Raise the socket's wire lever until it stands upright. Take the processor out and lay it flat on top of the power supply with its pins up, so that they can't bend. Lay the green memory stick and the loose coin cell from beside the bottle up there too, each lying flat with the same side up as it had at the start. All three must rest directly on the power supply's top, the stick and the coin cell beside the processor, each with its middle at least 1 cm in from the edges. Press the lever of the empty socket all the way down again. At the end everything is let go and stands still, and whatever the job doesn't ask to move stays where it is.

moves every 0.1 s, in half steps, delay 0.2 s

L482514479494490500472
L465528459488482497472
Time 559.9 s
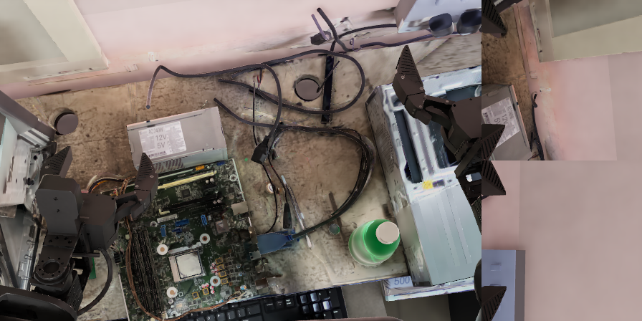C578 R567691338481525595598500519108e586722212 L450728305506556583600502492108e437715175

L469526459488484497476
L465526459488484499469e506488474
L462528453486480499478e506484472
L461526461488482501485
L465526461488484499476
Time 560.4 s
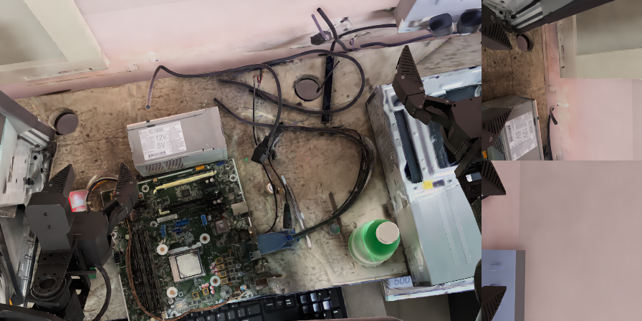C578 R567691338481525595598500519108e586722212 L443734296496564577600500505071e442714170

L462530453486480497481
L465524459488482497486e510488479
L477528456492486499495e488462453
L474536450492488501500
L492540445490492497500
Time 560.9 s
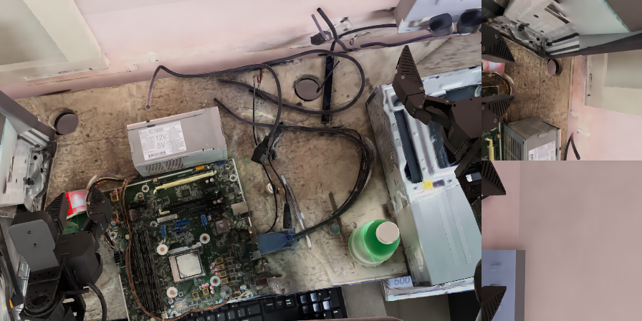C578 R567691338481525595598500519108e586722212 L434740286486571569598499521043e447711165

L494522469494496500500e481462462
L504520474e465452461
L504520474
L510526471
L510518477e470454472
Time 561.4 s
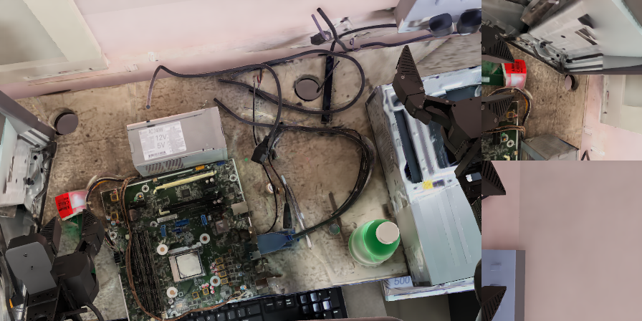C578 R567691338481525595598500519108e586722212 L432746277482574565596500526043e443700153

L508514481e460454479
L505516482
L505514484
L505512486e467466489
L505512486e459462491
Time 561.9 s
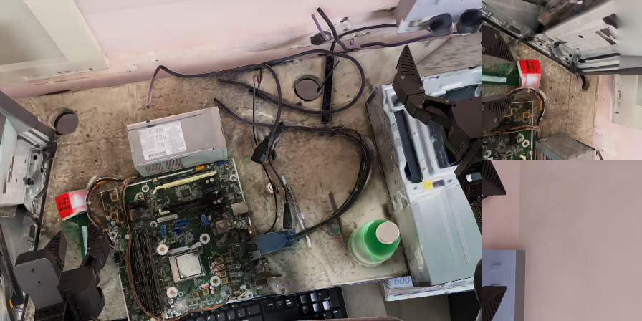C578 R567691338481525595598500519108e586722212 L433750273482574565597500526043e438690147

L503512486
L503506492
Le490492499
Le490494501
hold
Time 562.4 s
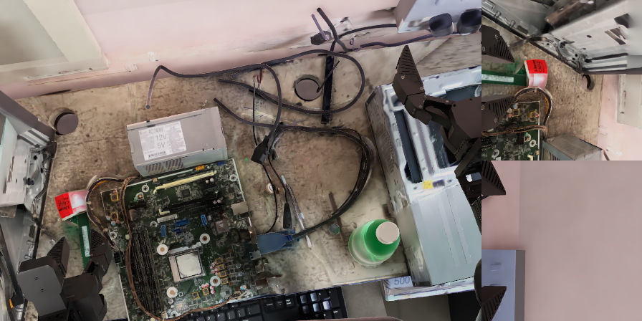C578 R567691338481525595598500519108e586722212 L434751271482574564597500526043e433685145

hold
hold
L498516498500506500492
L496530498500514498492
L494534498500510500488
L492530501500502502492e479500510
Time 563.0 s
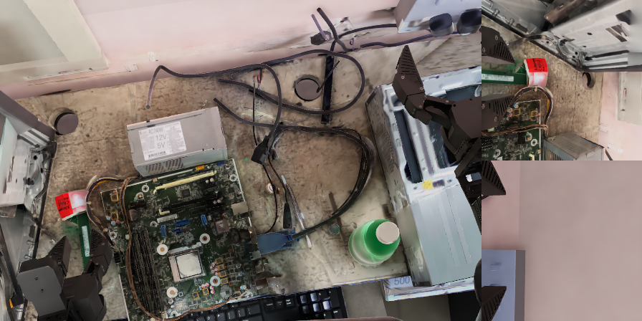C578 R567691338481525595598500519108e586722212 L434753271485574565597500522039e431684146

L502524502500500498495e483504511
L502518504
L502514504
L502512504
L500510502
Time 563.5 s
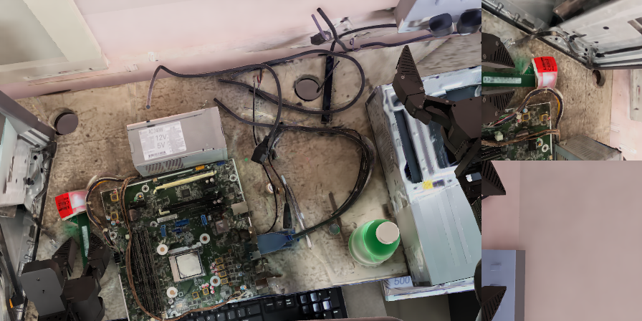C578 R567691338481525595598500519108e586722212 L433760270487574565598500520030e427683147

L500512498
L500512496
L500510494
L500510494496502500492
L500510494496502500492
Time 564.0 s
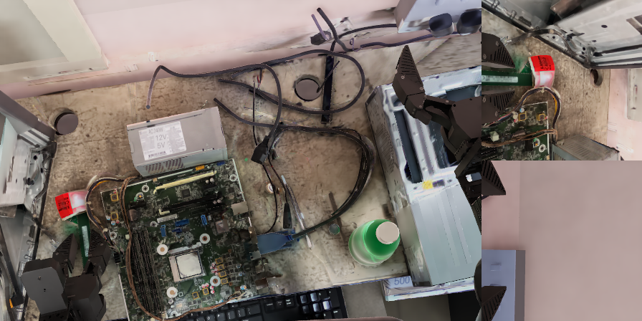C578 R567691338481525595598500519108e586722212 L433760272487573567598499520030e427684147

L501512492496500500484
L503512492496500500485
L503512492496500500487
L503512492496500500488
L503512490496500500492
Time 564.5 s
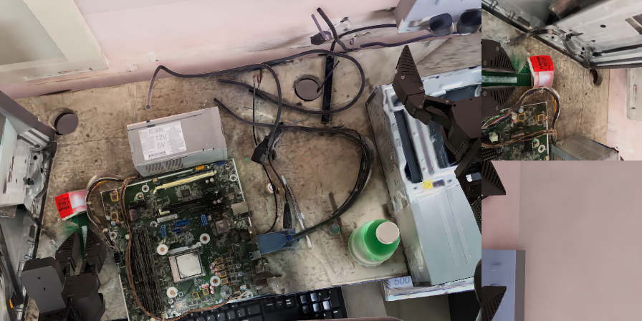C578 R567691338481525595598500519108e586722212 L433760272487573567598500520019e427685148

L503512490496502500492
L503506490490502497492
L501500492484500497490
L498494496480500498490
L496488502478502498490
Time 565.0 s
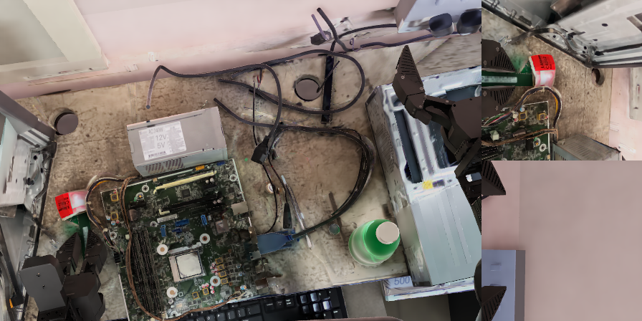C578 R567691338481525595598500519108e586722212 L433760271488576564598499520019e426686149

L494484506480502498490
L491480509484500499490
L492484503492500499490e478514528
L490490501e481492507
L494498494498500502490
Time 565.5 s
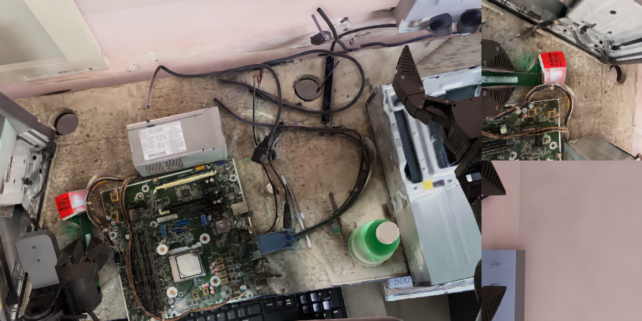C578 R567691338481525595598500519108e586722212 L435759269492587548598499520019e423695158

L500496498
L498496502
L498496504
L498496504
L498496504
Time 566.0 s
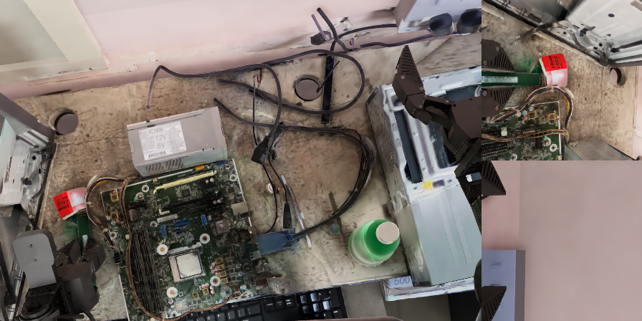C578 R567691338481525595598500519108e586722212 L434758269491588547598499520019e421694158

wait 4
L500488496514500503490
L503476492530500506490
L518462499530502502490
L525452518526504500490
L518438548524506502490
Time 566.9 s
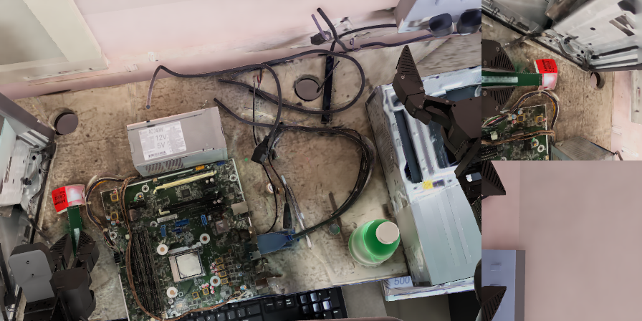C578 R567691338481525595598500519108e586722212 L432753271487579560598501519019e425688151

L521436562522508502490e472516524
L530434577520512502490e456534547
L544442578516514499490
L543450569514514501490
L542460559510514501490
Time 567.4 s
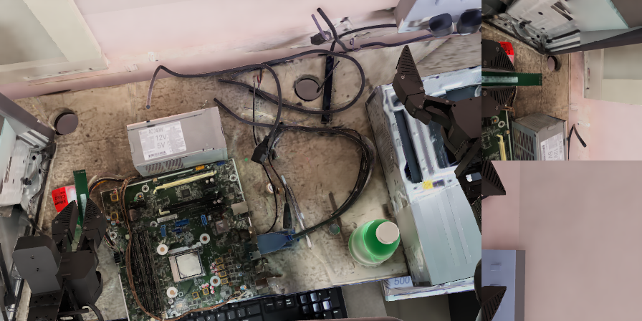C578 R567691338481525595598500519108e586722212 L438738285491565575599499512019e422688153

L540466551508514499490
L538466553508512499490e463526565
L536468551508512501490e463524569
L535472547508512501490
L522484528504506500490
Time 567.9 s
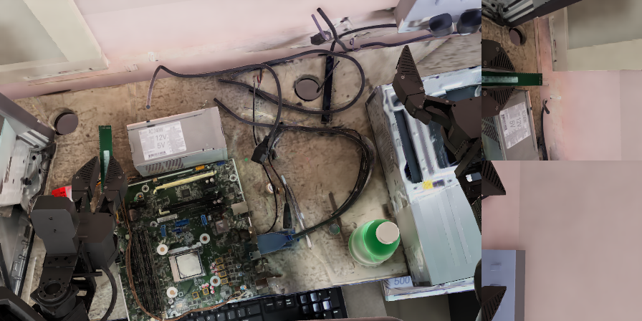C578 R567691338481525595598500519108e586722212 L449728299501559581600499500019e414698169

L518486523504506500490
L520486526504506498490
L518488523502506498490
L515492517502506500490e482498529
L511492515e482494523
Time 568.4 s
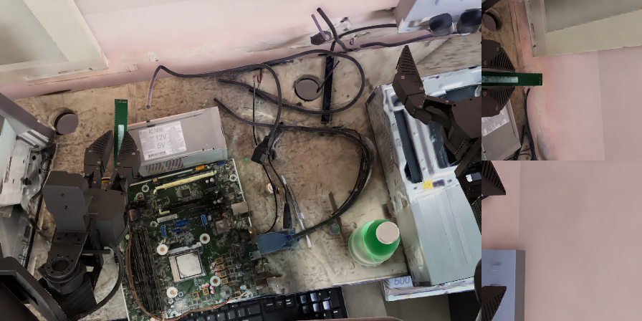C578 R567691338481525595598500519108e586722212 L454723307506555583600499493019e410702180

L511496511
L509494511502502498490
L509496511502504498490
L509496511
L509496509500502500490
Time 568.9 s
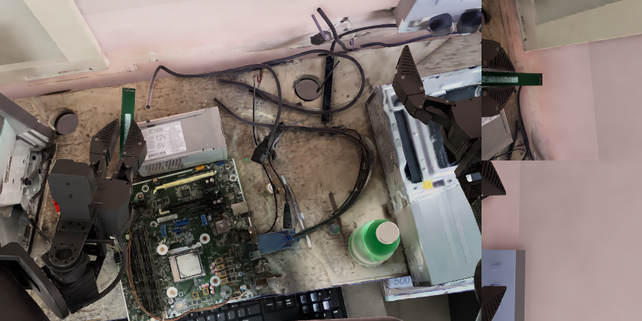C578 R567691338481525595598500519108e586722212 L457720311508553584600500490019e407702186

L506500504
L502504502e492494501
L502504500e494494500
L502504498
L502504498
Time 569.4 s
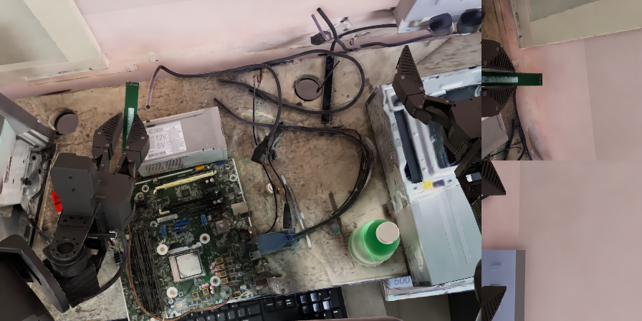C578 R567691338481525595598500519108e586722212 L458719312509553584599500489019e406703188

L502504498
hold
hold
hold
hold
hold
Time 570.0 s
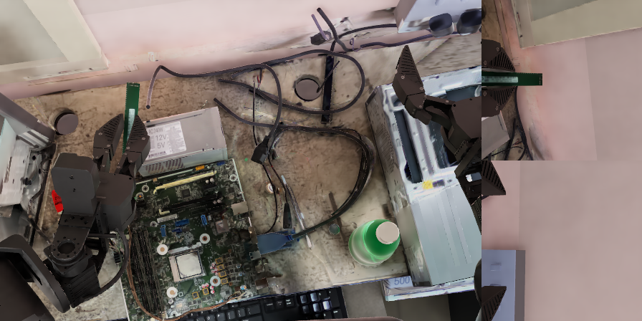C578 R567691338481525595598500519108e586722212 L458720312509553584599500489019e406702188

L500500500e500498498
L502498504502504500490e502500498
L505496508504506500490e504504500
L505494512506506502490e508508503
L509494515506508502490e510510505
L513492517508510503490e512512505
L513492519508512503490e514514505
L515494519508514505490e517518507
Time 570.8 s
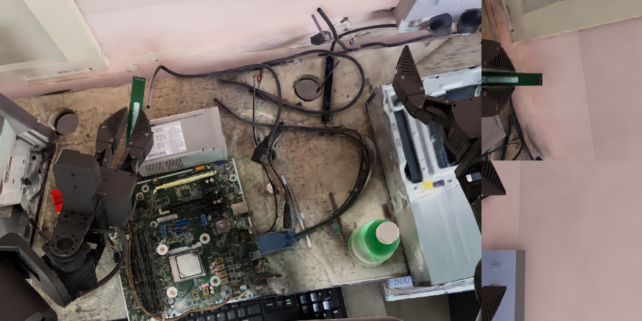C578 R567691338481525595598500519108e586722212 L460719314513550585599501484019e407704189

L512494521508514505490e519518510
L515496519508516505490e519520510
L513500517506516506490e521520512
L515504515504516506490e523522514
L513504515503516508490e525522516
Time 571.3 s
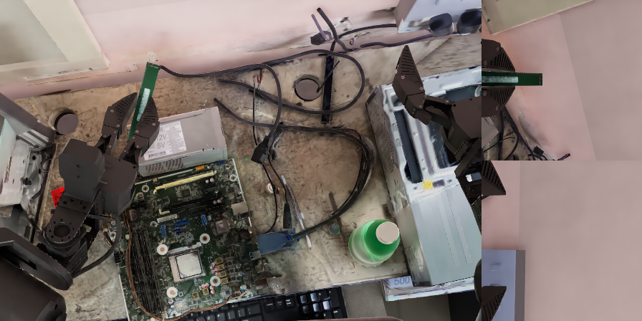C578 R567691338481525595598500519108e586722212 L463718320524544586595508470019e412709190

L511508511501516508490e527522518
L509510509499518508490e527522518
L508512507495516508490e526522522
L506514504493514508490e528520524
L504512502494514506490e528520522
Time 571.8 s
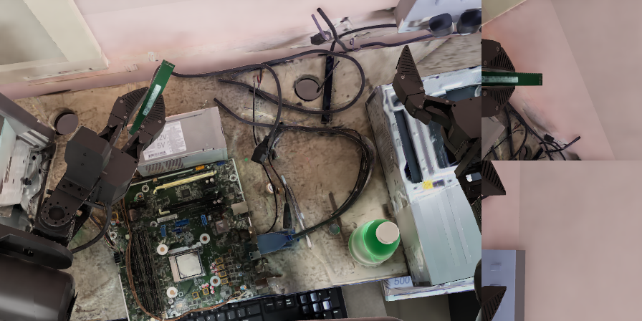C578 R567691338481525595598500519108e586722212 L466720322533545583588515456019e418714193

L504514498492512505490e531518520
L502514496492512505490e530518522
L506510494490512503490e528516522
L503510492488508501490e528514524
L505506490490508499490e528514522
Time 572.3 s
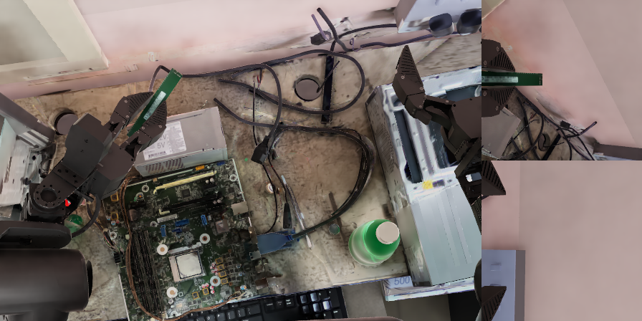C578 R567691338481525595598500519108e586722212 L467725321541555573580516443019e427719199

L505506488490508499490e529512520
L505504488488506499490e526510524
L507500488488504497490e524510524
L509496489490504497490e522508522
L509496489492504497490e521506520
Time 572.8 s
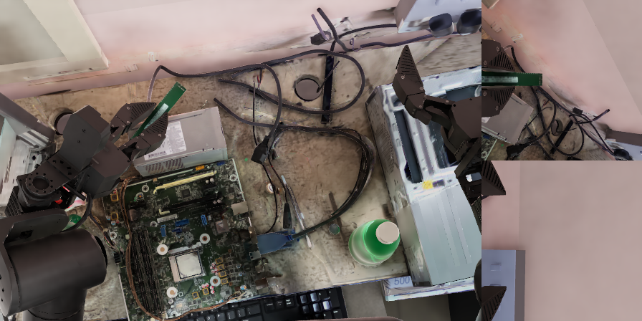C578 R567691338481525595598500519108e586722212 L468728317545563563576510436019e434722205

L509494489492504495490e519506517
L507496490492502495490e517504517
L506494494494502498490e513504515
L508494495496502498490e511502513
L506494496e507502509
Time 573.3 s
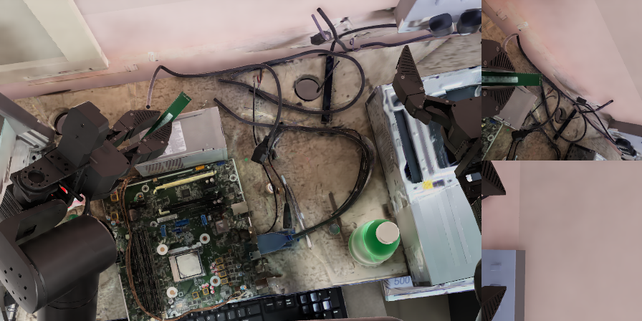C578 R567691338481525595598500519108e586722212 L469727314549566557574503433019e439724209

L502496498498500498490e506500506
Le502500506
L500496502
hold
hold
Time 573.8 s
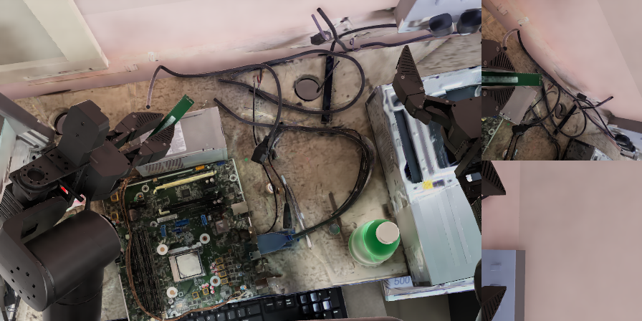C578 R567691338481525595598500519108e586722212 L470727313550567555574500432019e441724210

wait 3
L502514502
L504526504
L502524500
L500520498e479496484
L498522498e475494482
L494520496
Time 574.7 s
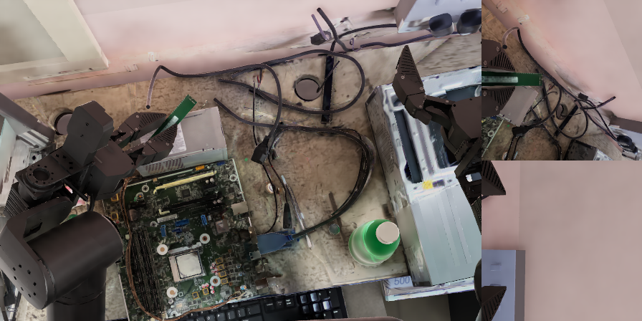C578 R567691338481525595598500519108e586722212 L471730314551566555573500432019e442725209

L498518498
L498518500
L498514498e487496491
L498514498e481496490
L496516496
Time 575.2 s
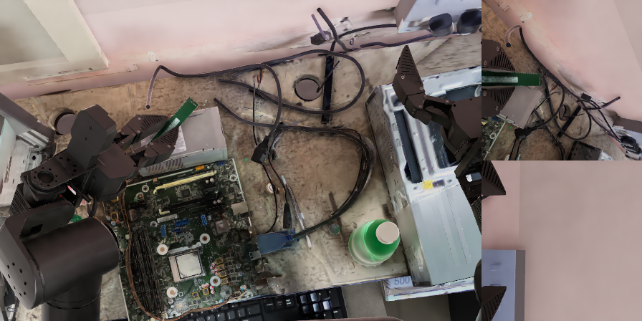C578 R567691338481525595598500519108e586722212 L471733314551566555573500432019e440724206

L496516496
L496514496
L496512498498498500514
L498510498498498500514e490498495
L498506498498500500511e490496497
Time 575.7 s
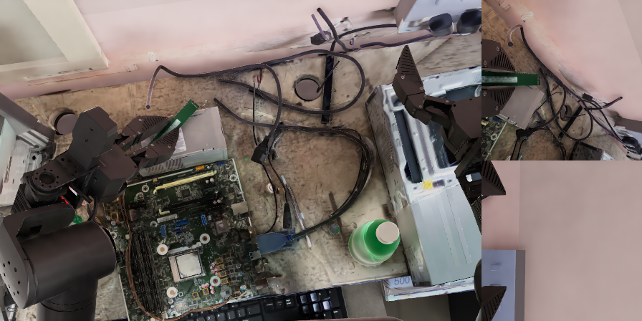C578 R567691338481525595598500519108e586722212 L471735314550566555573501432020e438723205

L496502498500500502505
hold
hold
hold
hold
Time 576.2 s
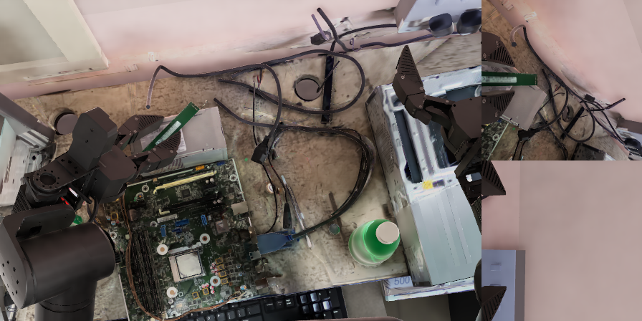C578 R567691338481525595598500519108e586722212 L471736313550567555574500433032e437723204

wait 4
L500490500
L500478500
L505466486500506500492
L508464473500510500492
L506474470500508500484
L506484474500508500486
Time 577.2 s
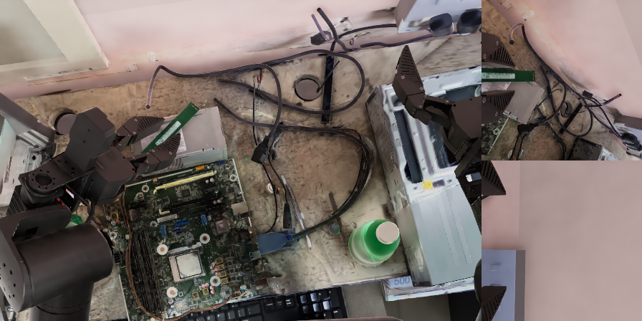C578 R567691338481525595598500519108e586722212 L471732312551567554573500431030e435723205

L504492478500508500490
L501492484500506500495
L503494484
L503494486500504500500
L503496486
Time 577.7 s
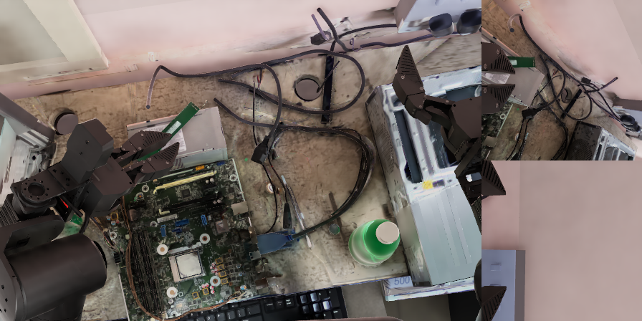C578 R567691338481525595598500519108e586722212 L473728305555567550567500426013e431721204

L501496488500504500500
L501496490
L498498496
hold
hold
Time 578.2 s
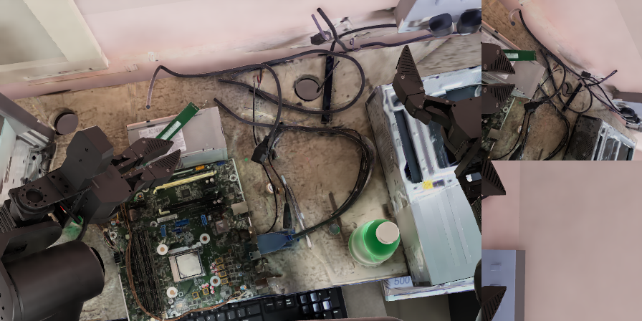C578 R567691338481525595598500519108e586722212 L474727302556567548565500424012e430721202

hold
L500504496e504502494
L507518485498502504500e513504483
L514538471495502508500e529506468
L528554454493504510500e540506453
L533562438489506511500e549504440
L536564427487508511500e553500436
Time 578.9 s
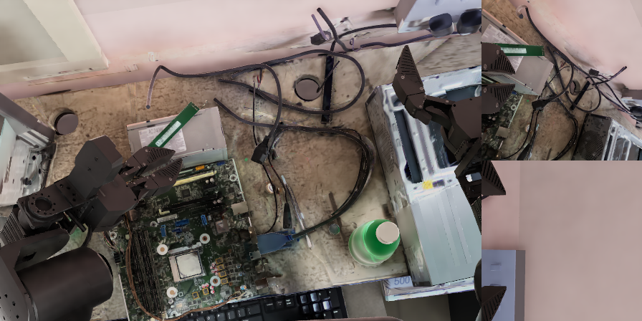C578 R567691338481525595598500519108e586722212 L474731300554570547565502424012e433721199

L538562421485508513500e555494432
L535556416485506515500e555488432
L536546419485508513500e553484436
L530536426485508511500e546482445
L522526446489506507500e535484459
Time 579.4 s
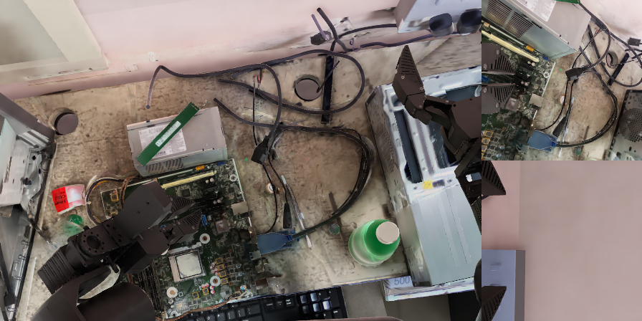C578 R567691338481525595598500519108e586722212 L481747280544582536561502420012e447720182

L515514467494504504500e520488473
L507504485e509494489
L504500496
hold
hold
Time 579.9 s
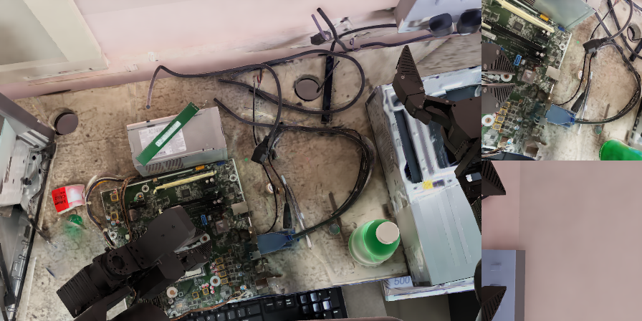C578 R567691338481525595598500519108e586722212 L484752270540587529558500418012e453718174

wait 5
L500504500
L500508500
L498510500e458498505
L496510500500502500500e443498508
L498508502
L498508502
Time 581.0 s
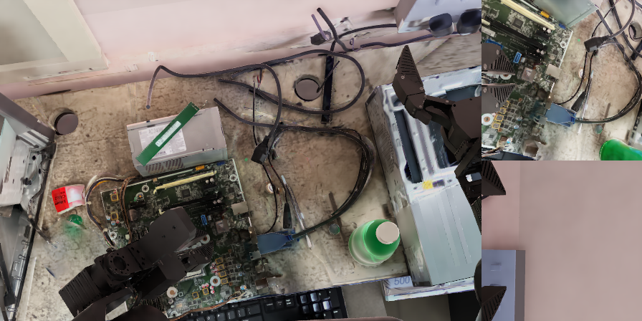C578 R567691338481525595598500519108e586722212 L485754270541587528557499418012e449717174

L498510502e457496509
L496510500500502500500e447494512
L496508502
L496512502
L496510502
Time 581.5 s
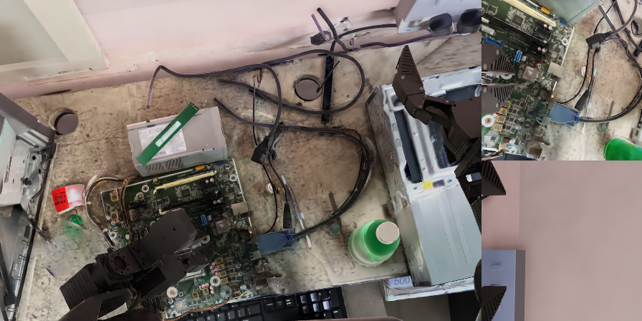C578 R567691338481525595598500519108e586722212 L485756270542586528556499417012e441717175

L496512500e480496504
L498514502e478496504
L496510502
L498504500
hold
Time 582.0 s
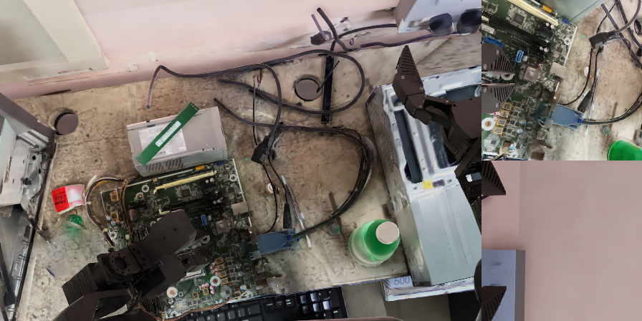C578 R567691338481525595598500519108e586721212 L485759270542586528556500417012e438716175

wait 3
R491508489497486492495 L496500502
R482518479493472485495 L494500502500500502500
R488520475491470481495 L496502502
R490522475491470481495e596468497
R488520477493468481495e600460498 L500504500
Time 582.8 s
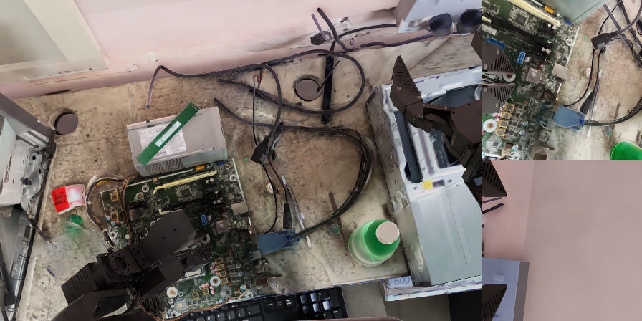C578 R564693336472529592595496530105e592720212 L484759270541587528556500417012e437716175

R494524477492470479495 L500506502
R490524477492470479495 L500506500e488498503
R488522477491468481495 Le488498505
R486524477491468481495 L498504500500500502495
R488524477493470481495 L498502500500500500495
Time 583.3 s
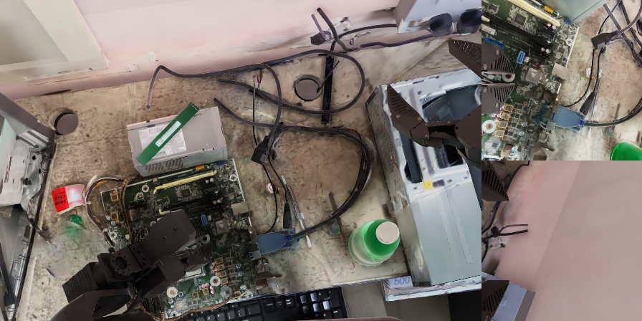C578 R559698329452541578580485558098e614711213 L484760270542586528556500417012e437715175

R484524475491468481495 L498502500500498500495
R484526475491468481495e562436523 L496504500498498502495
R484522477491468481495e558434527
R486526475489468481495
R484522477493468481495
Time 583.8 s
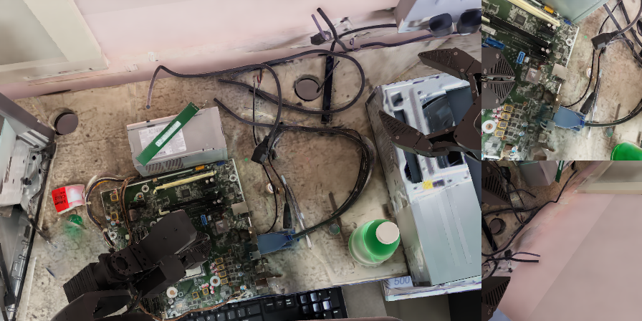C578 R554704321438556555554478582090e631696218 L484760270541587528556501417004e436715176

R484522477493468481495
R484524477491468481495 L500500500500500500509
R484522479491468481495 L500496500
R484520477493468481495 L500492500
R486518479493468481495 L500490500
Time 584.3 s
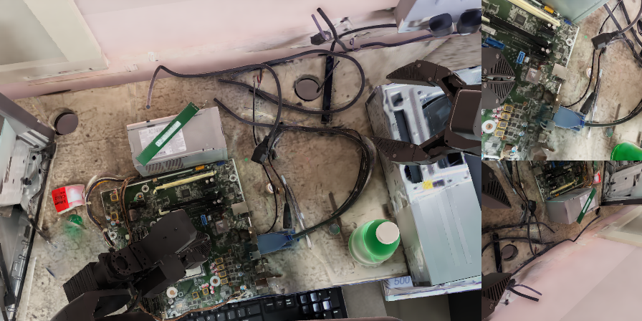C578 R549710314435570531523480595082e640681227 L484760270541587528556501417004e436715176

R484520479493468481495 L500486500
R483518481493468481495 L500484502
R482516479493466481495 L500486502
R477514480493466483495 L502486502
R478516478493468485495 L502488502
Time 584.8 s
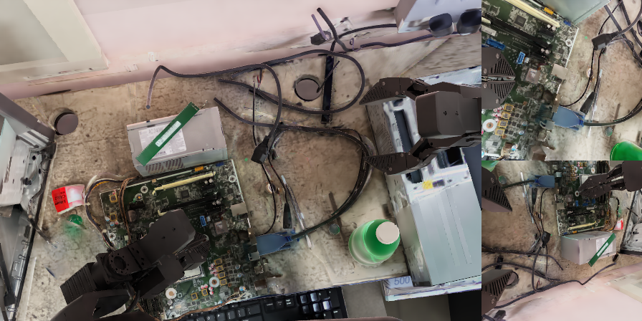C578 R545716307443582506490486599075e640673240 L483758270541587528556500417004e435715177

R478516478493468485495 L502492502
R478518478493466483495 L502494502502500500514
R477518480493466483495 L502494502502500500508
R483518481493466491495 L504494502500500498505
R489516485492464497495 L502494502
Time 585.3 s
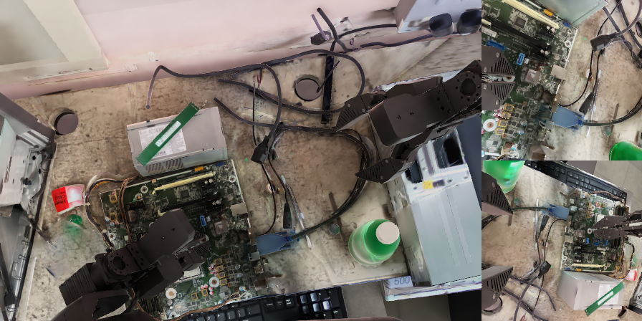C578 R541721301458589484459497591067e632676253 L483757270541587528556501417009e434716177

R497518488492464499495e486488527 L500500500500512500500
R495518488494464502495e486484527 L500504500500524502500
R501518492494464502495 L494508502500526504500
R497518490492464501495 L496508502500524502500
R497520488492464501495 L496510500500526502500
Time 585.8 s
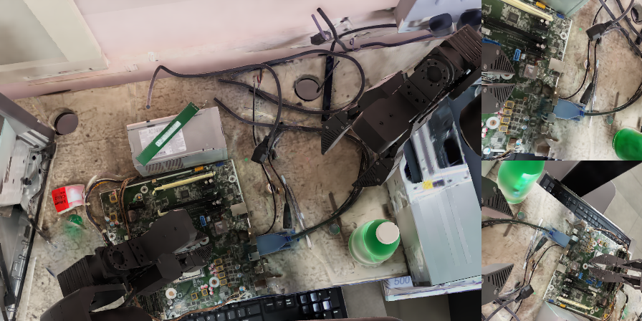C578 R539725296468588466431503572060e626676261 L484757269544587523546500411012e431715180

R497520488492464503495e473488532 L494510500500526502500
R497518488492464503495e473482536 L494506504500514502500
R501518492494464500495 L494502504
R497518490494464502495 L498500502500500500495
R497518488492464501495 L500500500500500500495e485494507
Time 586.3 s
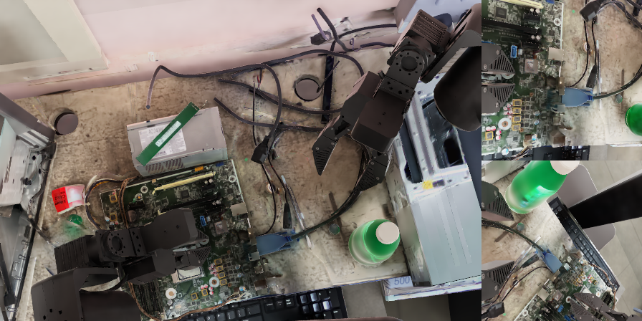C578 R538730292481585451410505544053e618676269 L484759269546588514529500404012e425714184

R501516492494468500495 L500500500500500500495e483494507
R500514494496472500495 L498498502500500500495
R502512494496476500495 L498498502500500500495
R502512494496478500495 L500498502500500500495
R500512494496478500495 L500500500500500500509
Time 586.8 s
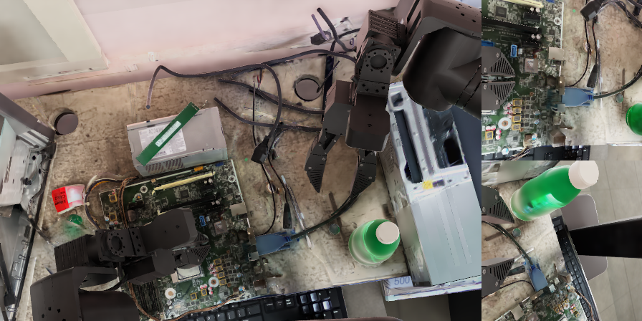C578 R538734289495581442401505516045e609670278 L484759269546588514529500404006e423714185

R500512494496476500495e456472529
R502508498498484500495e466472521
R504504502
R504500502
hold
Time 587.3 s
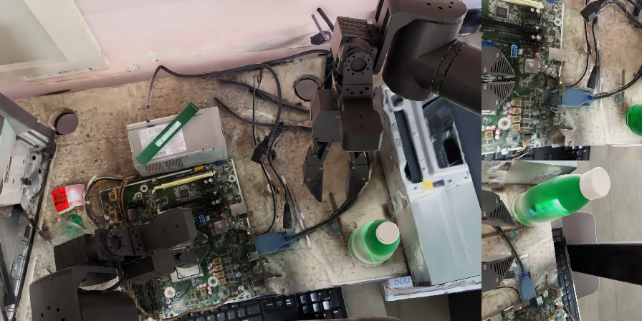C578 R537736287504579439400504498038e600665283 L484759269546588514529500404006e423714185

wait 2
R500506496498490500500 L498492500
R501514492496480502500 L494484500
R499520488494478502500 L490478497
R505520490494478500500e446482520 L488478497
R505518492496476500500e442482518 L484478497
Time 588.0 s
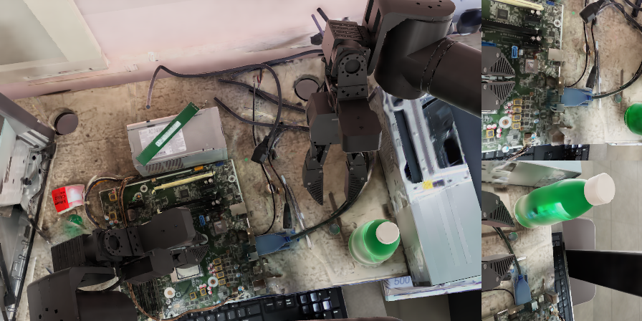C578 R538738286509578438401503489037e596665285 L483757269546588514529500404006e422713186

R506518494498476498500 L480478496e474484500
R505518492496476498500 L474482496e472480496
R503518490496476500500e437494509 L472484494
R509530487498478500500 L474488494
R513540483498482498500 L476492494
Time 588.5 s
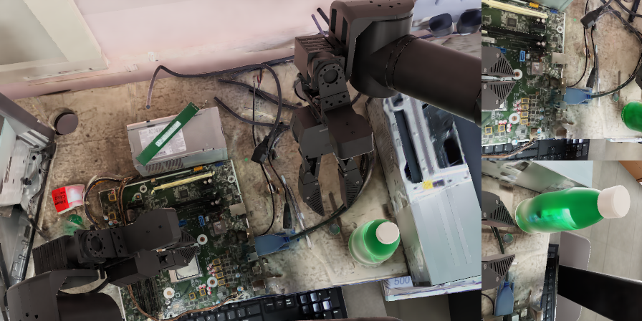C578 R538742283521575438405500468037e582663288 L478752268546588514529500404005e417711185

R509530483496488498500 L482496495
R505526484e476504500 L488498495e485486493
R507526488e484498501 L490500495e484486497
R513524491 L488500499
R507520490 L492500497
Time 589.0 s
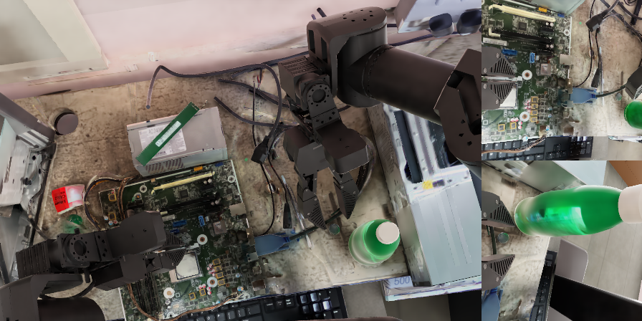C578 R539749279527574439409499458037e574666288 L475750267547587514529500404005e415708183

R505518490 L492500497
R503514492 L494500498
R500508496 L496500500
R500504498 L492502497
Re492492501 L488502495
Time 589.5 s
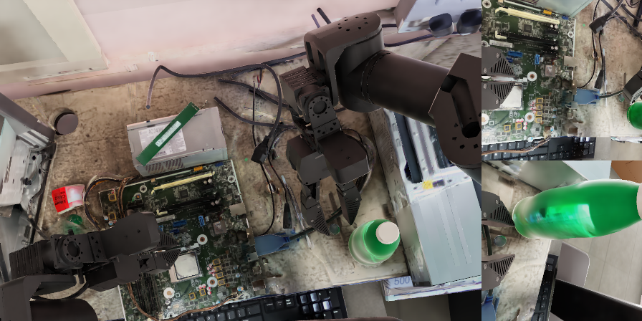C578 R541754277529574439410500457037e574667288 L472750267546588514529500404005e414706182

Re492492503 L490502495e490490493
R504500504 L494502498e490490495
L492502497
L496502500
hold
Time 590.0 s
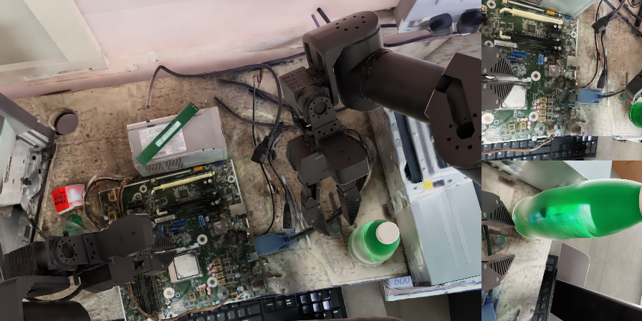C578 R541754277529574439410500457037e573667288 L470750266546588514529500404005e413705181

L498502500500500500515
L498502500500500500515
L500502500500500500511
hold
hold
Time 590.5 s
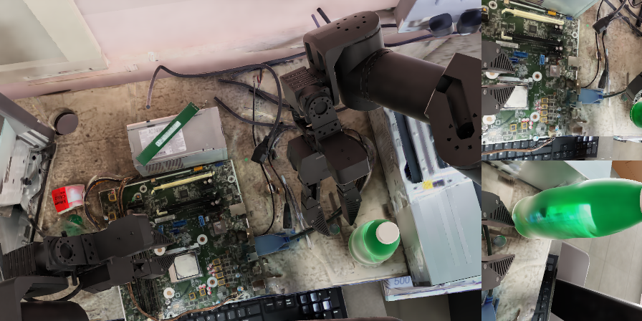C578 R541754277529574439409500457037e573667288 L470750266546588514529500404017e413705180

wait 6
L510502501500502500500
L522504504500506500500
L531508508500504500495
L537512511500502500495
L536516507498502500495
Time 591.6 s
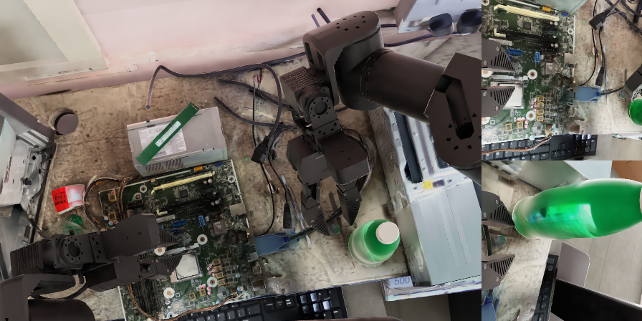C578 R541754277529574439410500457037e573667288 L473751266546588513527500404019e413706182

L528518506
L518516505
L512512503
L506506502500500500495
L502502500500500498495
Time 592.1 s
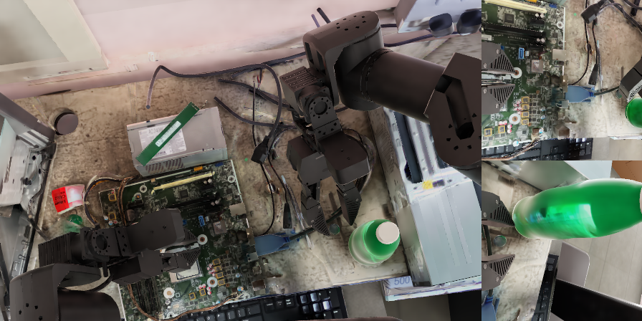C578 R541754277529574439410500457037e573667288 L480755268546588512526500403014e414709188

L500500502500498500495
L498500500500498500495
L500498500500500500495
L500498500500500500495
L500498500500500500495
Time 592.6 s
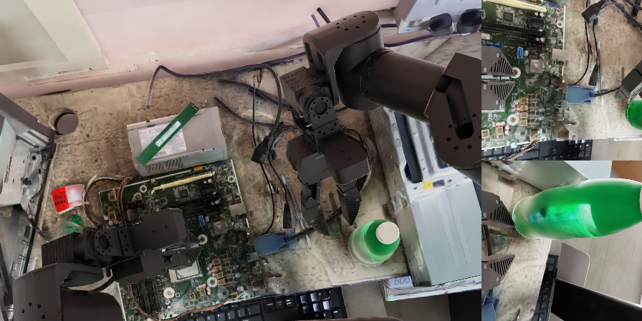C578 R541754277529574439410500457037e573667288 L480756268547588513527500404007e415709187

L500498500502500500495
L496492500502500500508
L490488499
L486484499
L482486497
L478486496
L476488496
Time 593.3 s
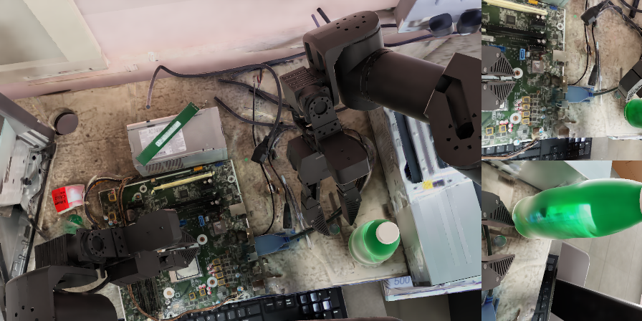C578 R541754277529574439410500457037e573667288 L479753268547587513527500404007e414708186

L474492496
L476496496
L482498497
L484500497
L484500497
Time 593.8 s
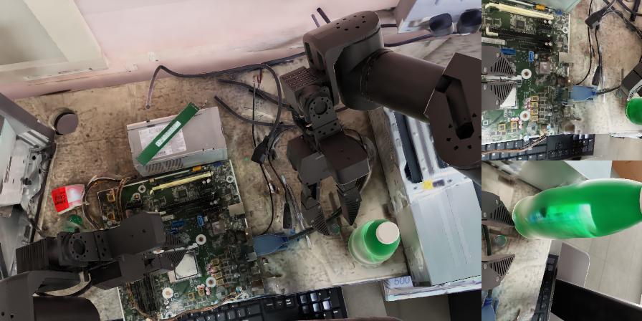C578 R541754277529574439410500457037e573667288 L474750267547587513526500404007e412706183

L484502497
L486502497
L486502499
L488504499
L492504499
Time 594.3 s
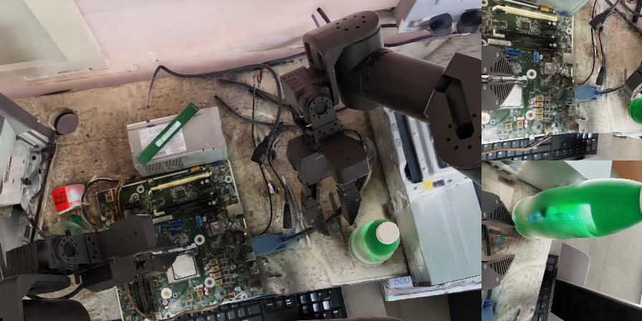C578 R541754277529574439410500457037e573667288 L471750266547587513526501403007e412705181

L494504500
L494504500
L496504500
L496504500
L496504500
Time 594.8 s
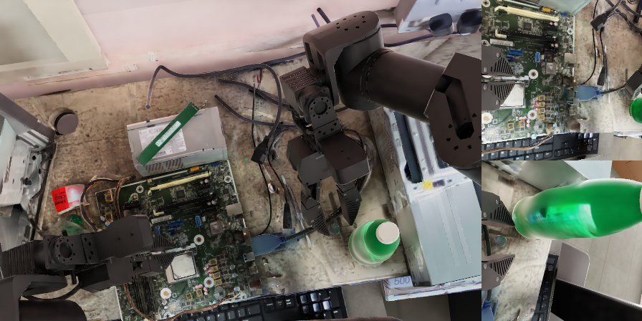C578 R541754277529574439410500457037e573667288 L470750266547587513526501403007e412704180

L496504500
L498504500
L498504500
L498504500
L498504500
L498504500
L498504500
L498504500
L494504500498500500509
L492506499
L492506499
L496502500
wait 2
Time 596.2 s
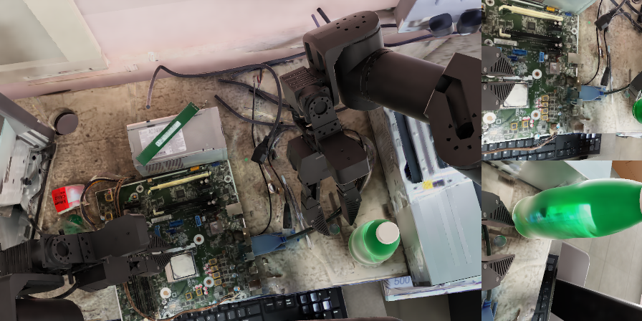C578 R541754277529574439410500457037e573667288 L469751265547588512526500404007e412704180

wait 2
L498500500
L496500498
L496500498500500500514
L498500500500500500514
L502500500500500500510
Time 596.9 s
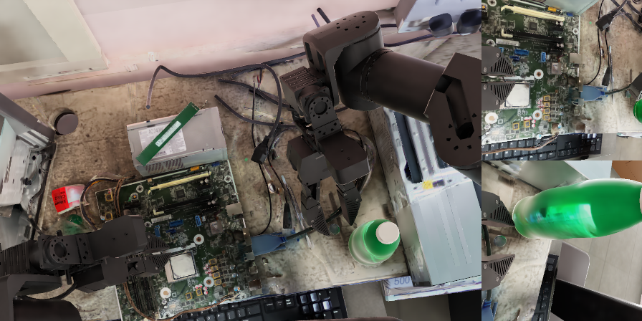C578 R541754277529574439410500457037e573667288 L468751265547588513526500404008e412704179

hold
hold
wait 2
R502506494500500502494 L510498501500500500509
R503512490500498502494 L518500503500500500509
R505516488500498500493 L522500506500502500512
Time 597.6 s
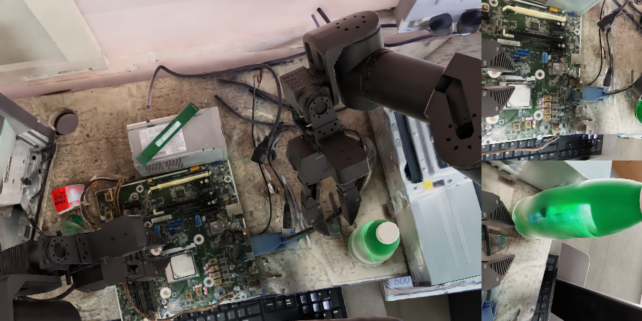C578 R541754277529574439410500457036e573667288 L468751265546588513527500404020e412704180

R505518486500500500495 L522500506502502500508
R503516488 L522500504502502500510
R503514490 L522502502500500500508
R500514494 L522504500500500500510
R500514498 L522504496500502500507
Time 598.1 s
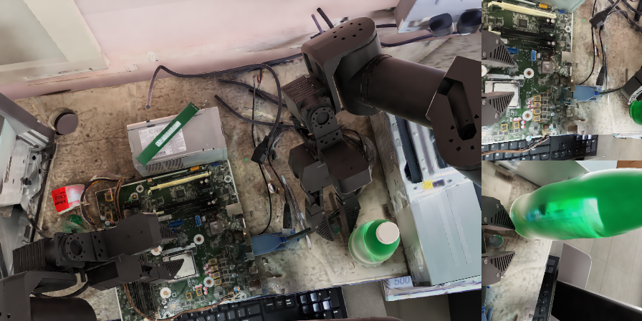C578 R542758275529575440410500456029e573668287 L473752266546588513527500404036e412706183

R500512498 L519506491500504502509
R500510498 L515508489500504504507
R500508498 L513510485500502502509
R500508498 L513510483502502502507
R500508498 L512510481500504502505
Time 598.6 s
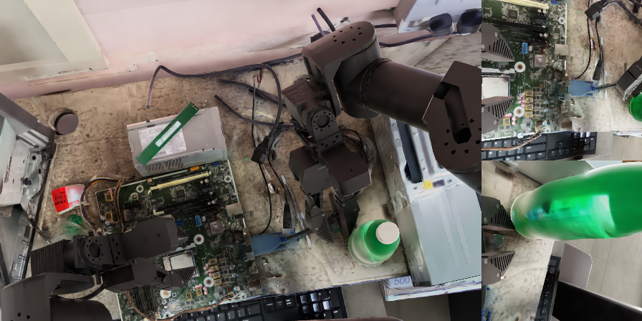C578 R542760275528575440410499456029e573670287 L478753265545588512525500403048e412707185

R500508498 L514510479498504502500
R500508498500502498494 L505508488
R500508498500502498494 L503502492
R502506498500502498488 L500500498
R500504496500502498488
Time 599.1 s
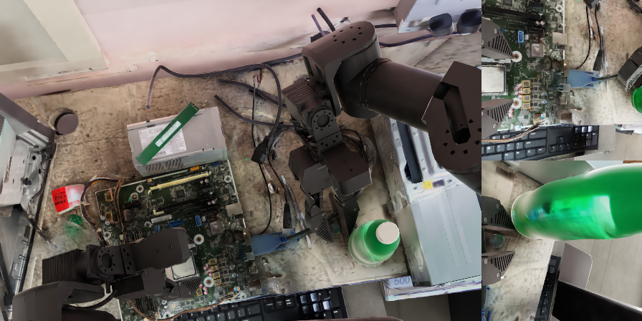C578 R542760275528575440410499456028e573671287 L480755262544589512524501403054e413706183

R502502496500500498488
R502500496500500500489e498510496
R504500498500502500490e498512496
R502500498500502500494e496512496
R500502498500500500494e490512495
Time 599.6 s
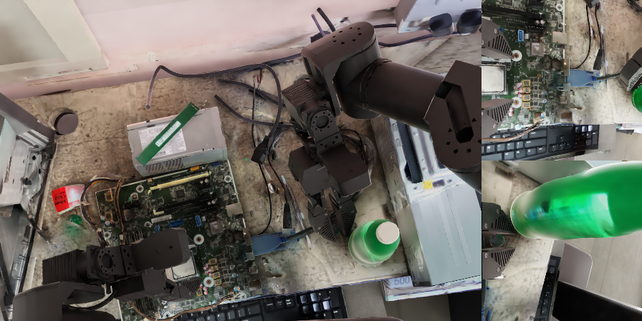C578 R542760274529575440410500456018e573670287 L480755262544589511523501403054e412706183

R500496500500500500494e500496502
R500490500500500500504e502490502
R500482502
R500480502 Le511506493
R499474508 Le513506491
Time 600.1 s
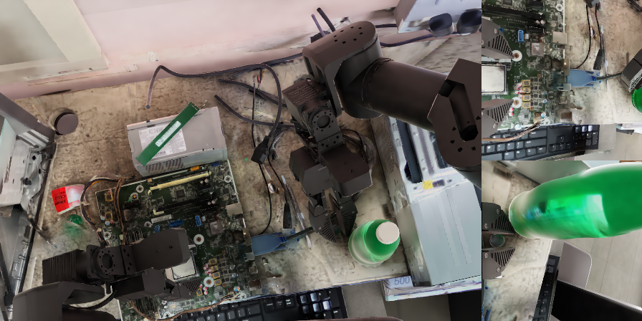C578 R542759274528575440410499457018e574669287 L480755262544589511523501403054e412706183

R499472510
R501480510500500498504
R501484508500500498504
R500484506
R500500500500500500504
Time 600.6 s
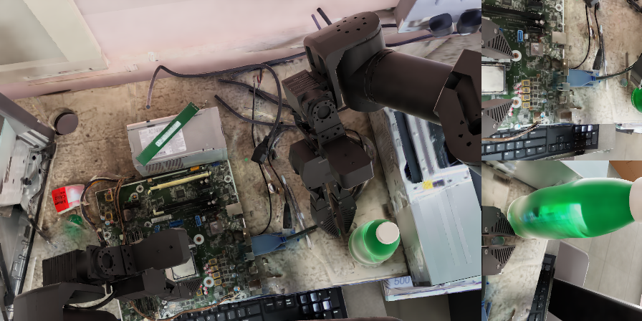C578 R542753276528574439410499457011e575665288 L480755262544589511523501403054e414707183

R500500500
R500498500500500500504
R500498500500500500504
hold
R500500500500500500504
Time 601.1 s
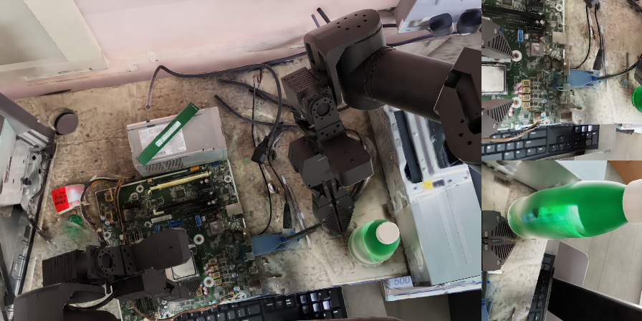C578 R541752276528574439410500457002e575664289 L480755262544589511523501403054e414707183

hold
hold
R502506496500500500530 L498508502500500500494
R505512492500500498530 L498516504500500500494
R505516490500500500523 L498516502500500500491
R505518490500500500509 L498512500500500500494
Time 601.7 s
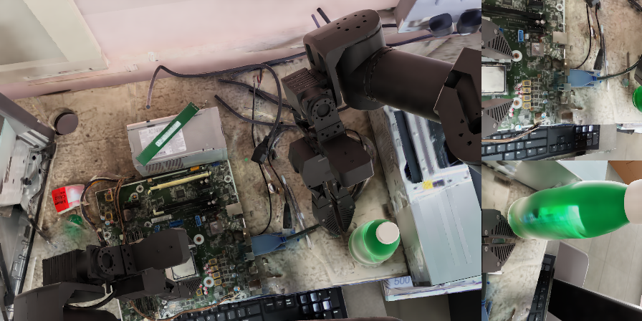C578 R542753276529574440410500457014e575664289 L480756262544589511523501403052e414707182

R502510494 L500508500
R500510494 L500506500
R500514496 L502506500
R502512496 L502506500
R502510496 L502506500e511504493
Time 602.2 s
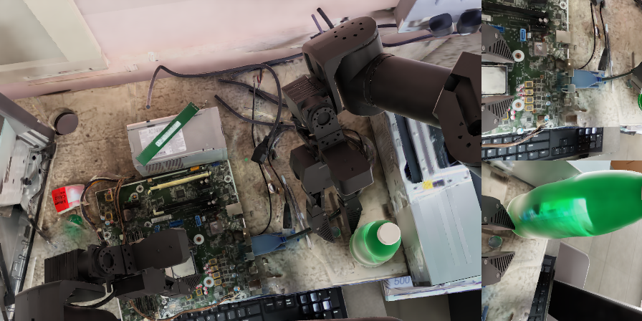C578 R543756274529574440410500457029e575666288 L480759262544589511523501403045e415707181

R500510496 L502508498e513504491
R500510498 L500506498
R500510500 L498506500
R498506500 L498506500
R498504500 L498506500
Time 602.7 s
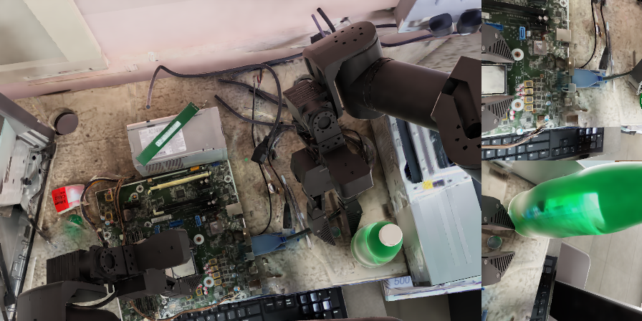C578 R543758273529574440410500457029e575668288 L480760262544589511523501403045e416708180

L498506500
L498506500
L498506502
L498506500
L498506500
L498506500
L498506500
L498506500
L498506500
L498506500
L498506500
L498506500
L498506500
R498502498 L498502500
R496504498 L498496500
R496504498500502500496
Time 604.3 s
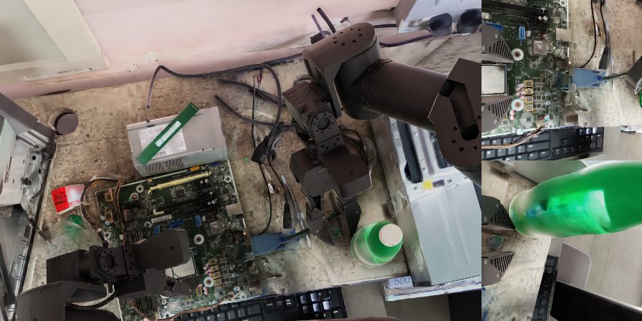C578 R543759273529574440410500457029e574669287 L480760262544589511523501403045e416708180

R498504500
hold
hold
R500502500500500500494 L500500500500500500494
R500502500500500500494 L500500500500500500494
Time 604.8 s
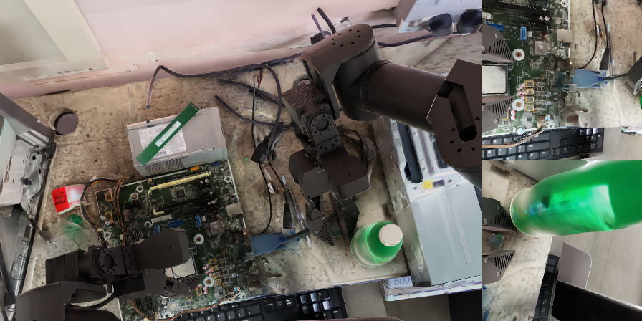C578 R542760273529574440410500457026e574670287 L480760262544589511523501403045e416708180

R500500500500500500488 L500500500500500500488
R498502498500500500488 L500500500500500500488
R498502498500500500489 L500500500500500500488
R498502498500502500490 L500500500500500500494
R498502498500502500494 L500500500500500500494
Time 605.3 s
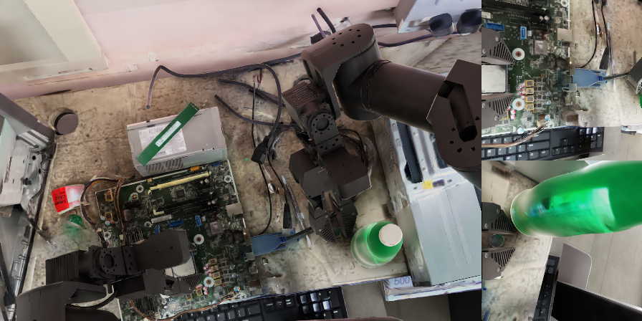C578 R543760274529575440410500457018e574670287 L480760262544589511523501403039e416708180

R500502498500500500494 L500500500500500500494
R500502498500500500494 L500500500500500500504
R500502498500500500504
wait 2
R500498498
R500496498
R502490500
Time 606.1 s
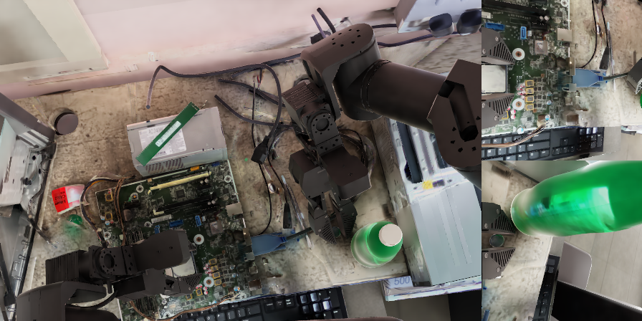C578 R542760273529575440410500457018e574669287 L480760262544589511523501403039e416708180

R504486502
R502480504
R500476506
R502484506
R504494504
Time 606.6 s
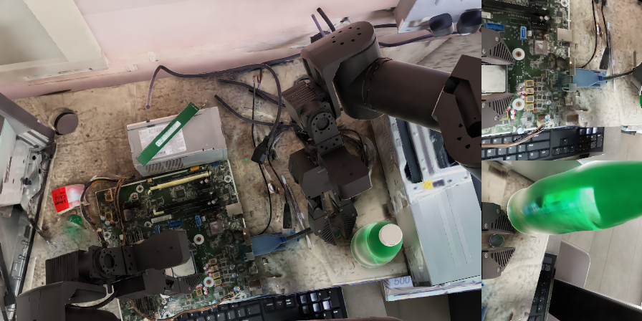C578 R542757273529574440410500457018e575667288 L480760262544589511523501403039e416708180

R504498500
hold
hold
hold
hold
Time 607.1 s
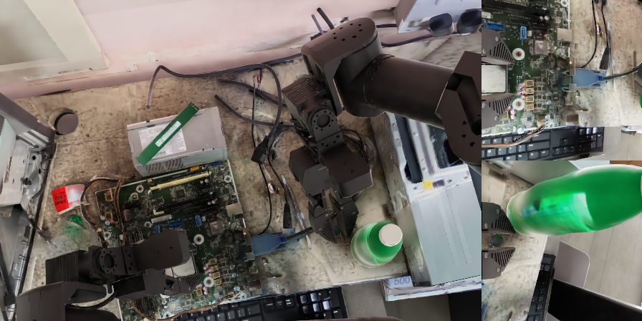C578 R542755273529575440410500457018e576665288 L480760262544589511523501403039e416708180

R487466515500514500500
R474430528500526500500
R467434532502532500500
R462456521500534500500
R461468513500536500500
R461470513500536500500
R461466515500536500500
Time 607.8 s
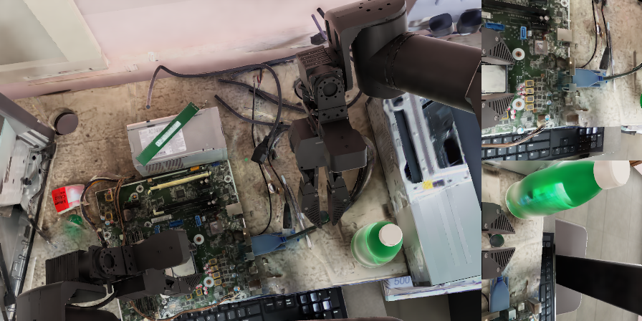C578 R534743278512574434402500482018e581655290 L480760262544589511523501403039e416708180

R459468515500536500500
R459468513500534500500
R459468513500534500500
R459466513502536500500e539468491
R461466513502536498500e539470489
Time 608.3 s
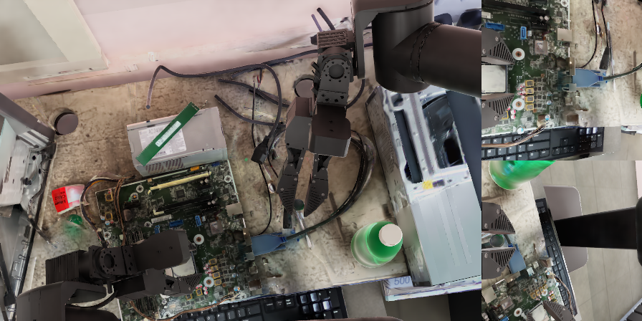C578 R522735282489574434401500516018e588646289 L480760262544589511523501403039e416708180

R455466513500534500500
R453468514500534502500
R446480524500534502500
R441492532500534500500
R462498519500520500500
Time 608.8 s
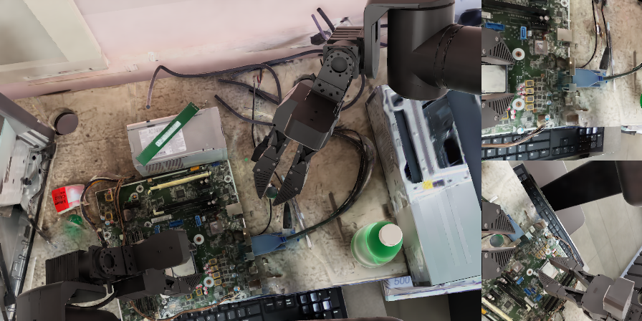C578 R512729286470574440411500546018e595639287 L480760262544589511523501403039e416708180

R463498517500518500500
R445502532500528500500
R456500521500518500500e494508504
R456500521500518500500e494512504
R442504530500530502500
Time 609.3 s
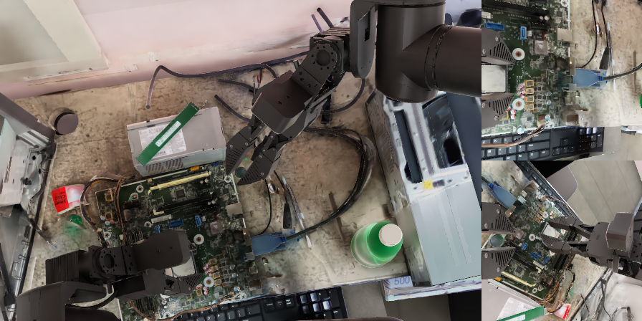C578 R499729294455574451426500568018e593637287 L480760262544589511523501403039e416708180

R456502519500520502500
R461502515500516500500
R454502525500524500500
R454502521500520500500
R473502508498510500500
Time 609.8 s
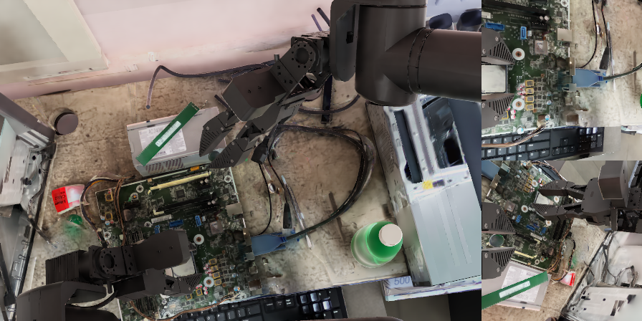C578 R487729302445575462443500582018e591638288 L480760262544589511523501403039e416708180

R477500506500508502500
R477502512500512502500
R475500508498510500500
R480500504500508500500
R481500507500506500500e498512502
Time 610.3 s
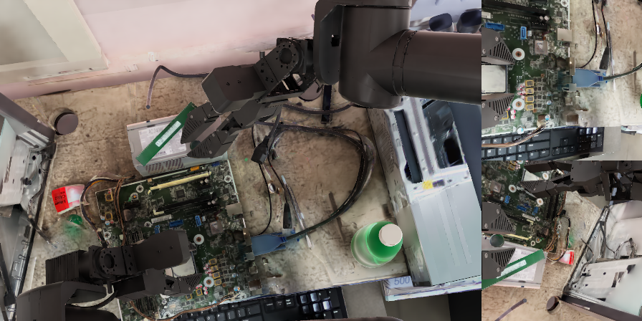C578 R481730305441574469454500589018e588639289 L480760262544589511523501403039e416708180

R486500503500506500500e498514502
R484498505500506502500
R486500505498506502500
R486502505
R492500501
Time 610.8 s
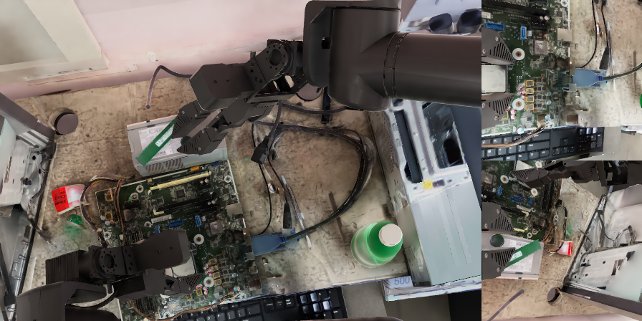C578 R477730307439575473459500591018e586640289 L480760262544589511523501403039e416708180

R494498498
R496500498
R496500498
R496498498
R496498498
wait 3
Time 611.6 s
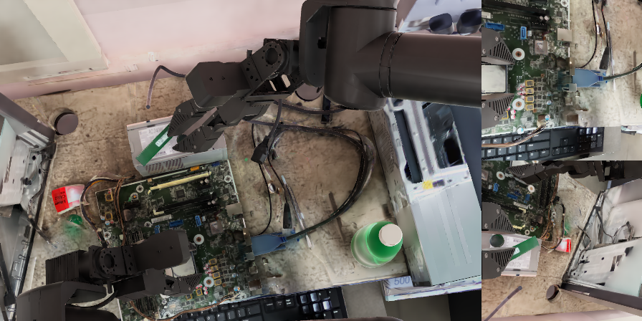C578 R476730308438574474461500592018e585641289 L480760262544589511523501403039e416708180

hold
R502510502
R502518502
R502520500
R502514500
R502512500
R502514500
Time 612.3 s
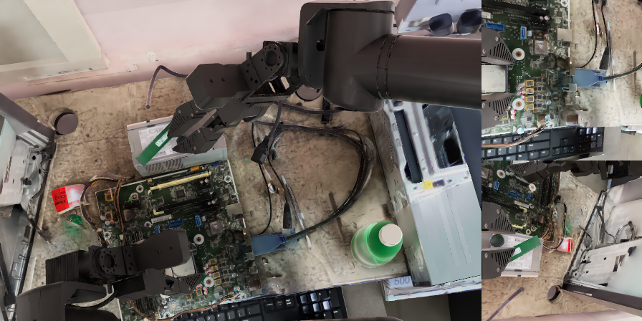C578 R475733308438574473461500592018e585642290 L480760262544589511523501403039e416708180

R504516500
R504514500
R502512500
R502510500
R502508500e506514498
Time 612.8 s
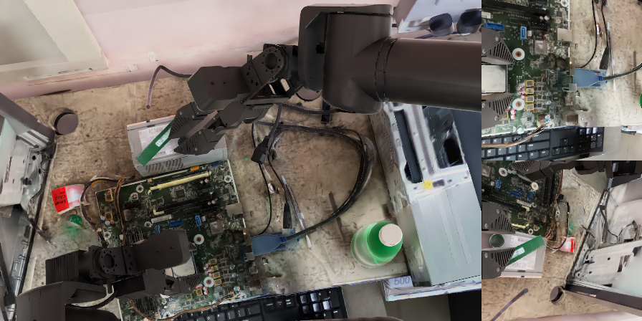C578 R476735308438574474461500592018e585644290 L480760262544589511523501403039e416708180

R502504500500500500514e508512499
R500500498500502500511
R502500500500500500508
hold
hold
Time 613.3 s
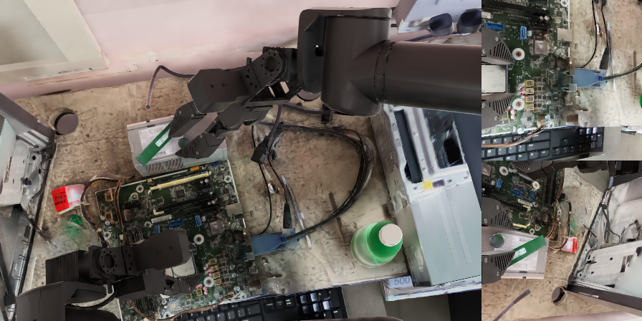C578 R476736308438574474461500592027e585646290 L480760262544589511523501403039e416708180

hold
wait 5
R500490500 L500496500
R500480500 L500494500
R498458502502500500506 L500486502
R496440502502500500506 L500480500
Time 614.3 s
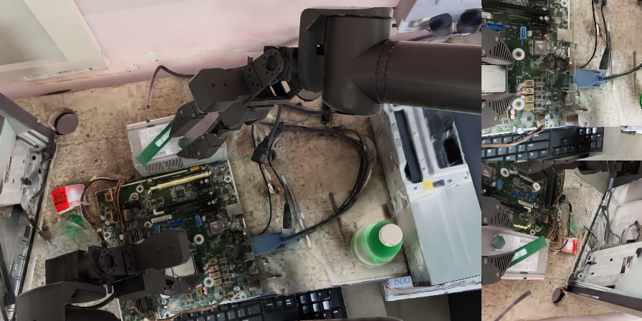C578 R476736308439574473461501592028e586645290 L480759262544589511523501403039e416708181

R518442501494508504511 L510458503
R540456503485514507509 L520438506502500498500
R552470506483516507506e567508483 L525430510
R554466502481516507509e572510477 L531442514505502486500
R556460498479518508508 L540450521506502474500
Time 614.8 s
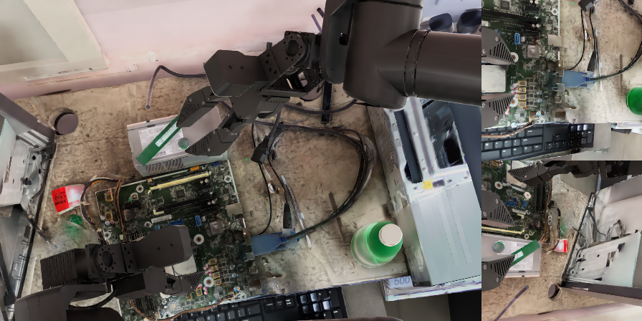C578 R482725308435571473467506594039e594640287 L482750262544589511524501403039e415709185

R544468501483514507506 L527466520506498480500
R546468502483514507509 L523474520506498480500e521508484
R554462500481518509508 L529472518506498474500e530510476
R548468504485516507505 L517480517506496480500
R548470502485514507506 L519480515506498480500
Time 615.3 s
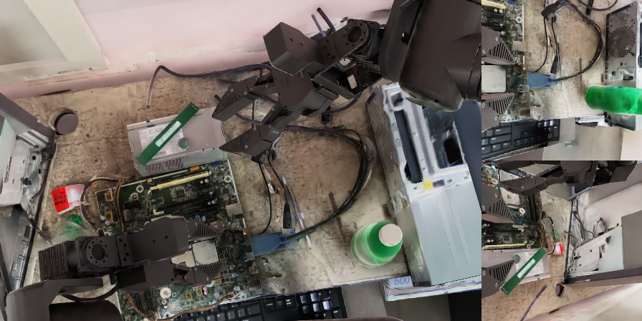C578 R493718307428563471478520596049e608642282 L490739266559580514522500402039e419712186

R554464498481516509500 L525472520506500474500
R550472504483514507500 L517478517504498478500
R552468502481516507500e549512460 L517474519506496476500
R562460501477520508500e558514448 L524462522506498470500
R550458500475524510500 L522460524506498468500e530510498
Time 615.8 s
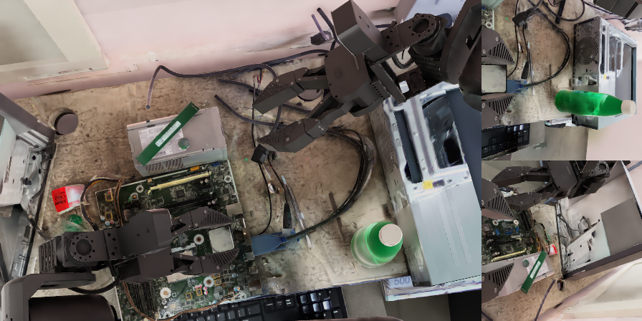C578 R508709307420553472491535593058e622642272 L497731270576563519523501403039e430716182

R529464494475524510500 L522456526509498467500e522508502
R511470489475522510500 L518456523509498467500
R503472488475522510500 L516454523507500466500
R499474484475522510500 L512450523507500466500e515508509
R501476484475522510500 L510448523509498467500e503504508
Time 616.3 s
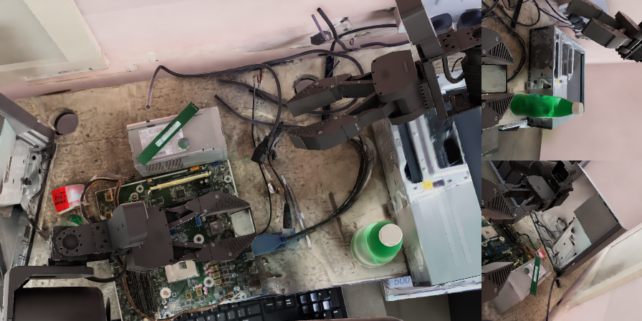C578 R517701306410540480506556582058e633644262 L504719276591535522523501403039e438718181

R501476484473522510500 L506454521508498469500
R499476486473522510500 L506452521509498467500
R499476484475522510500 L504448520507500466500e505506512
R501478484475522510500 L501448518507500466500e491504515
R501478484473522510500 L499454516508500469500
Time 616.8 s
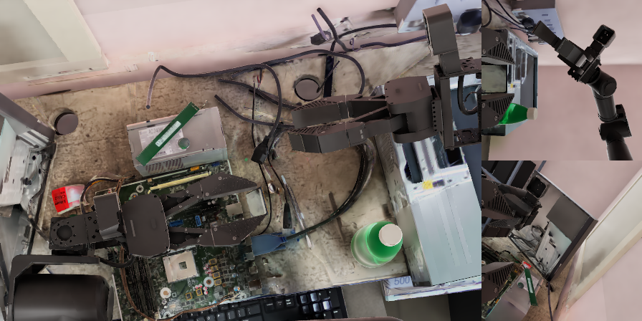C578 R516694302404528491516575564058e639646254 L507705281597503524524501403039e444721183

R501478484473522510500 L497452516509500467500
R499478484475522510500 L493448513509500465500e507506517
R499478484473522510500 L491448515507500464500e495504518
R499478482473522510500 L489458513506500468500
R501480484477520510500 L489458511506500470500
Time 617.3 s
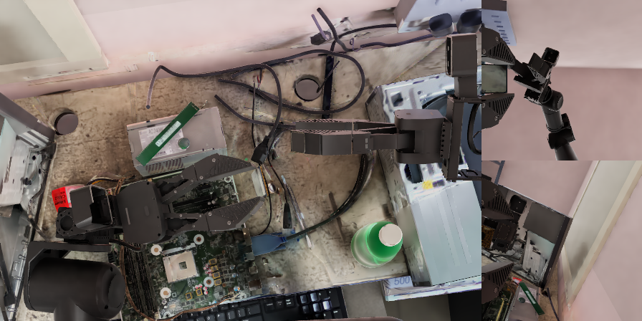C578 R516688299402519506519589540058e644648243 L506690284593470523524501403039e446722187

R501488488485512507500 L493472508504500480500e489502513
R501490492488510505500 L492478505505500484500e473500514
R500488494486512505500 L492482503505502484500
R501490492488510505500 L494480506503500484500
R500492494490508503500 L494482506503500486500e479498510
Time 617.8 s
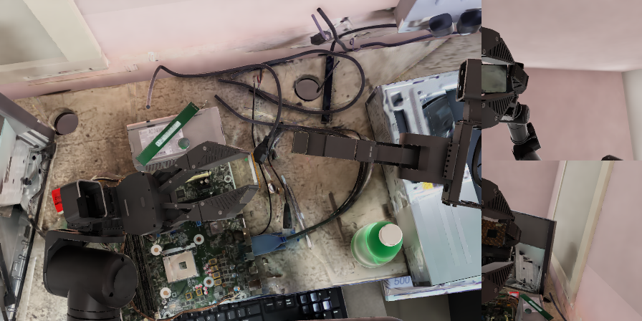C578 R517685296402514517518596523058e646650236 L503682286585451521524500403039e446723191

R500494496492506503500 L494486502503500490500e463496511
R498490494492508505500
R500490494488512505500
R499490490486512505500 Le467494508
R499490492486510505500 Le459492509
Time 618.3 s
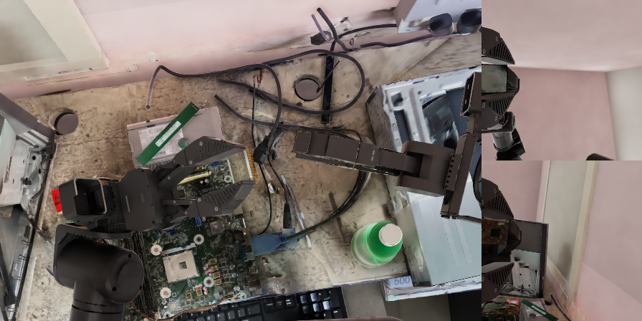C578 R517682295404512524516598511058e648651231 L501678287580443519524500403039e442723193

R500494494492506503500 L502504498
hold
hold
hold
hold
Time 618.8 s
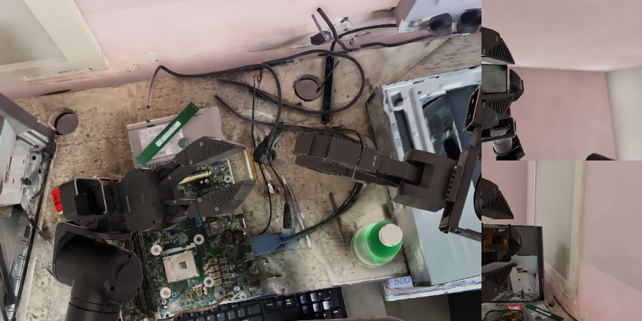C578 R517680293405512529513599503058e648651227 L501678287580443519524500403039e439722194

hold
hold
hold
hold
hold
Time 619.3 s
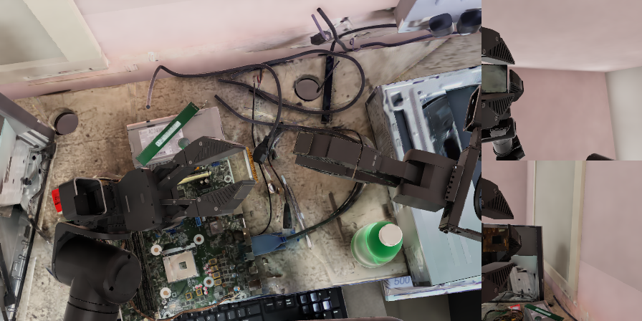C578 R517680293405512529513599503058e648651228 L501678287580443520524500403039e438722194

R478500498
R462502495502498498500
R463502487
R473502492500498500494
R475504492500500500494
R475504490500498500495
R483502491
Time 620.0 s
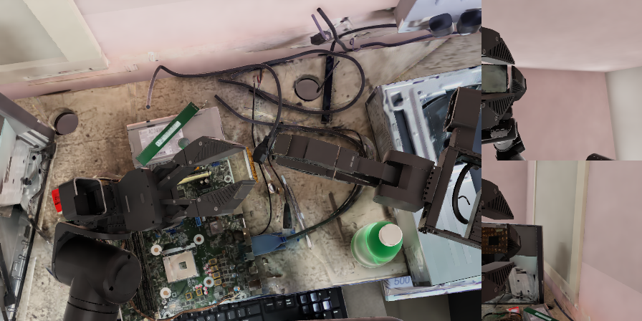C578 R510681293405512529514599504056e647651234 L501678287580443520524500403039e438722194

R488502493
R486502495
R484502495
R488502495
R488502495
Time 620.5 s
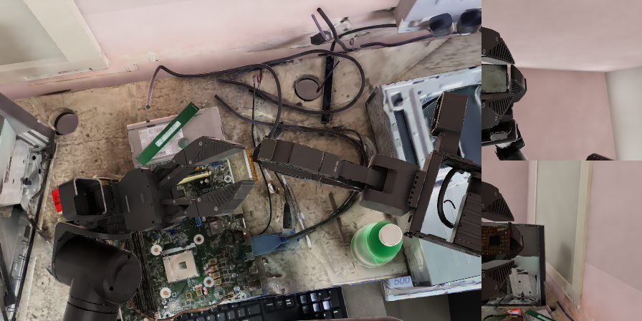C578 R506681292405512529514599504052e645651239 L501678287580443520524500403039e438722194

R486502495
R490500493
R496500496
hold
R498500498500500500492
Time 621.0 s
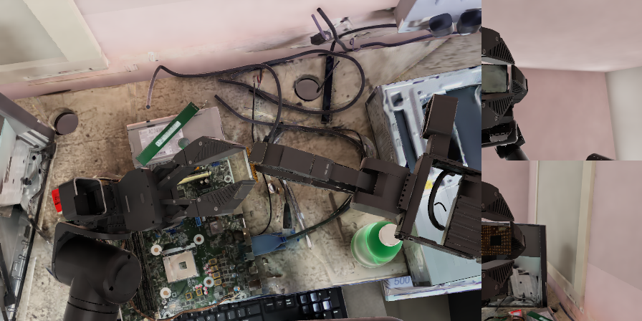C578 R504682291405512529514599504052e644651242 L501678287580443520524500403039e438722194

R498500498500500500492
R498500498500500500484
R500500500500500500484
R500500500500500500484
R500500500500500500484
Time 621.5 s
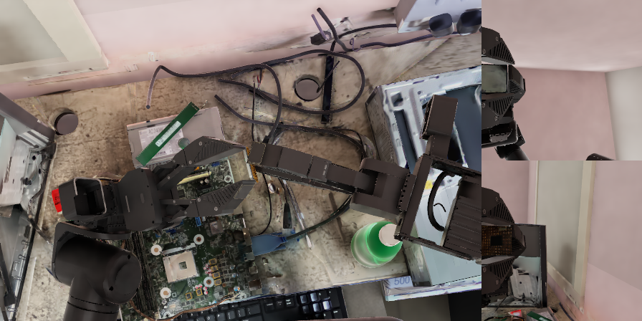C578 R504682291405512529514599504041e644651242 L501678287580443520524500403039e438722194

R500500500500500500492
R500500500500500500492
R500500500500500500492
hold
hold
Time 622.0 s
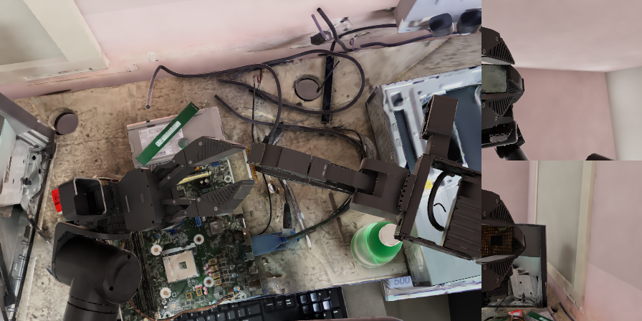C578 R504682291405512529514599504039e644651242 L501678287580443520524500403039e438722194

hold
L500500500500500500514
L500500500500500500514
L500500500500500500511
hold
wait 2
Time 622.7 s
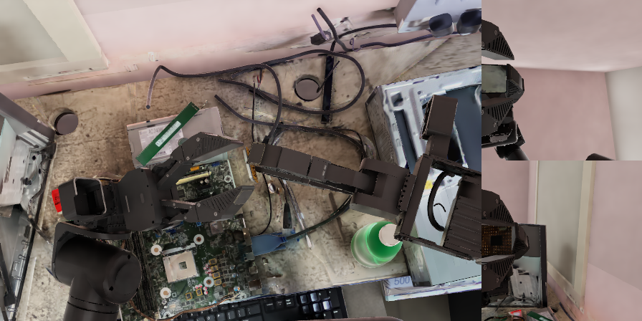C578 R504682291405512529514599504039e644651242 L501678287580443520524500403051e438722194

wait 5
R510498503
R520498504
R535494521508494497490
R544490531517486491490 Le479494506
R546496548521488490490 Le475494508
R537504543519488489490
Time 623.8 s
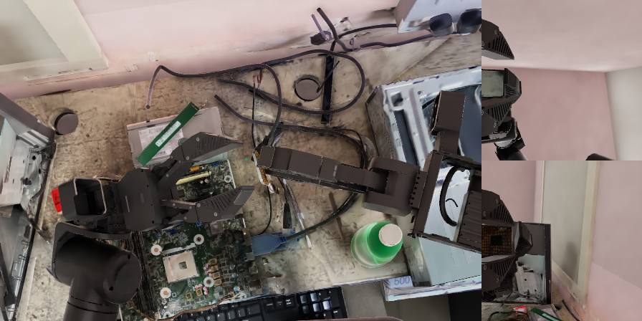C578 R508682291404514524516599507039e646650238 L501678287579442520524500403052e437722194

R527508534515488491490
R518502523512492495490
R513504519510494495490 L500500500500500500494
R507508515510492495490 L500500500500500500494
R507506517508494495490 L500500502500500500488e483496507
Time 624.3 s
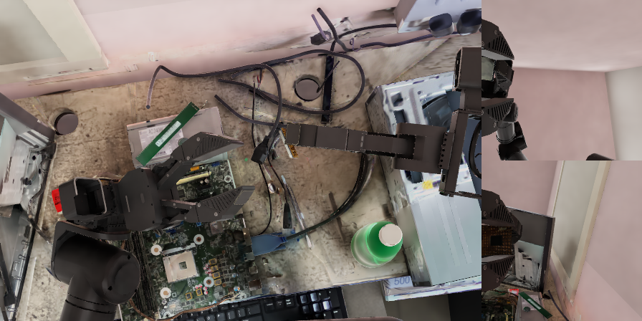C578 R515684298403518516522595522039e645649239 L501678287580443519524500403051e435721195

R505506514508494497490 L500500502500500500488e484496505
R505504512508494497490 L502502498500500500488
R505506512506494496490 L500500500500500500488
R505504512508494497490 L500500500500500500488
R503500508506498498490 L500500500500500500488
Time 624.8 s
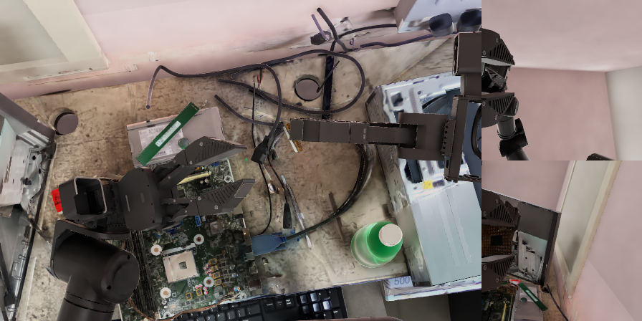C578 R517687301403522511524593530039e644648242 L501678287580443519524500403035e433721196

R502496504 L500500500500500500488
R500496502 L500500500500500500488
R500496502 L500500500500500500488
R500496502 L500500500500500500490
R500496502 L500500500500500500492
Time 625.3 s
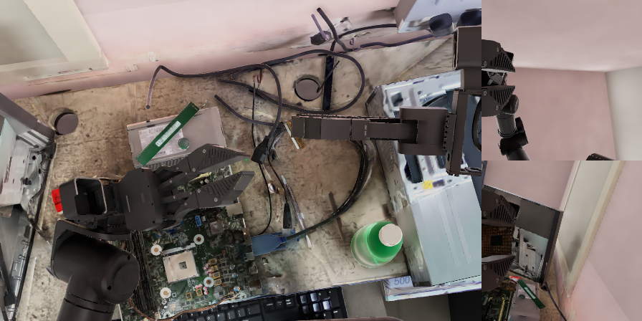C578 R517688302403522510524591533039e644648244 L501678287580443519524500403018e433721196

L500500500500500500494
L500500500500500500495
hold
hold
hold
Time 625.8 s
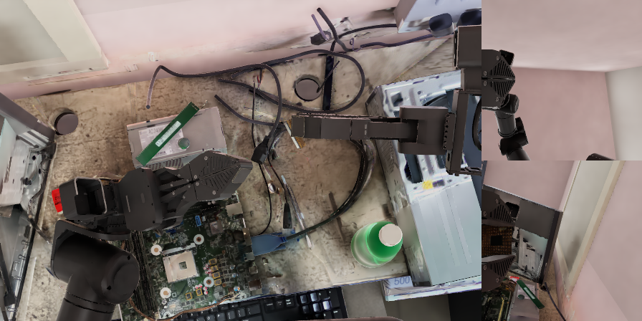C578 R517687302403522510524591533039e644648244 L501678287580443519524500403000e433721196

L502502498e500500500
L511508489503502508500e500500498
L522520478505506516500e500500494
L529528468506508525500e501498490
L535542463508510531500e501498486
L535552459509510537500e503498486
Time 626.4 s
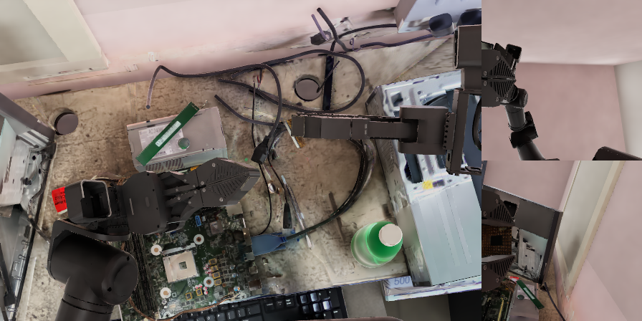C578 R517687302403522510524591533039e644648244 L505682284585450516521505402000e433721195

L531566458507510543500e503498482
L523578460506510547500e502496480
L511588465504508550500e502496478
L496596472500504554500e502494476
L480600476498502556500e502494474
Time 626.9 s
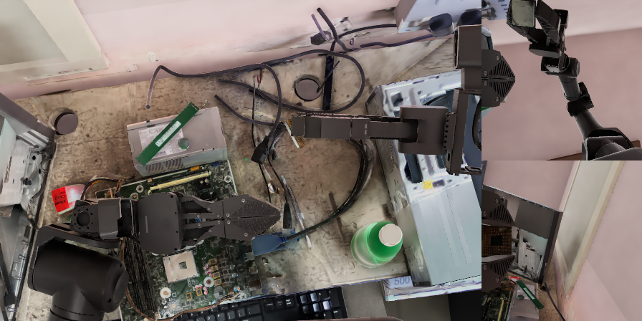C578 R517687302403522510524591533039e644648244 L513697274598482505508516402000e433720192

L463598481494498556500e502494474
L445592488492494556500e502492474
L431586491490490553500e502492474
L420574494488486551500e502492474
L412562493486482547500e502492474
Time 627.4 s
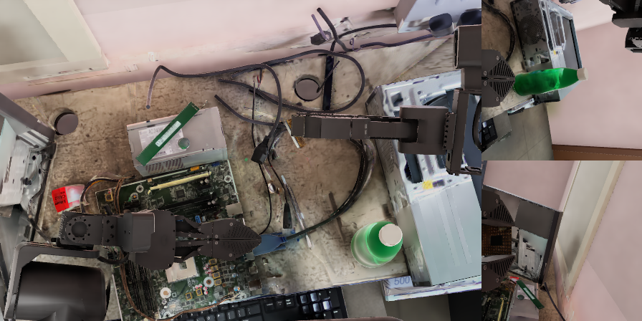C578 R517687302403522510524591533039e644648244 L504728269592539503498513401000e433718186

L410546493487480543500e502492476
L410536491487478539500e502492478
L414524491489478533500e504492478
L423514490490478529500e504492480
L435506491492480523500e501494484
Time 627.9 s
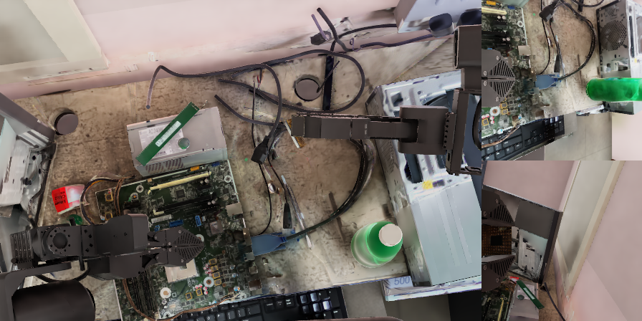C578 R517687302403522510524591533039e644648244 L483742267569572509510503401000e433717181

L449502490495484518500e501494486
L463502491495486512500e503496488
L478498494498492506500e502498494
L492498497e502500498
hold
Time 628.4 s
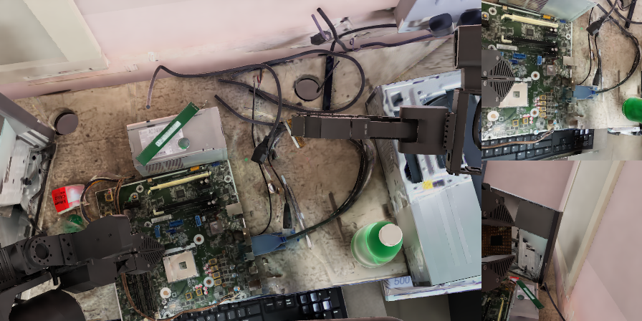C578 R517687302403522510524591533039e644648244 L467744266550585514525501403000e433715177

hold
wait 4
R490514503509490493490 L500512498
R479526508519480485490 L500524496498498500500
R473530512525476484490 L500524496e467480487
R473530512525476486490 L500518498e453476490
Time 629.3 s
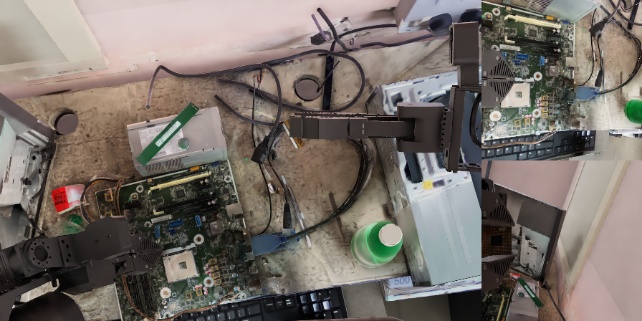C578 R516689303403525507526589538039e642647247 L466745265549586514527500404000e433715176

R473530512523476484490 L504510496
R473530512523478484490 L514504499
R471528512523478486490 L520500504e465486509
R473532510523476484490 L521498508e453482514
R473532510523476484490 L522502504
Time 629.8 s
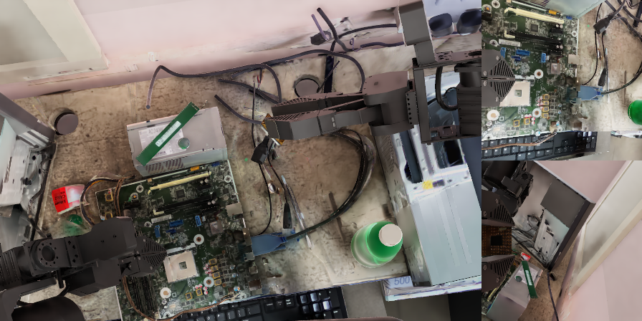C578 R510697306408538494526574562039e634643261 L468748265550586514528499404000e428712175

R471530512523476486490 L526504504
R473530512525476484490 L526504506e477494518
R473530512525478484490e457498537 L526506506e470492520
R471530510523478486490e457500535 L524510506
R471532508521476486490 L526512506
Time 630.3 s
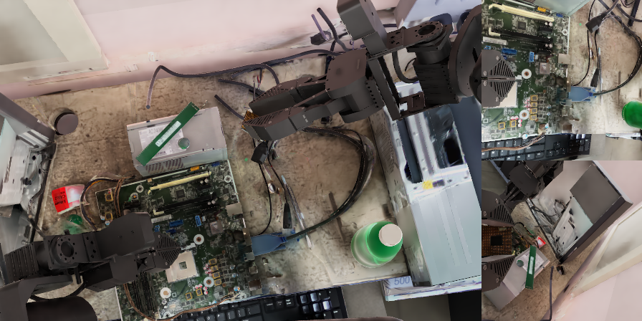C578 R503705309417554485520554582039e623640272 L473749266550586514528499404000e421710179

R473534508523476484490 L524516506
R473532512525478484490 L522520506e493502515
R473534510523478484490 L520522506e491500513
R473534508523476484490 L516522503
R472542504523476484490 L514522503
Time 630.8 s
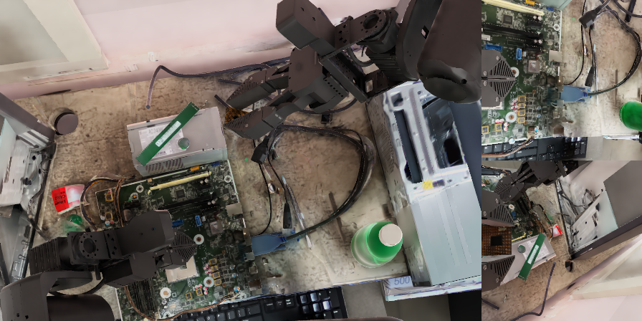C578 R497712312427567482509534594039e612638280 L479752268550586514528500404000e420711182

R470548502523478486490 L510520505
R470552498523476484490e448510522 L508518503
R470554496523476484490 L504516502
R465550491521478486490 L502512502
R468552494523478484490 L502512500
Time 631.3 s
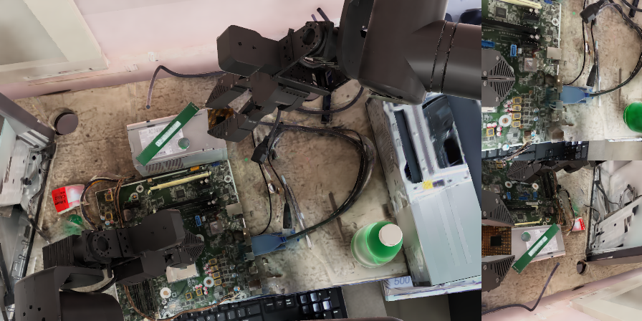C578 R489723314443581486489510599039e597637286 L482758269549586514528500404000e420712183

R482546495513486489490 L502508500
R496534496502496496490 L502504498
R504530500 L502504498
R502528498 L502504498
R502522498 L502504498
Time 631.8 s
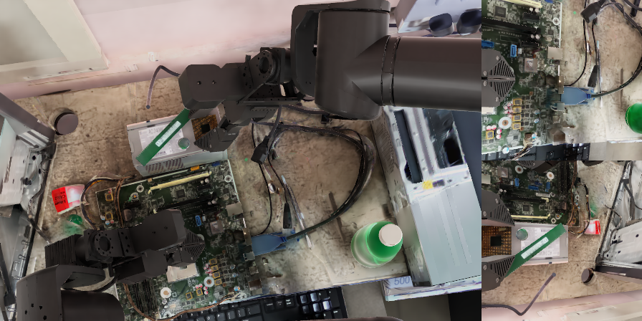C578 R484733313451587489478499598039e587639289 L482759269549586514527500404000e421712183

R502518498 L502504498
R500512500 L502504498
R500510500 L502504498
R502508498e504512500 L502504498
R502508498e504512500 L502504498
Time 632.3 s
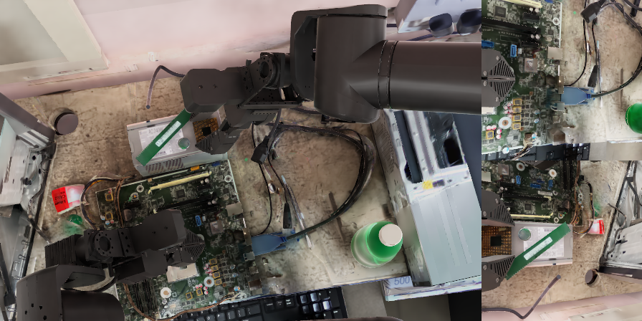C578 R484736313451587489478500598039e587641289 L482759269549586514527500404000e421712183

R500504498500500500514 L502504498
R500502498500500500511 L502504498
R500502498500500500508 L502504498
L502504498
L502504498
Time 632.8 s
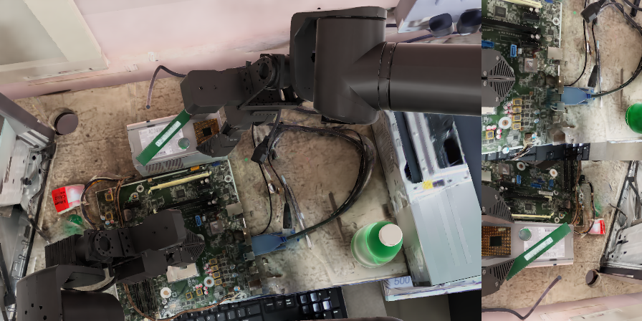C578 R484737313451587489478499598048e588642289 L482759269549586514527500404000e421712183

L502504498
L502504498
L502504498
L502504498
L502504498
L502504498
R500492500 L502504498
R500484500 L502504498
R500472502 L502504498
R500470502 L502504498
R498472502 L502504498
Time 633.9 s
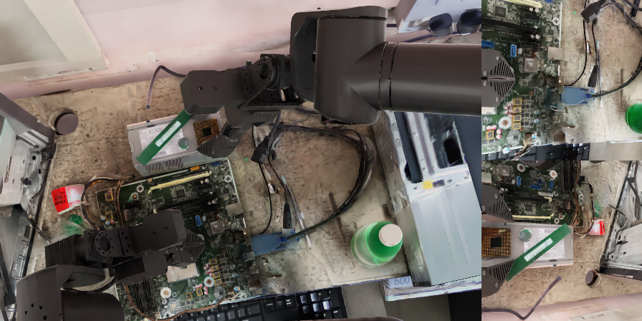C578 R484736313452587489478500598048e588642289 L482759269549586514527500404000e421712183

R498478502 L502504498
R500482502 L502504498
R500482502 L502504498
R500482500 L502504498
R498482500 L502504498
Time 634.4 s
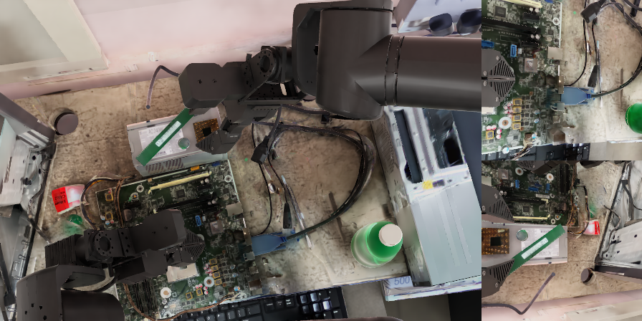C578 R484730313451587489478500598048e589639289 L482759269549586514527500404000e421712183

R500488500 L502504498
R500492500 L502504498
L502504498
L502504498
L502504498
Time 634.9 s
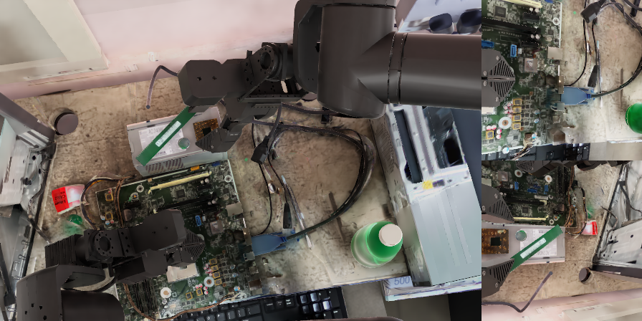C578 R484728313451587490478499598048e589637288 L482759269549586514527500404000e421712183

L502504498
L502504498
L502504498
L502504498
L500504498
L502504498
L502504498
L502504498
L500504498
R506494498500500500506 L500496498
R514486495500500500506 L502488498
R518480495500500500510 L502478500500500500520
R518480495500500500507 L500472502500502500520
R518482495500500500510 L500470502502502500537
R518482495500500500507 L500470504502500500526
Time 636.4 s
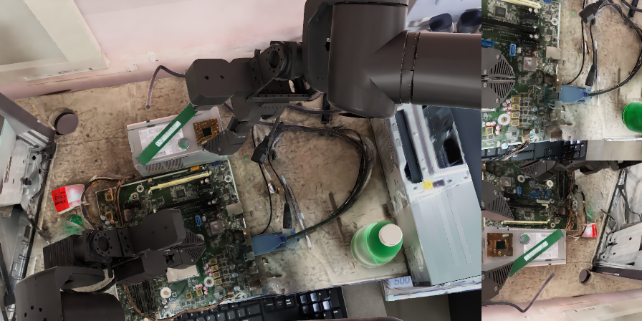C578 R487725312451587489478500598056e592635287 L482756268550586513528499404009e420712184

R518480495500500500510 L500474502500500500531
R518480495500500500507 L500478504502500500521
R510488497 L500486502502500500513
R502496500 L500494500500502500505e487494509
L500500502e487494509
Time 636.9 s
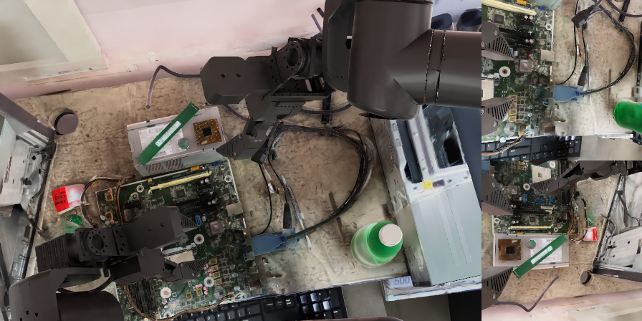C578 R492720310452587489478500598068e597632286 L482750268550586514528499404051e419712186

hold
hold
hold
hold
hold
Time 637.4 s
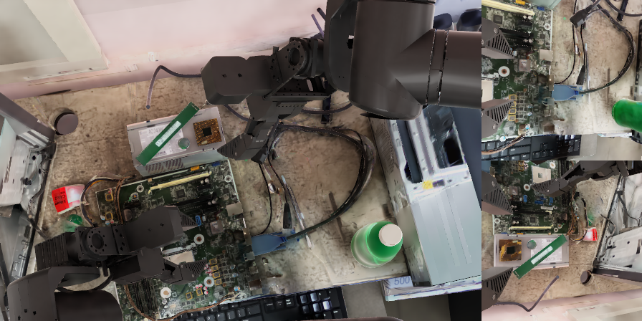C578 R492720310451587489478500598070e597632285 L482750268550585513527499404055e417711187

hold
hold
hold
hold
hold
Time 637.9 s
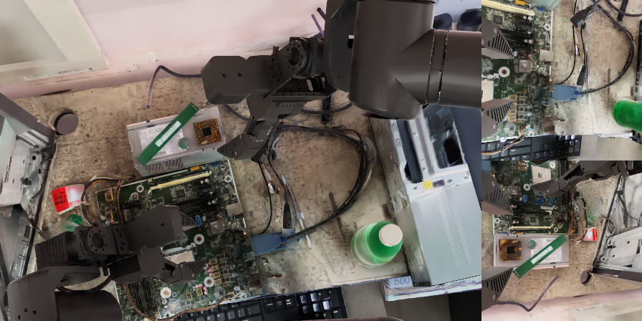C578 R492720310451587489478500598070e597632285 L482750269550586513527499404055e417711188

hold
hold
hold
hold
hold
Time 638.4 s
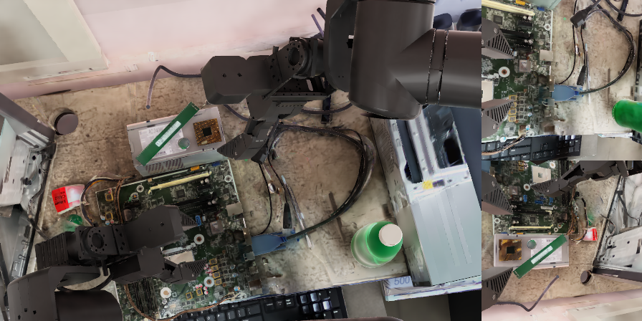C578 R492720310451587489478500598070e597632285 L482750269550586513527499404055e417711188

done
